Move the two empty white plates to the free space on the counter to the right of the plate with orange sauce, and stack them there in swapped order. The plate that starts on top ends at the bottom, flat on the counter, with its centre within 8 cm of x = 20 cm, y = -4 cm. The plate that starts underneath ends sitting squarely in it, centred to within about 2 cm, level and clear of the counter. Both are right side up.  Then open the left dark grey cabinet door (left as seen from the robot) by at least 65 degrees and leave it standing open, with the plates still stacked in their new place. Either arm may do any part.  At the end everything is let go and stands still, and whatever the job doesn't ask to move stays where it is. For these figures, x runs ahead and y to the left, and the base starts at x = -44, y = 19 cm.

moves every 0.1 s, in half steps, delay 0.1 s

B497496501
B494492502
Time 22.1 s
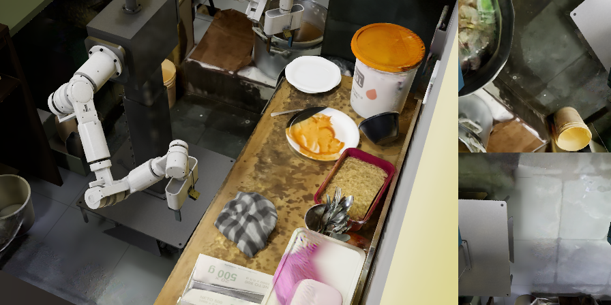C549 R461906536501600502460502408094e408867526 L552882726495600501409495459094e535846769 E500541

L497504499 B492488503
B490485503
B489484503
B489484504
B489484504
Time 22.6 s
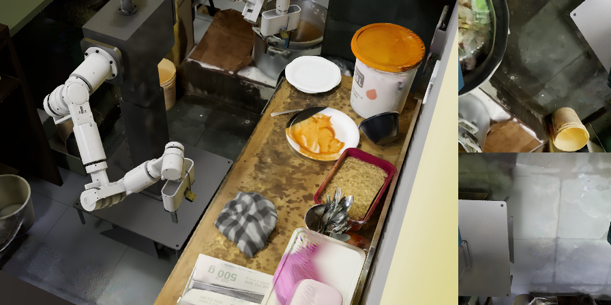C549 R457906534501600502461502408094e405867523 L547882724495600501409495458094e531846768 E500541

B489485504
B490485504
B490485504
B490485504
B489484504
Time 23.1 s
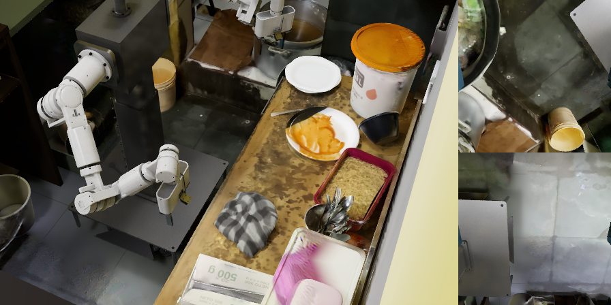C549 R453906531501600502462502408094e401867520 L541882722494600501410495457094e524846766 E500541

B489484504
B489484505
B489484504
B490485504
B490485504
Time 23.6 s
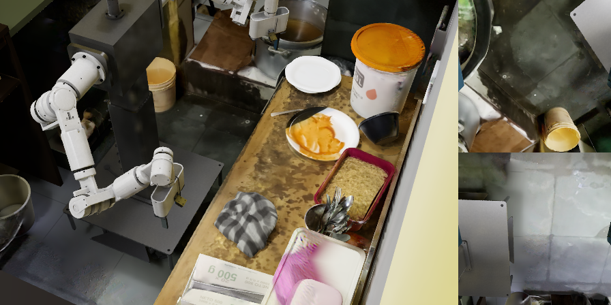C549 R449906529501600502463502407094e397867517 L535882720494600501410495457094e518846764 E500541

B490485504
B489485504
B489484504
B489484505
B489484505
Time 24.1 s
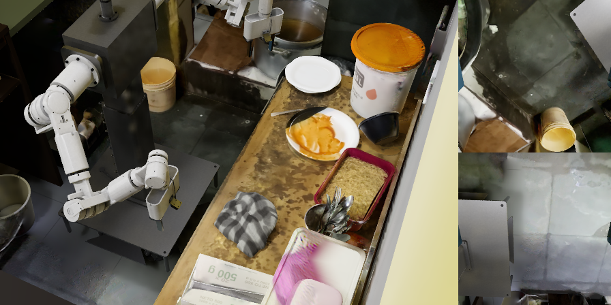C549 R445906526501600502463502407094e394867514 L530882719494600501410495456094e513846762 E500541

B489484504
B489485504
B490485504
B490485504
B490485504
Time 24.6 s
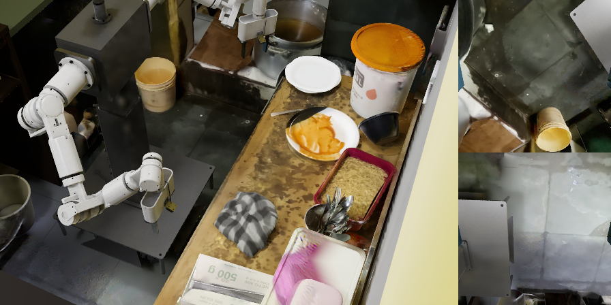C549 R441906524501600502464502407094e390867511 L524882717494600501411495455094e506846760 E500541

B489484504
B489484504
B489484504
B489484504
B490485505
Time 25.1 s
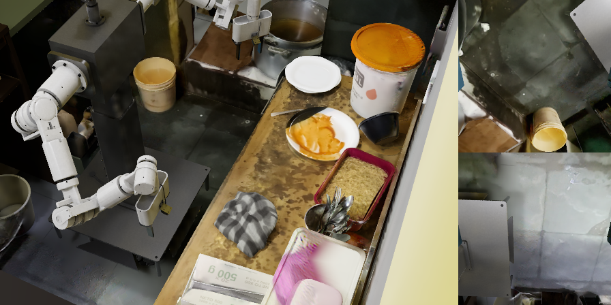C549 R437906520501600502465502406094e386867507 L518882715494600501411495454094e500846757 E500541

B490485505
B490485504
B489485504
B489484504
B489484504
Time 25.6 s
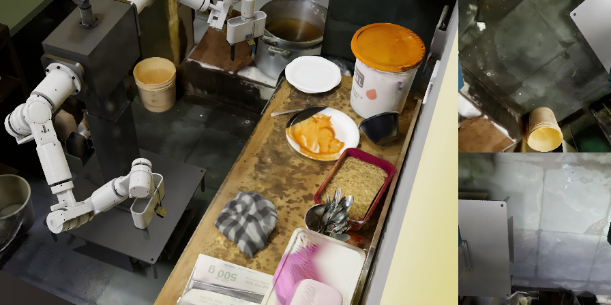C549 R433906518501600502466502406094e382867504 L512882713494600501412495453094e494846755 E500541

B489484504
B489485504
B489485504
B490485504
B490485504
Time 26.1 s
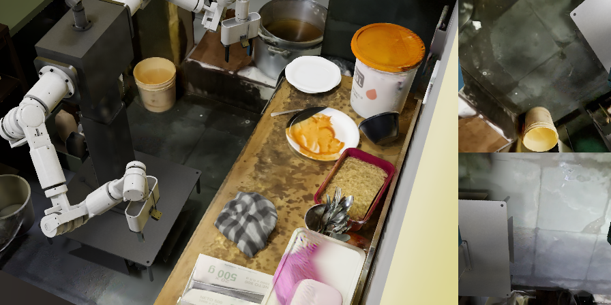C549 R429906515501600502467502406094e378867501 L507882710494600501412495452094e488846753 E500541

B490484504
B489484505
B489484505
B489484504
B489485504
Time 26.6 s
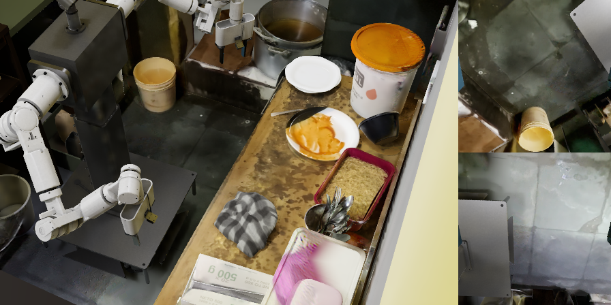C549 R426906512500600502468502405094e375867497 L501882708494600501413495451094e482846751 E500541

B490485504
B490485504
B490485504
B489484504
B489484504
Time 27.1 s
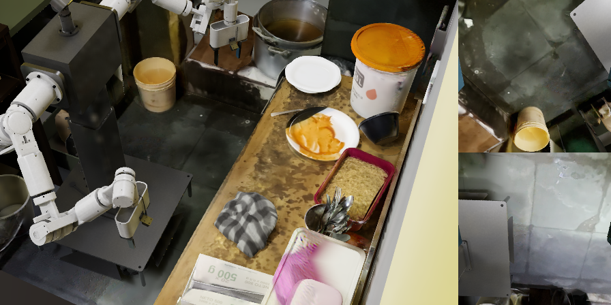C549 R422906509500600502469502405094e371867494 L496882706494600501413495451094e476846748 E500541

B489484505
B489485504
B489485504
B489485504
B490485504
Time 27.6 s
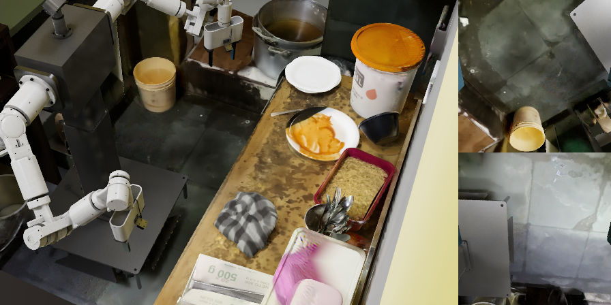C549 R418906506500600502470502405094e368867490 L490882704494600501414495450094e470846746 E500541

B490484504
B492488503
B495493502
hold
hold
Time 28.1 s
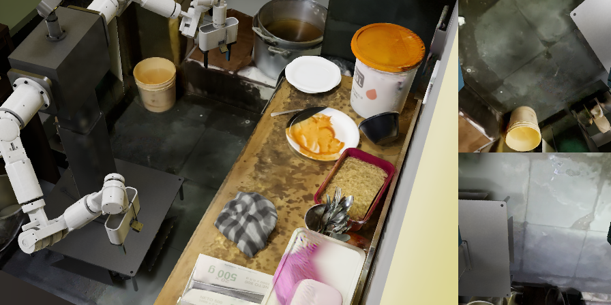C549 R416906504500600502470502404094e365867488 L486882702494600501414495449094e466846744 E500541

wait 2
L504500499e499500498
L511502490499500496500e500502494
L522504479495498493500e500506487
L534508471495498491500e502510480
L545510465494498489500e502510474
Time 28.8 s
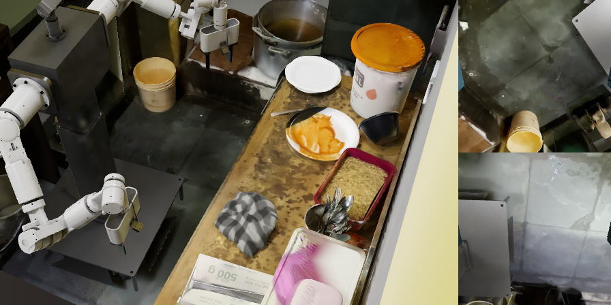C549 R416906504500600502471502404094e365867488 L490883698498600498414498448094e465848741 E500541

L554510460493496486500e500512468
L563508457493496481500e499514462
L571508454495498480500e499514456
L575508455497498478500e498514452
L580506457500496475500e496516451
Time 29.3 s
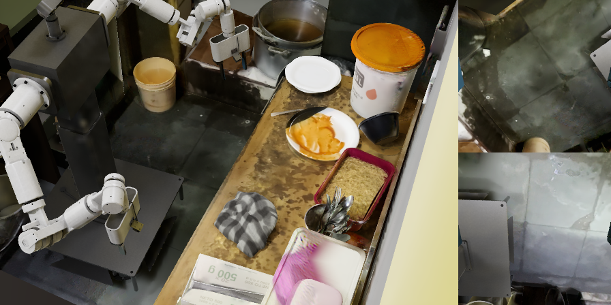C549 R416906504500600502471502404094e365867488 L508885687516598493416510446094e465851731 E500541

L582502461502498474500e494514447
L582496463503500471500e492514446
L582492467507500470500e489514444
L580488474511502471500e488512443
L574482476513504470500e487510443
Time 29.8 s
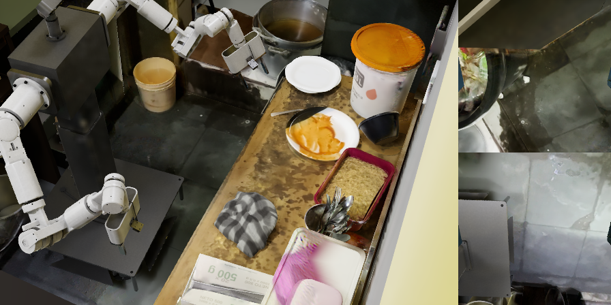C549 R416906504500600502471502404094e365867488 L531884678542591498422535448094e463855716 E500541

L569476478517504469500e485510446
L561472481520506472500e483508446
L553468482521506474500e483506446
L547462482522506473500e481506452
L541460484523506475500e482506455
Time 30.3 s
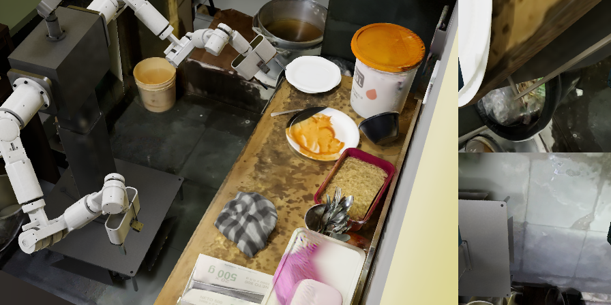C549 R416906504500600502471502404094e365867488 L547876673565575511433563462094e459857702 E500541

L532460482522508478500e481504458
L526460483522508479500e483504464
L519462483521506482500e484500467
L514466485518506485500e486500471
L510472486513504489500e488500479
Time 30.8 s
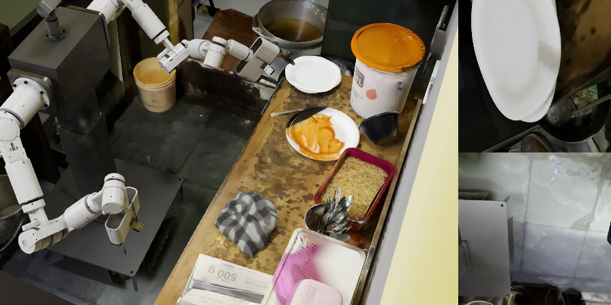C549 R416906504500600502471502404094e365867488 L554865668579559520444581481094e454858693 E500541

L507480489510502492500e492498484
L504488492507502495500e495500491
L501494497e499502498
hold
hold
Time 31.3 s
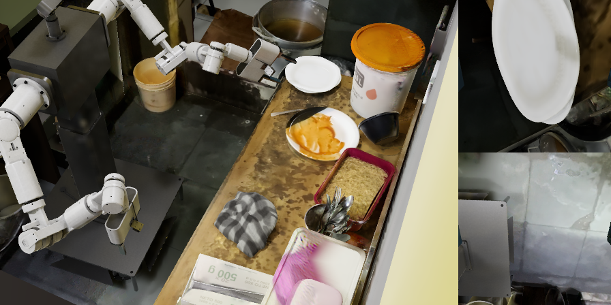C549 R416906504500600502471502404094e365867488 L555863667581555522447584485094e453858690 E500541

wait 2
L500510500500496500460
L503516501500494500460
L502516499500494500460
L500516500500494500460e513494514
L500514500500496500467e517492519
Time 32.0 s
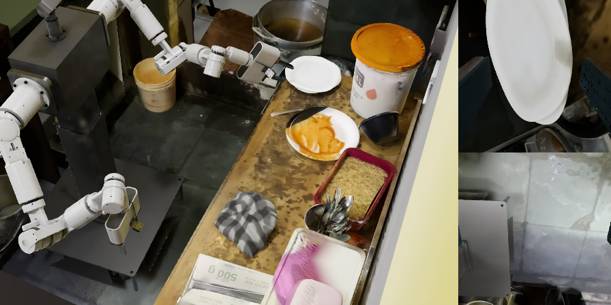C549 R416906504500600502471502404094e365867488 L555865666580554525448584483044e453857689 E500541

L503510501500496500481
L503512501500496500493
L502510499500496500500
L500508500e512490511
L500508500500498500500e513490514
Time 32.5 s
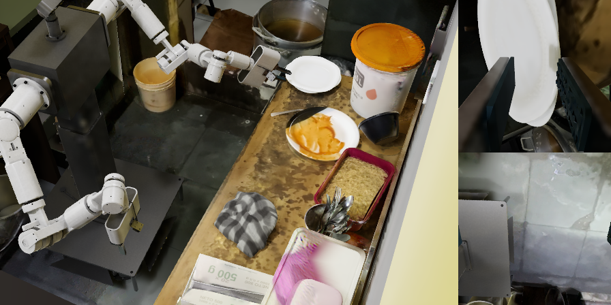C549 R416906504500600502471502404094e365867488 L556869666579555528449584481026e455856691 E500541

L503508501
L502506499500496500500
L500506500
L500506500e510492509
L500504500e511490513
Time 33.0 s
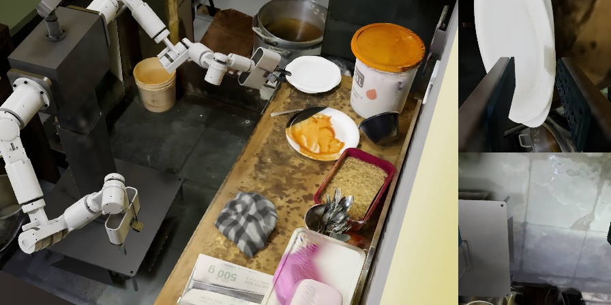C549 R416906504500600502471502404094e365867488 L556870667578555530449584480026e456854692 E500541

L501504502500498500500
L500504500
L500504500
L500504500500498500500
L502506499e508488504
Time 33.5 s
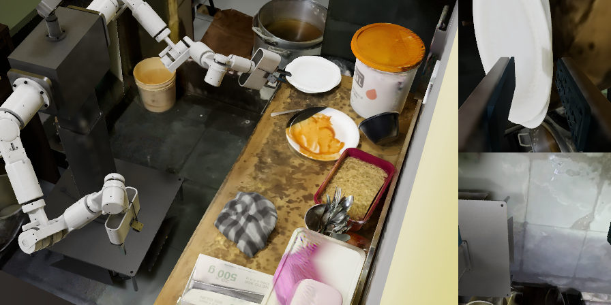C549 R416906504500600502471502404094e365867488 L556872667577555531449584479026e457853693 E500541

L502506499500498500500e511488507
L500504500
L500504500500498500500
L500504500
hold
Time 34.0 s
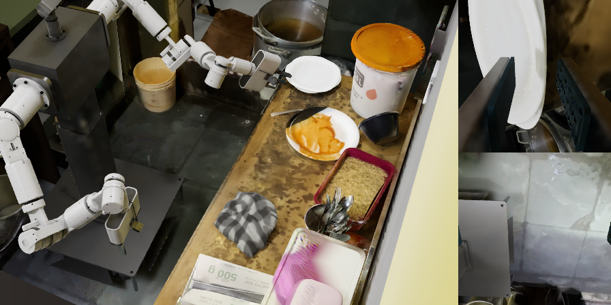C549 R416906504500600502471502404094e365867488 L556873667577555533450584479026e458852694 E500541

hold
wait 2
L505502502
L508502504
L506500504
L506500504502498499500
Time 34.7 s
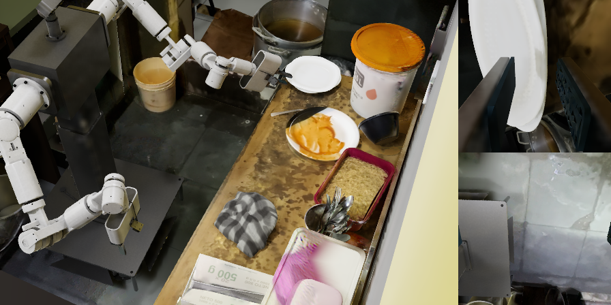C549 R416906504500600502471502404094e365867488 L557873667577554532450584479026e459851694 E500541

L506502504
L506502504e510490511
L505500502e511490513
L506500504
L505502502
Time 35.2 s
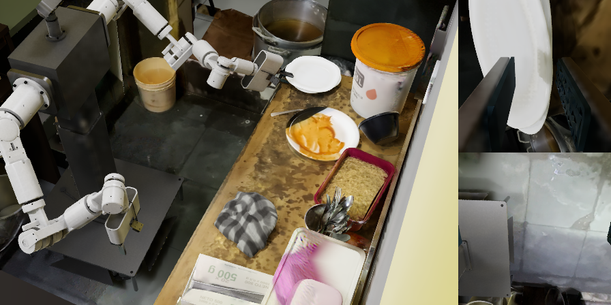C549 R416906504500600502471502404094e365867488 L559873668577554533450584479026e460849695 E500541

L503502503
L503500503
L505500502
L505502502
L503500503
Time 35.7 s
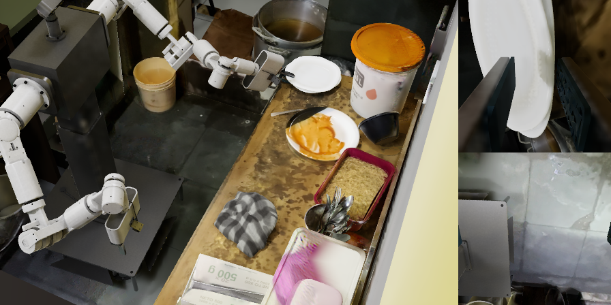C549 R416906504500600502471502404094e365867488 L560874668577554533450584479026e460849695 E500541

L503500503
L503502503e507490508
L505500502e508490510
L503500503
hold
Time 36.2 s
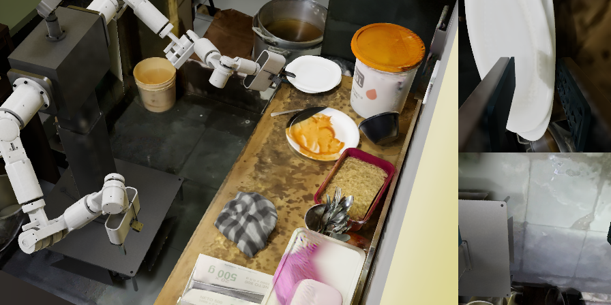C549 R416906504500600502471502404094e365867488 L560874669577555533449584479026e461848696 E500541

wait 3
L501500502
L501500504
L502500506
L501500504
L501500504
L501500504497500499500
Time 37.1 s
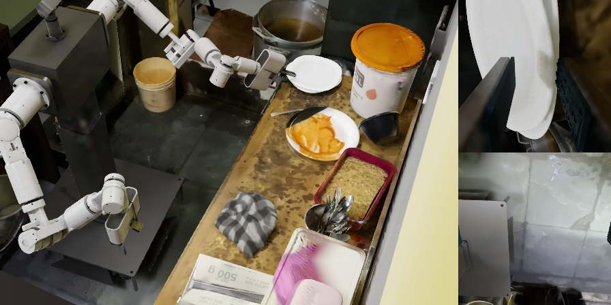C549 R416906504500600502471502404094e365867488 L561874670577555533450584478026e462848697 E500541

hold
hold
hold
hold
L500500500500500500475
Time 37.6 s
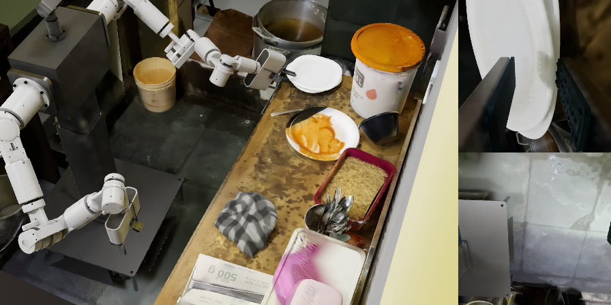C549 R416906504500600502471502404094e365867488 L561874670577555533450584478026e462848698 E500541

L501500502500500500475
L501500502500500500486
L500500500500500500495
hold
hold
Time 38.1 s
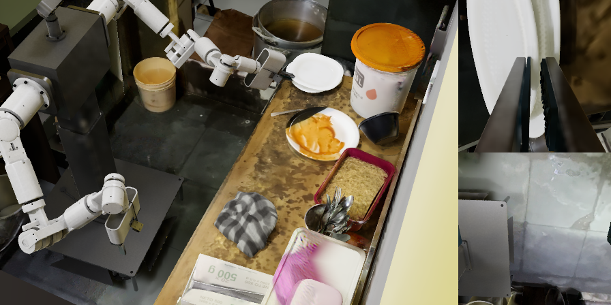C549 R416906504500600502471502404094e365867488 L561874671577554533450584477006e462849698 E500541

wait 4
L498488501506500492496
L496476501510500482496
L498484501505500485496
L499484503506500487496
L497474503509500482497
L497480503505500485497
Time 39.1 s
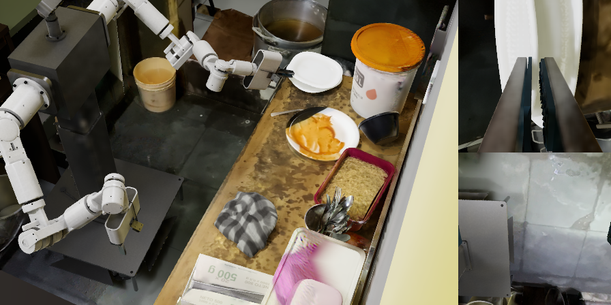C549 R416906504500600502471502404094e365867488 L560868671584540536463592484004e461852699 E500541

L497480503507500485497
L496474501510500482497
L498482501506500487497e489522498
L500492500e490518495
L500500500
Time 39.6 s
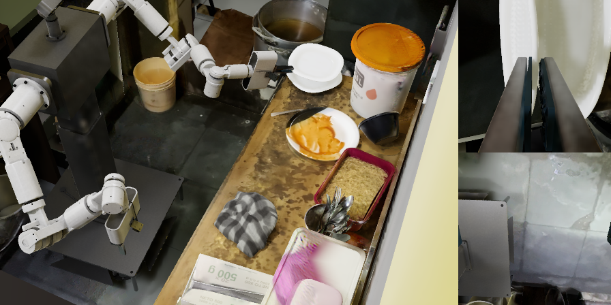C549 R416906504500600502471502404094e365867488 L560864672588528539474596489004e459856700 E500541

hold
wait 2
L501500478500508500497e500502500
L498506416499528504497e497504499
L488510337498554507497e495504493
L459508273498574507497e495504491
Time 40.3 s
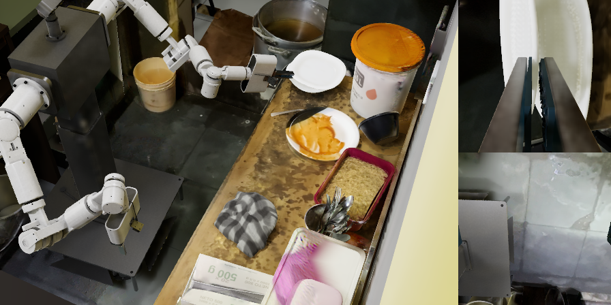C549 R416906504500600502471502404094e365867488 L559865654593531518470595494004e458857699 E500541

L417504237498586505497e494504487
L372498229495590504497e491506486
L338492247494588502497e491506486
L325486294494578500497e494504487
L344484351494562500497e495504491
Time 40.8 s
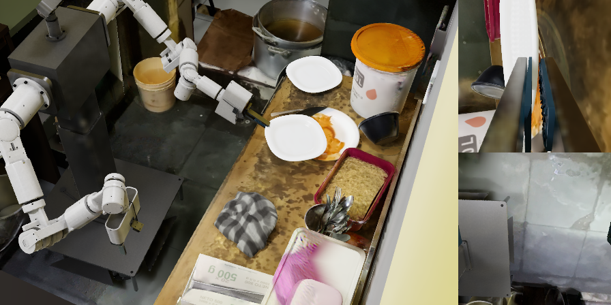C549 R416906504500600502471502404094e366867488 L524864586576532444472595516004e457858696 E500541

L402488418496536499497e496502495
L464496470498514501497e499502498
L494500496
hold
hold
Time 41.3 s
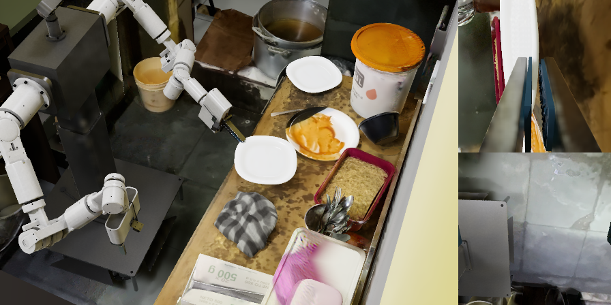C549 R416906504500600502471502404094e366867488 L511862575566531432475595519004e456859696 E500541

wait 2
L502524499e494512502
L502570499499498498497e484534510
L500580500e483536512
L498544501e492518507
L498506501
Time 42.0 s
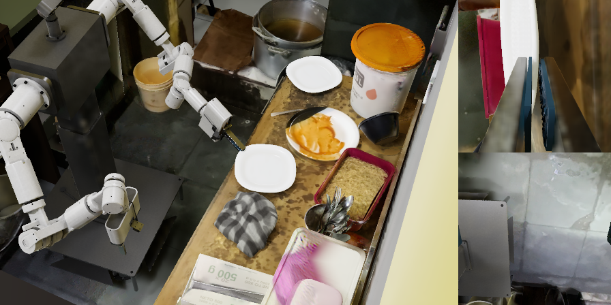C549 R416906504500600502471502404094e366867488 L511874575567531432476595519004e453863697 E500541

hold
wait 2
L501502502
L500504500
L500506500
L500506500e472534493
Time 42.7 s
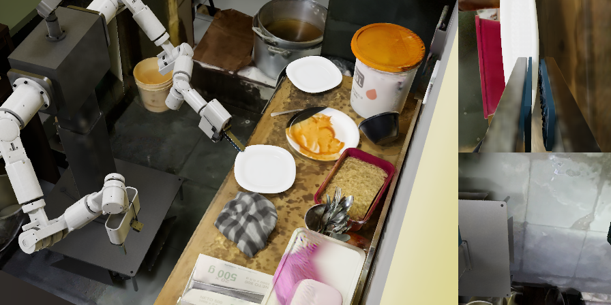C549 R416906504500600502471502404094e366867488 L511875575567530432476595519004e452865697 E500541

L500506500500502500497e464540489
L497508499
L500504500
L500504500e473524488
L500504500e466530487
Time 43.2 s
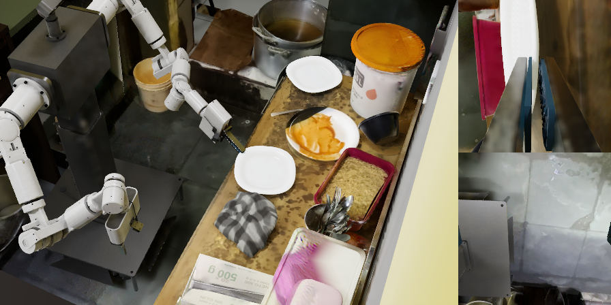C549 R416906504500600502471502404094e366867488 L512875575566530432477595519004e448870696 E500541

L496510499
L497506499
L500504500
Le487510494
Le487510494
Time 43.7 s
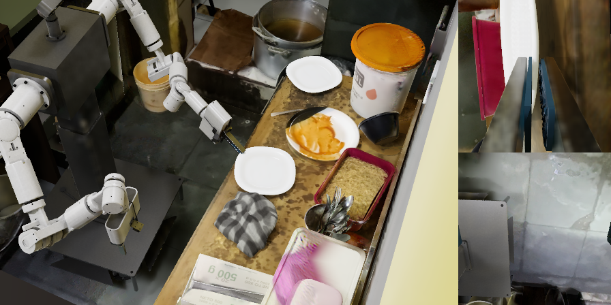C549 R416906504500600502471502404094e366867488 L511877575566530431476595519004e444873694 E500541

hold
hold
L500502500501500502524
L500502500501500502524
L500500500500500500515
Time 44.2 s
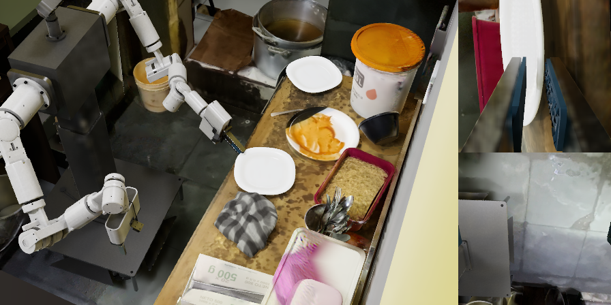C549 R416906504500600502471502404094e366867488 L511876575566530431476595519025e443874694 E500541

hold
hold
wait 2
L494500506
L488498513
L486498513
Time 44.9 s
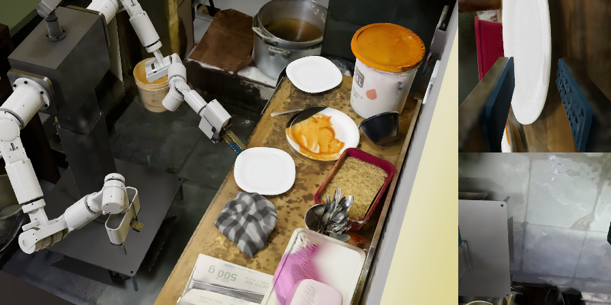C549 R416906504500600502471502404094e366867488 L510875576566530431476595518027e442875694 E500541

L487502511e482518502
L491502510e480518498
L494500506
L492490507
L489482512
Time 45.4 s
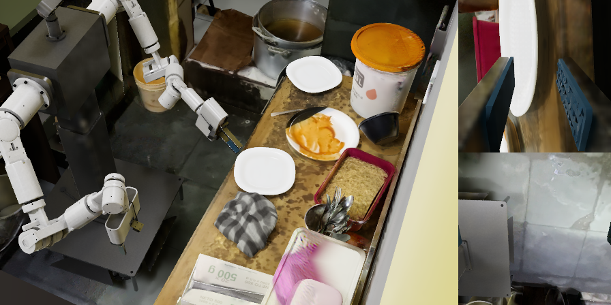C549 R416906504500600502471502404094e365867488 L507875579566530431476595518027e440878695 E500541

L488478513
L489480512e492506496
L492484507e489506493
L497494503
hold
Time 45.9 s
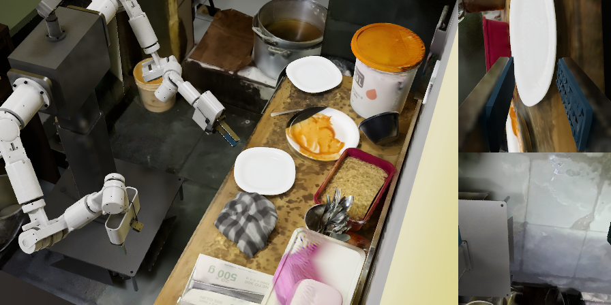C549 R416906504500600502471502404094e365867488 L505870581566530431476595519027e439879696 E500541

hold
hold
L506500506e500500500
L526496527500494500500e498506507
L553490556498488501500e494510513
L576488584497486503500e490516520
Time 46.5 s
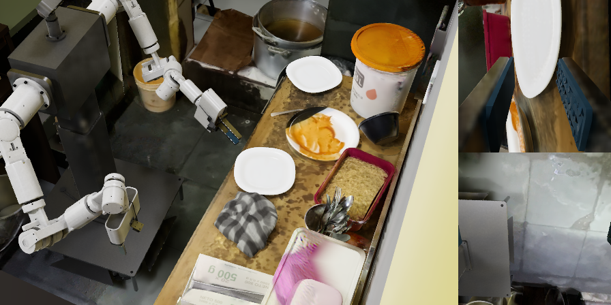C549 R416906504500600502471502404094e365867488 L510869587569530434475595517027e438880697 E500541

L591490610497482503500e488520525
L601492638496476501500e485522529
L603494661498472501500e481524532
L599500680500472500500e480522533
L588504692500472500500e476524534
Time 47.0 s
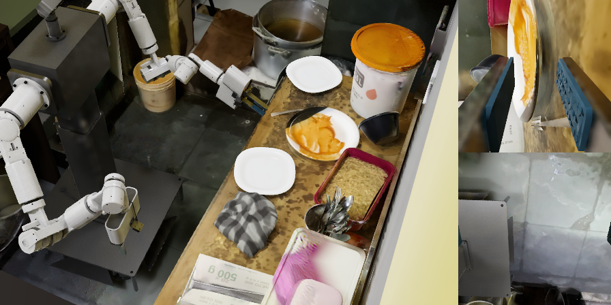C549 R416906504500600502471502404094e365867488 L537866626582529450472596510027e434886704 E500541

L573508697502470499500e475522532
L554508691504472499500e474520528
L538510675506474498500e477518525
L524510648503478497500e479514520
L514506612504484499500e484510514
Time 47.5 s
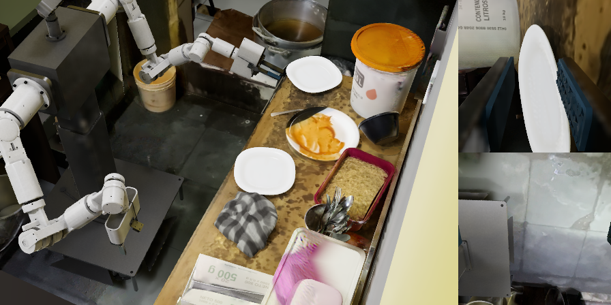C549 R416906504500600502471502404094e365867488 L550869674592529472472596507027e428890711 E500541

L506504566502490499500e493504509
L502502523e497502503
L499502504
hold
hold
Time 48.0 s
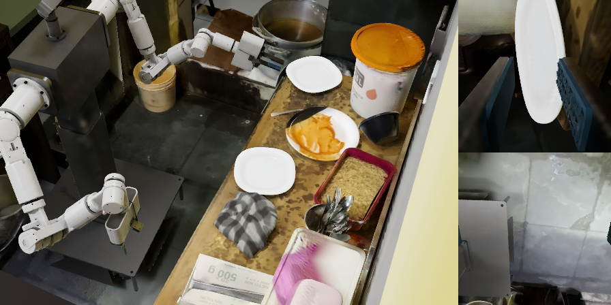C549 R416906504500600502471502404094e366867488 L551869683593529477472596507027e426892713 E500541

hold
L505508502502498499494
L510518505502494499494
L508520506501492502500
L508518504501494502500e499502504
L508514504500494500500e501504515
L506512506
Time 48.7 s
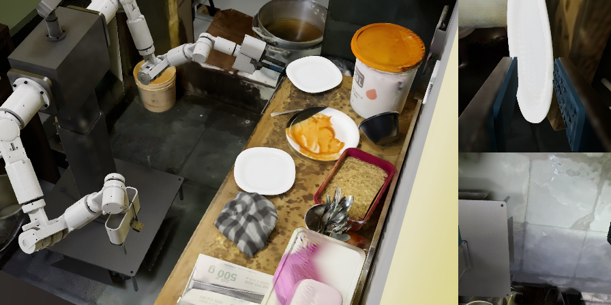C549 R416906504500600502471502404094e366867488 L553874684594529482471596505022e425892711 E500541

L506512504500496500500
L506512504500494500500
L505510502
L504508501e503502516
L506504500e510500522
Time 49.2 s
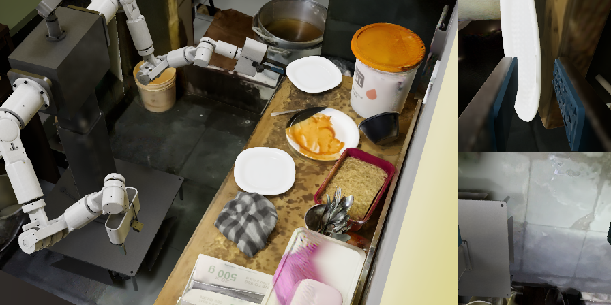C549 R416906504500600502471502404094e366867488 L555876685594529485471596504022e425892712 E500541

L508502499
L508500499
L506500500
L506500500
L506500500
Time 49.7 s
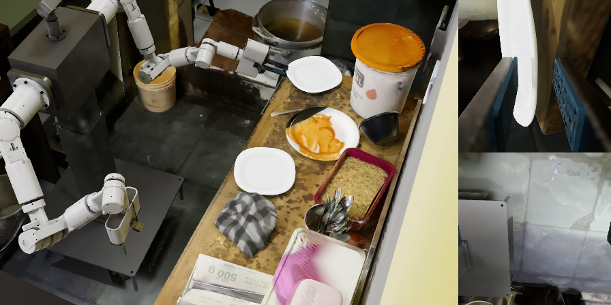C549 R416906504500600502471502404094e366867488 L556877684594529485471596505022e426892714 E500541

L504500501e510498516
L504500501e510498516
L504500501
L504500499
L506500500
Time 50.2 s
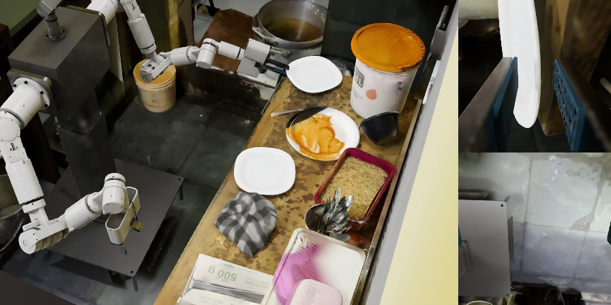C549 R416906504500600502471502404094e366867488 L557877685594529485471596505022e427891716 E500541

L506500498
L506500500
L504500501
L505500503
L507502502
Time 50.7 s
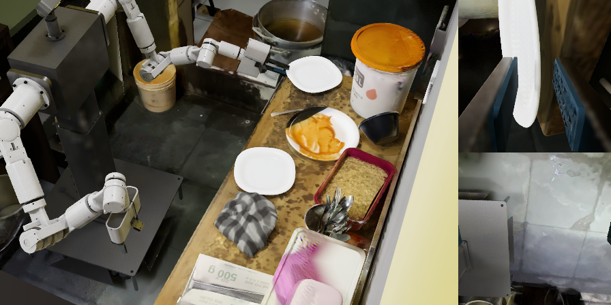C549 R416906505500600502471502404094e366867488 L557876685594529485471596503022e427891716 E500541

L500500500500500500500 B500500500
L500500500 B500500500
L499502503
L492500503
L488498502
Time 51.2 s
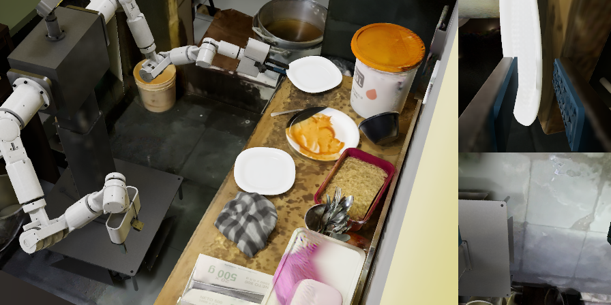C549 R416906505500600502471502404094e366867488 L557877685594529485471596503022e427891716 E500541

L490500501
hold
hold
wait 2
L499494496502498499500
L499490490504496499500
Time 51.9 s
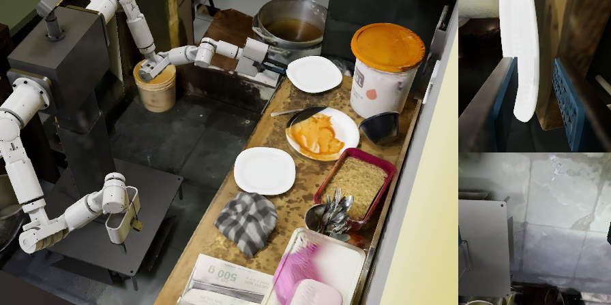C549 R416906504500600502471502404094e366867488 L555877685594529485471596504022e426892716 E500541

L501496491
L503500497
L504500501e510498516
L506500500e510498518
L506500500
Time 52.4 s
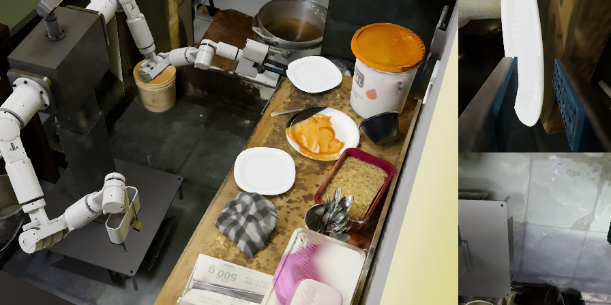C549 R416906504500600502471502404094e366867488 L556876684595529487471596505022e427891715 E500541

L504500499
L504500499
L504500501
L504500501
L506500498
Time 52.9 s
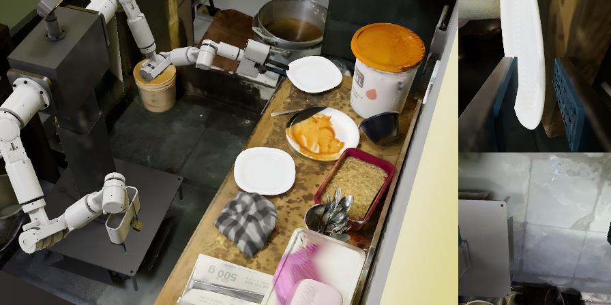C549 R416906504500600502471502404094e366867488 L557876683595529487471596505022e428891716 E500541

L506500498
L504500501e506498511
Le506498513
hold
hold
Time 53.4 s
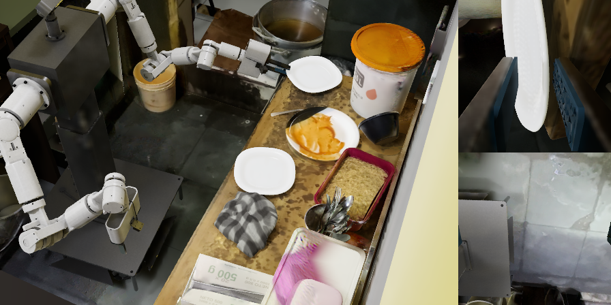C549 R416906504500600502471502404094e366867488 L558876683595529487471596505022e429890717 E500541

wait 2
L500498500
L498494501
L502496499
L504500499
L504500499
L504500499
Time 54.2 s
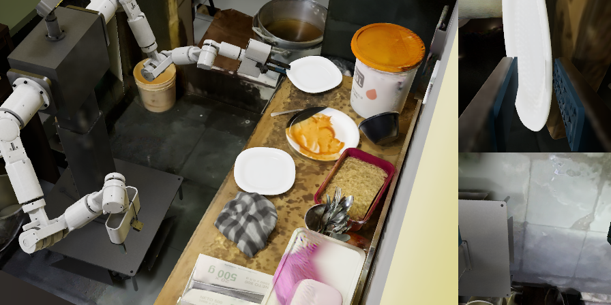C549 R416906504500600502471502404094e366867488 L558876683595529487471596505022e430890717 E500541

L504500499
L504502501
L504500501
L504500499
hold
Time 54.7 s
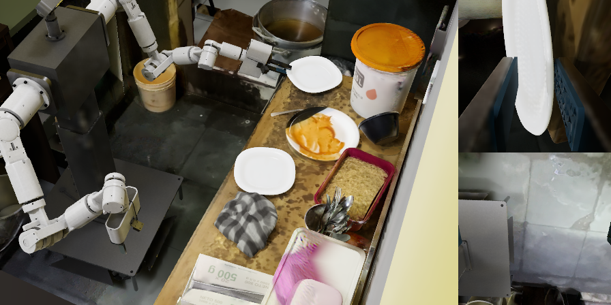C549 R416906504500600502471502404094e366867488 L559876683595529487471596505022e430890717 E500541

hold
hold
hold
L500500500500500500479
L500500500500500500479
L500500500500500500489
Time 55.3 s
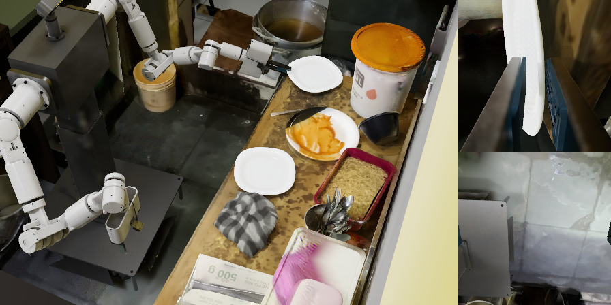C549 R416906504500600502471502404094e366867488 L560876683595529487471596505008e430889717 E500541

hold
hold
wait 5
L498488501
L496476501
L494472502499500498498
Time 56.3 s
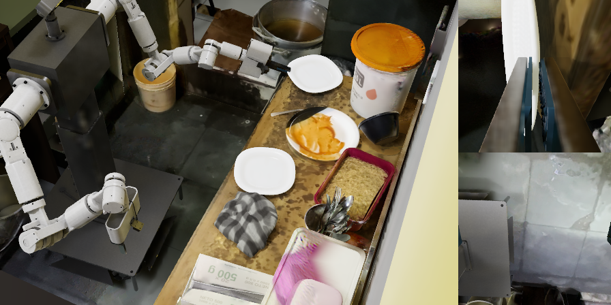C549 R416906504500600502471502404094e366867488 L559874683594530487470595504004e431889717 E500541

L495472504
L497472503
L496472501497500499498
L494472502
L496478501
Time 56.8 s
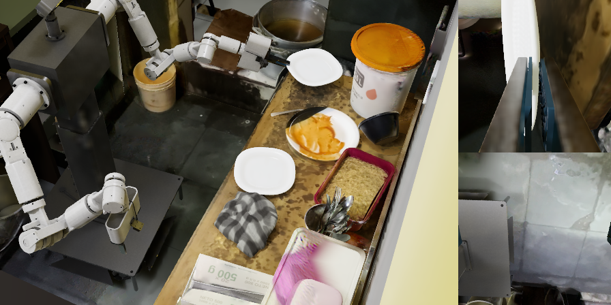C549 R416906504500600502471502404094e366867488 L558867684595529486471596503004e433888716 E500541

L498488501
hold
hold
hold
L501498485499504498498e501500502
L502498444499516498498e508494499
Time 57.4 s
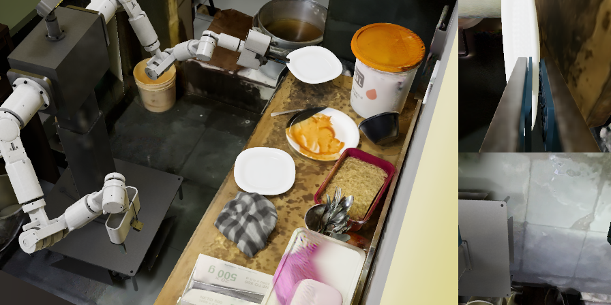C549 R416906504500600502471502404094e366867488 L557865683595528485472596504004e435886716 E500541

L499496392502528499498e520486495
L490494347502540499498e529478492
L476492318502550499498e535472490
L459494300500554500498e540466488
L441494296500556500498e542462488
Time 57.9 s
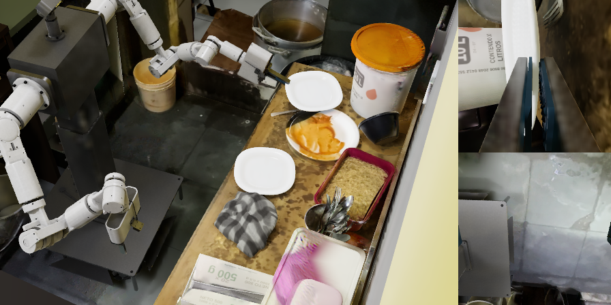C549 R416906504500600502471502404094e366867488 L553864641582528450477596516004e442881714 E500541

L426498308501556502498e542458488
L414502322499554503498e542454488
L411506346499548503498e538454489
L416510372499542504498e536456488
L427510398499534504498e532456489
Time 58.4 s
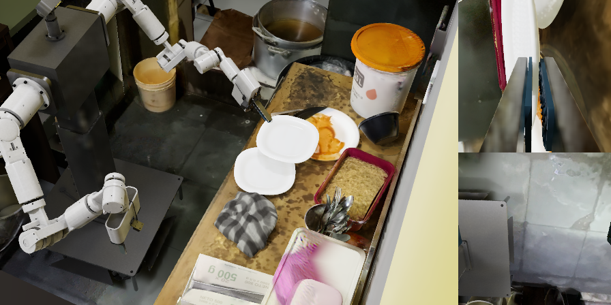C549 R416906504500600502471502404094e366867488 L533865598552529420485596525004e451871712 E500541

L438510424499526504498e526462491
L453510444499520504498e521468493
L471506464499514504498e515476495
L483502482501506502498e508486497
L494500494e502496499
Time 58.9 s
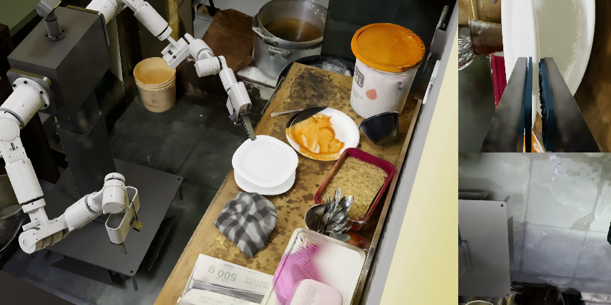C549 R416906504500600502471502404094e366867488 L519867581533530411487595528004e457862710 E500541

hold
hold
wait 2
L500504500
L500510500
L502512499
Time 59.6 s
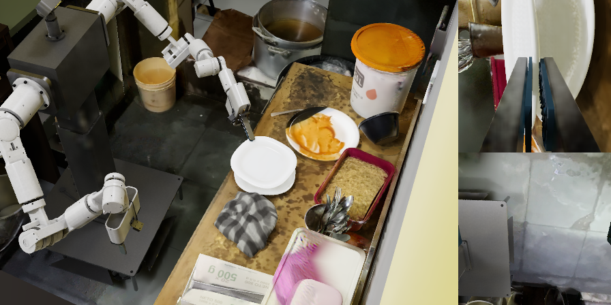C549 R416906504500600502471502404094e366867488 L519868581533530411487595527004e457862709 E500541

L499510498
L499508498
L500510500
L500508500498502501498
L500506500
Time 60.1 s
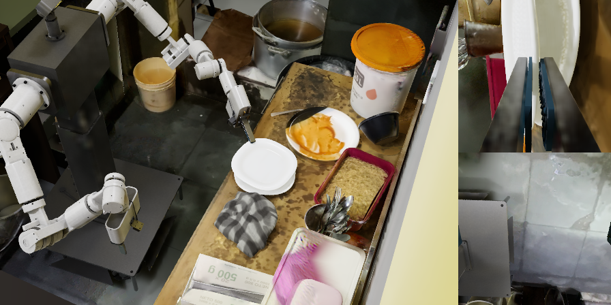C549 R416906504500600502471502404094e366867488 L519871581533530410487595527004e457862710 E500541

L500506500
L500506500
L500506500
L500504500
L500504500
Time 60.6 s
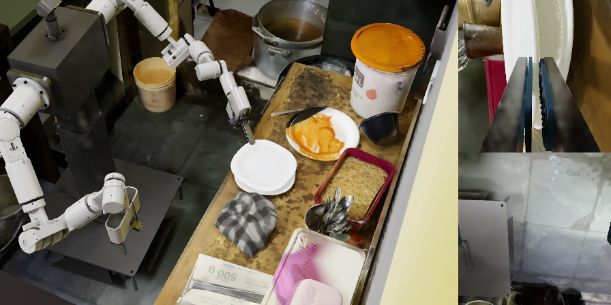C549 R416906504500600502471502404094e366867488 L519872581533530410487595527004e457863710 E500541

L500506500
L500506500
L500504500
L500504500
L500506500
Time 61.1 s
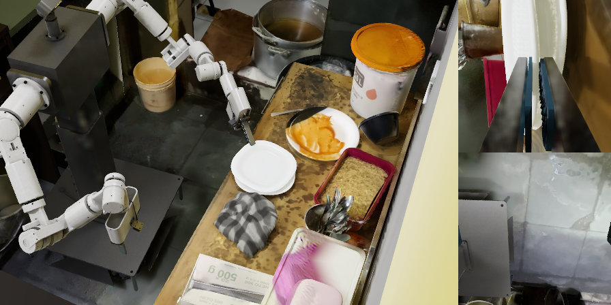C549 R416906504500600502471502404094e366867488 L519873581533530410487595527004e457863710 E500541

L500506500
hold
hold
hold
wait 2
L499500498499500498530
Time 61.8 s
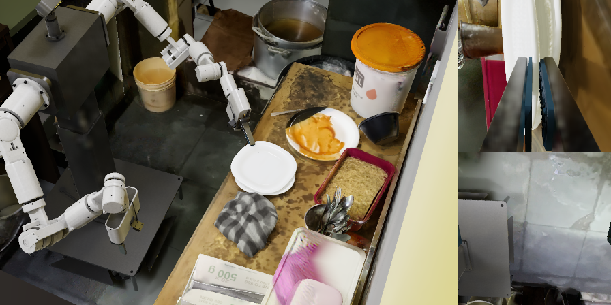C549 R416906504500600502471502404094e366867488 L519874581533530410487595527004e457863710 E500541

L500500500499500498530
L500500500500500500521
L500502500500500500507
hold
hold
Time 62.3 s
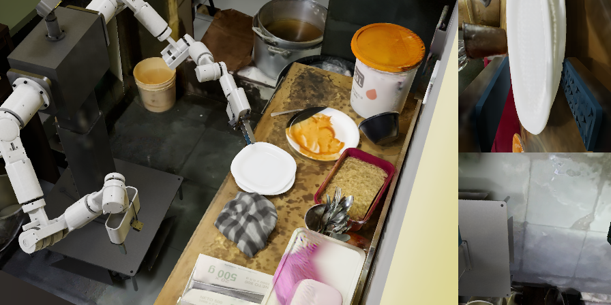C549 R416906504500600502471502404094e366867488 L519873581533529410488596526033e456864711 E500541

hold
L496500508
L493498515
L495500516
L495500516502500499500
L494500515
L499502509
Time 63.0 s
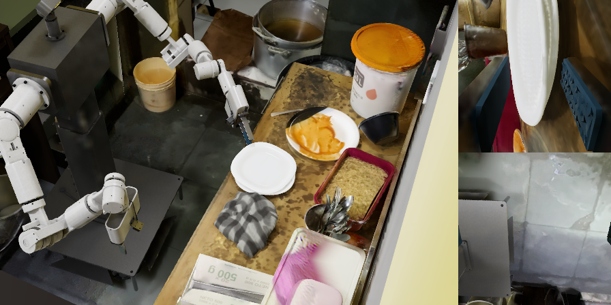C549 R416906504500600502471502404094e366867488 L518872584533529410489596527033e456865713 E500541

L497492510
L494480515
L495478516
L495480516
L496486512
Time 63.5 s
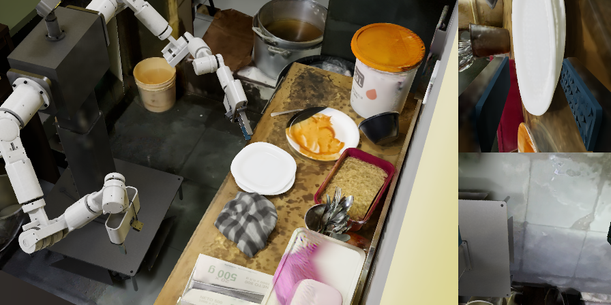C549 R416906504500600502471502404094e366867488 L516868588533529410489596527033e456865717 E500541

L499494504
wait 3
L498502501e498504501
L494504506497502499500e498506511
L490506514495506498500e498506526
L488510521491508499500e498508539
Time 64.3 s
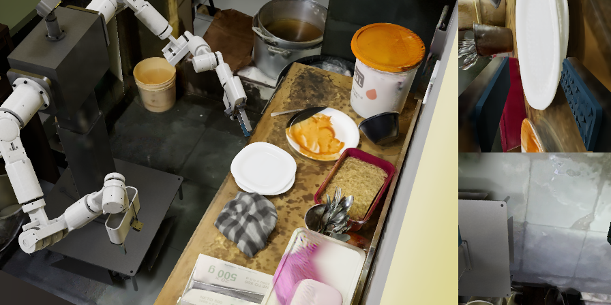C549 R416906504500600502471502404094e366867488 L515868590532527409490596525033e456866721 E500541

L484510529489506498500e496508550
L486510539487506498500e495508561
L489510548484504497500e494506568
L495510561482500498500e490504575
L503510571482496498500e487500579
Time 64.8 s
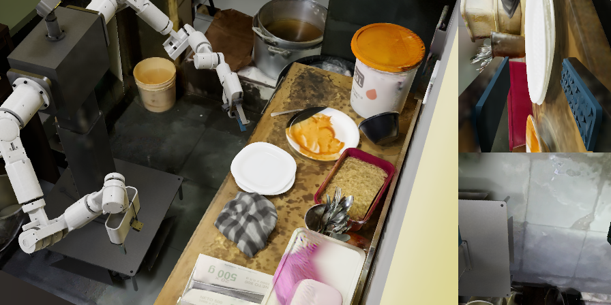C549 R416906504500600502471502404094e365867488 L512870601528513405495599512033e455867737 E500541

L513512580484492501500e485496579
L523514591485486501500e484490582
L531522602488480502500e481486581
L540528609493474498500e478482577
L547536617498470501500e479478575
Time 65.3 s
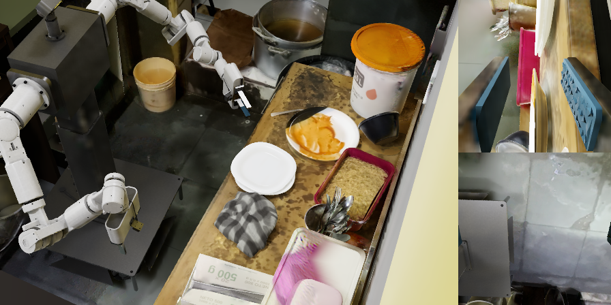C549 R416906504500600502471502404094e365867488 L519874627542501409496600499033e451864758 E500541

L548542621502468506500e477478567
L544550622504468507500e479472562
L539552620508468506500e483470555
L532550612511470502500e484472546
L526546601512474504500e486474539
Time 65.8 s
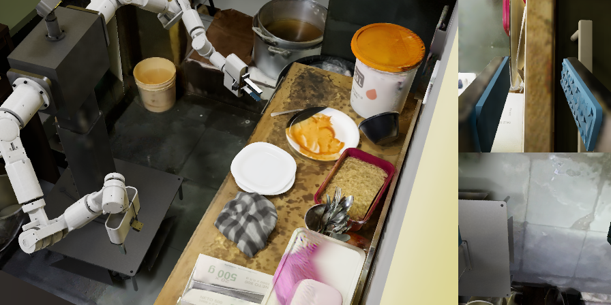C549 R416906504500600502471502404094e365867488 L530884656565506424494600502033e446858773 E500541

L519540585512480504500e489478529
L513530563510484503500e493484522
L506516536505490502500e495492510
L500506513e498498505
hold
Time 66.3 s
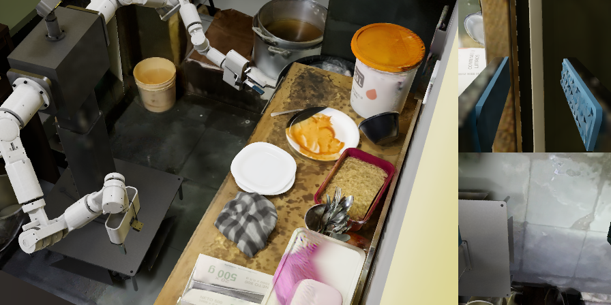C549 R416906504500600502471502404094e366867488 L534892673576514436490599509033e444854779 E500541

hold
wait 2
L515504488e506512485
L548512462e519532456
L568514441e529540431
L554510448e524530441
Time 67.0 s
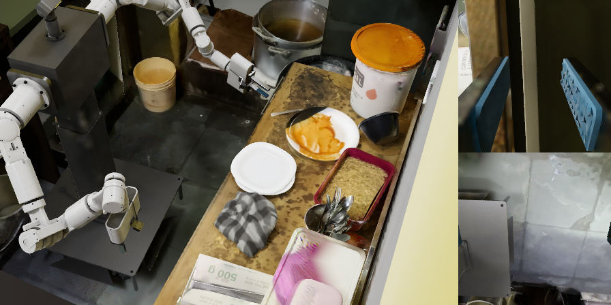C549 R416906504500600502471502404094e366867488 L542895667576514436489599509033e446857774 E500541

L521502474e509514471
L502498493
hold
hold
hold
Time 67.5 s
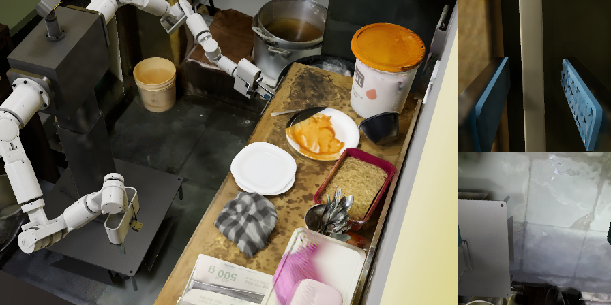C549 R415906504500600502471502404094e365867488 L545895663576514436490599509033e449860767 E500541

L500500500500500500495
L500500500500500500495
L500500500500500500490
L500500500500500500490
L500500500500500500490
L500500500500500500490
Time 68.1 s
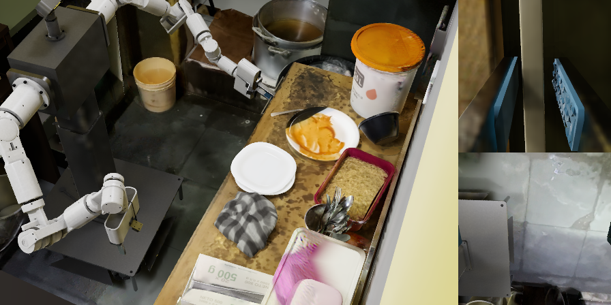C549 R415906504500600502471502404094e365867488 L545895663576514436490599509019e449860767 E500541

L500500500500500500491
L500500500500500500493
L500500500500500500494
L500500500500500500495
L500500500500500500495
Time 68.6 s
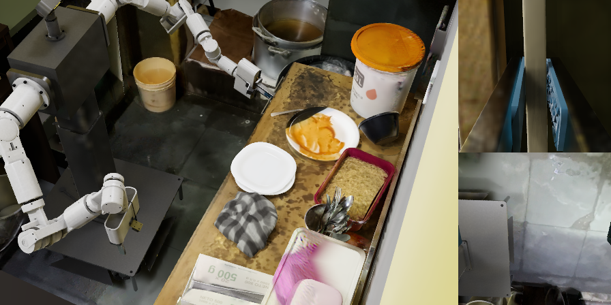C549 R415906504500600502471502404094e365867488 L545895663576513436490599508012e449860767 E500541

L500500500500500500505
hold
hold
hold
L493500509500502500500
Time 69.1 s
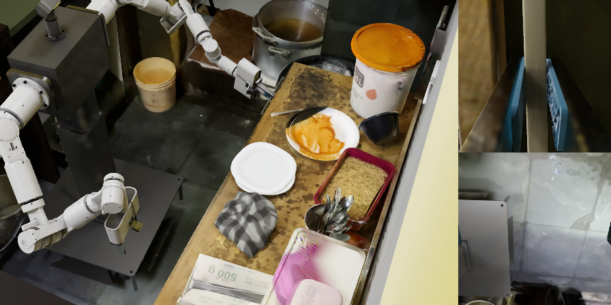C549 R415906504500600502471502404094e365867488 L545895663576513436489599508012e448860768 E500541

L483500517502504499500
L481500519501504497500
L482500521499504498500
L479500520500504500500e492484526
L479500520502504499500e496480525
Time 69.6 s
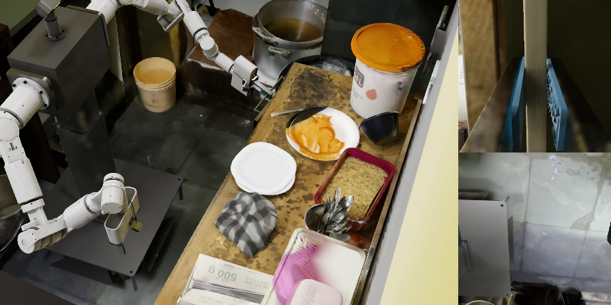C549 R415906504500600502471502404094e365867488 L540895667573513433489599508011e445860773 E500541

L488500515
L489502517500502500500
L486500522500504500500
L485502524
L485502522500504500500
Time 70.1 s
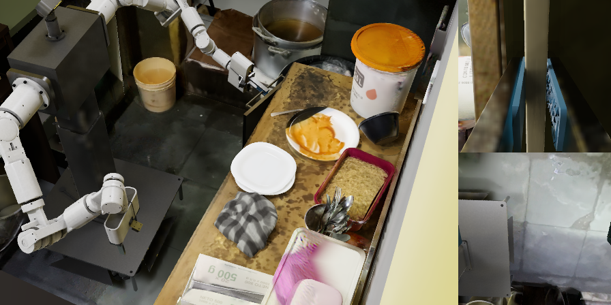C549 R415906504500600502471502404094e365867488 L536894672571513431490599509011e441858778 E500541

L485500524
L485502524500504500500
L489502517
L491502516500502500500e490492514
L491500524501504502500e487490517
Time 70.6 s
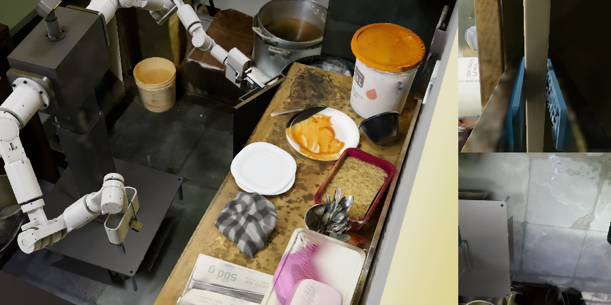C549 R415906504500600502471502404094e365867488 L533894677569513429492599510011e436858783 E500541

L490500527
L490502527500504500500
L490502527
L490500525502504499500
L494500519e507472513
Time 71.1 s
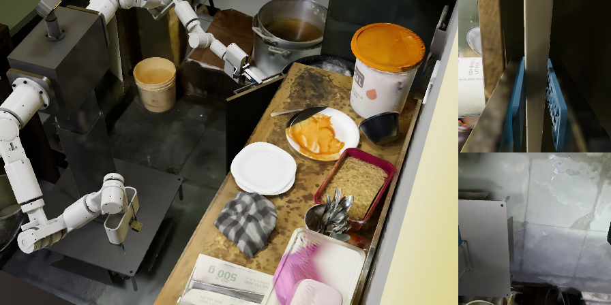C549 R415906504500600502471502404094e365867488 L530894684566514426492599511012e433855788 E500541

L496500518500502500500
L498500524498502501500
L497500527498504501500
L497500529
L497500529500504500500
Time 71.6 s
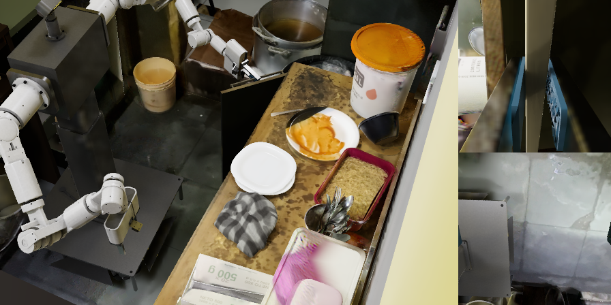C549 R415906504500600502471502404094e365867488 L529894690564513424493599511012e435848791 E500541

L497500529
L498500520
L500500519499502503500
L502500525499504503500
L504500528499504503500
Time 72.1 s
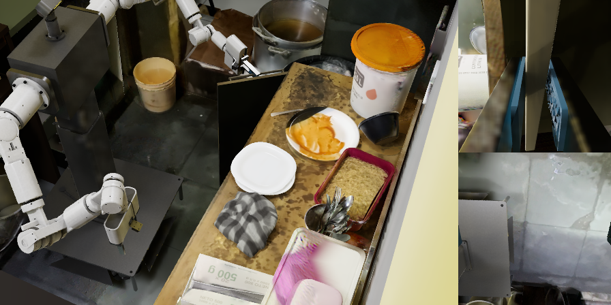C549 R415906504500600502471502404094e365867488 L529894697561513422494599512012e435843792 E500541

L504500528498504501500
L503500527
L503500522501502502500
L503502520
L504500518499502503500
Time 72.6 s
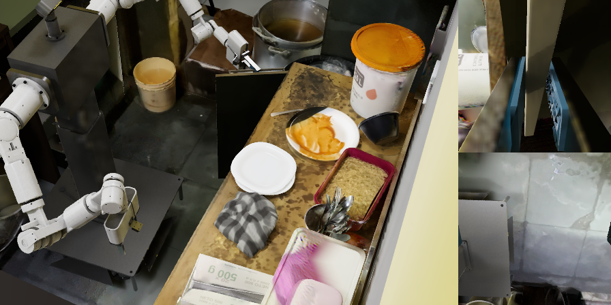C549 R415906504500600502471502404094e365867488 L530894703559513421494599512013e436840793 E500541

L506500517e496508501
L505500515498502501500e494510500
L503504514
L504500511
L504500511499502503500
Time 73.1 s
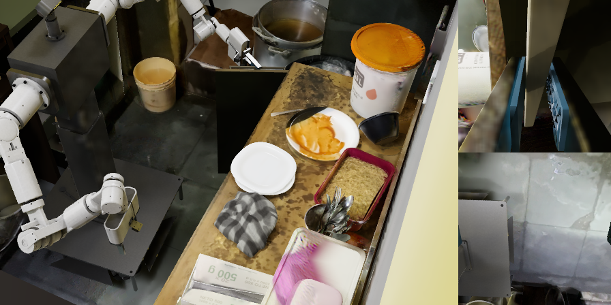C549 R415906504500600502471502404094e365867488 L531894707558513419495599512013e436840793 E500541

L504500511
L505500509
L505502507
L503500508
L503500508
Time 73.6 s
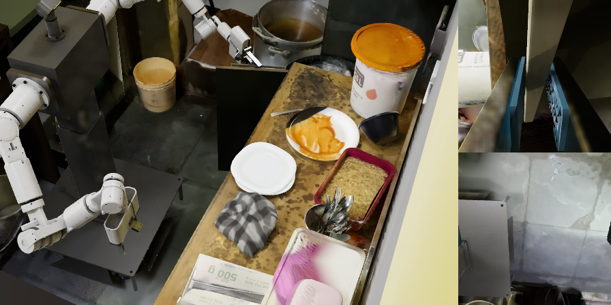C549 R415906504500600502471502404094e365867488 L531894709557513419495599513013e436840793 E500541

L503500508497500503500e494510500
L503500508e494510500
L502502506
L504500505499502503500
L502502506
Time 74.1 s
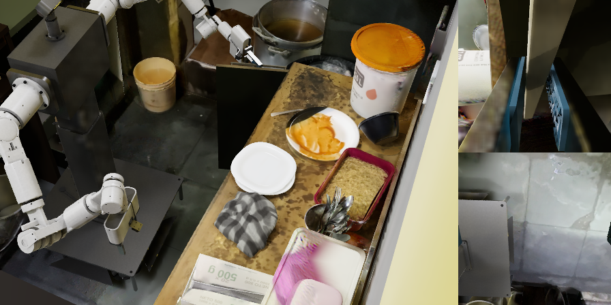C549 R415906504500600502471502404094e365867488 L532894711556513418495599512013e436841793 E500541

L501500504
L502500506
L502500506
L504500505
L504500505
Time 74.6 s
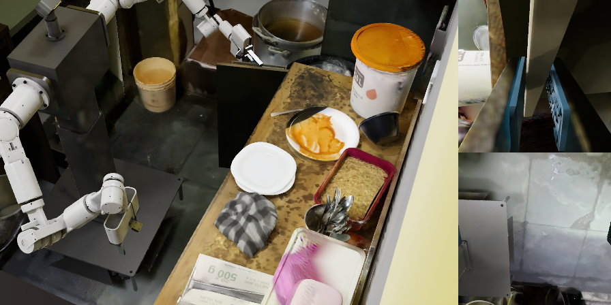C549 R415906504500600502470502404094e365867488 L532894712555513418496599512013e436841792 E500541

L502500506
L502502506
hold
hold
L500500500499500503505
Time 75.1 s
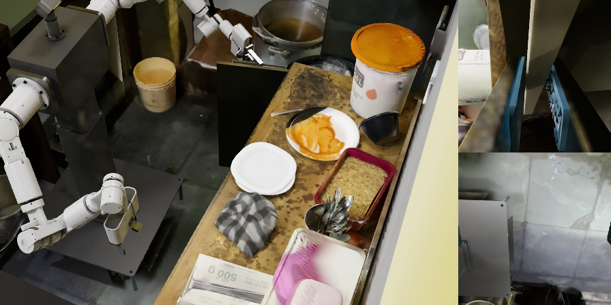C549 R415906504500600502470502404094e365867488 L533894712555513418496599512013e437841792 E500541

hold
L503500501499500503518
L500500500499500503518
L499500498502500499510
hold
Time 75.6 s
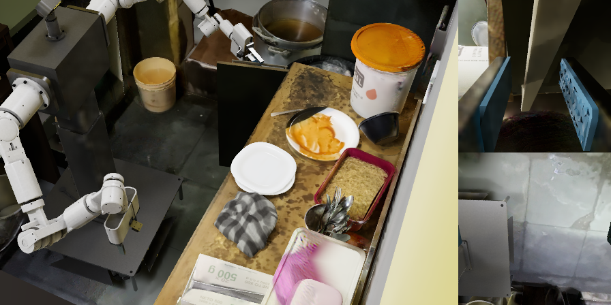C549 R415906504500600502471502404094e365867488 L533894713556513418493599511031e436840793 E500541

hold
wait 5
L484498522e493488509
L458492561501500497500e481462526
L454488563e483456523
L478496533e493476511
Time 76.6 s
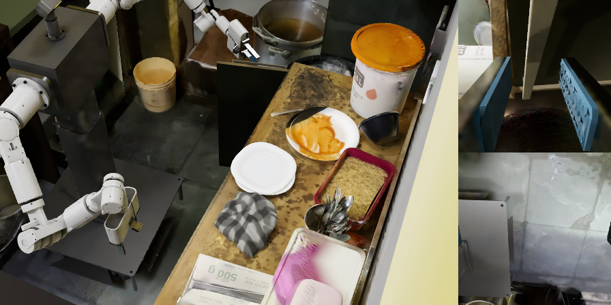C549 R415906504500600502471502404094e365867488 L527893722556513418494599512031e434836795 E500541

L494502506
hold
hold
hold
hold
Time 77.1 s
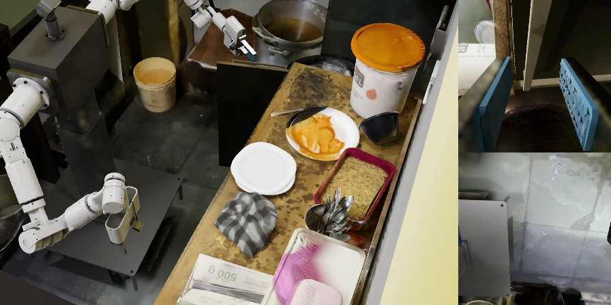C549 R416906504500600502471502404094e366867488 L525893724556514419494599512031e432833797 E500541

hold
hold
hold
hold
hold
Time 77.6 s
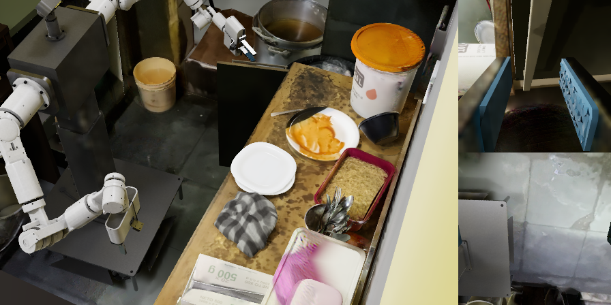C549 R416906504500600502471502404094e366867488 L525893724556514419494599512031e432833797 E500541

hold
hold
hold
hold
hold
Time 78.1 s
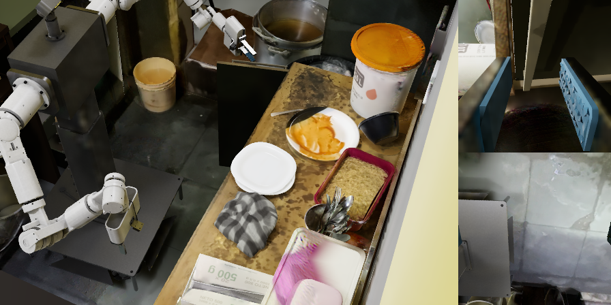C549 R416906504500600502471502404094e366867488 L525893724556514419494599512031e432833797 E500541

done
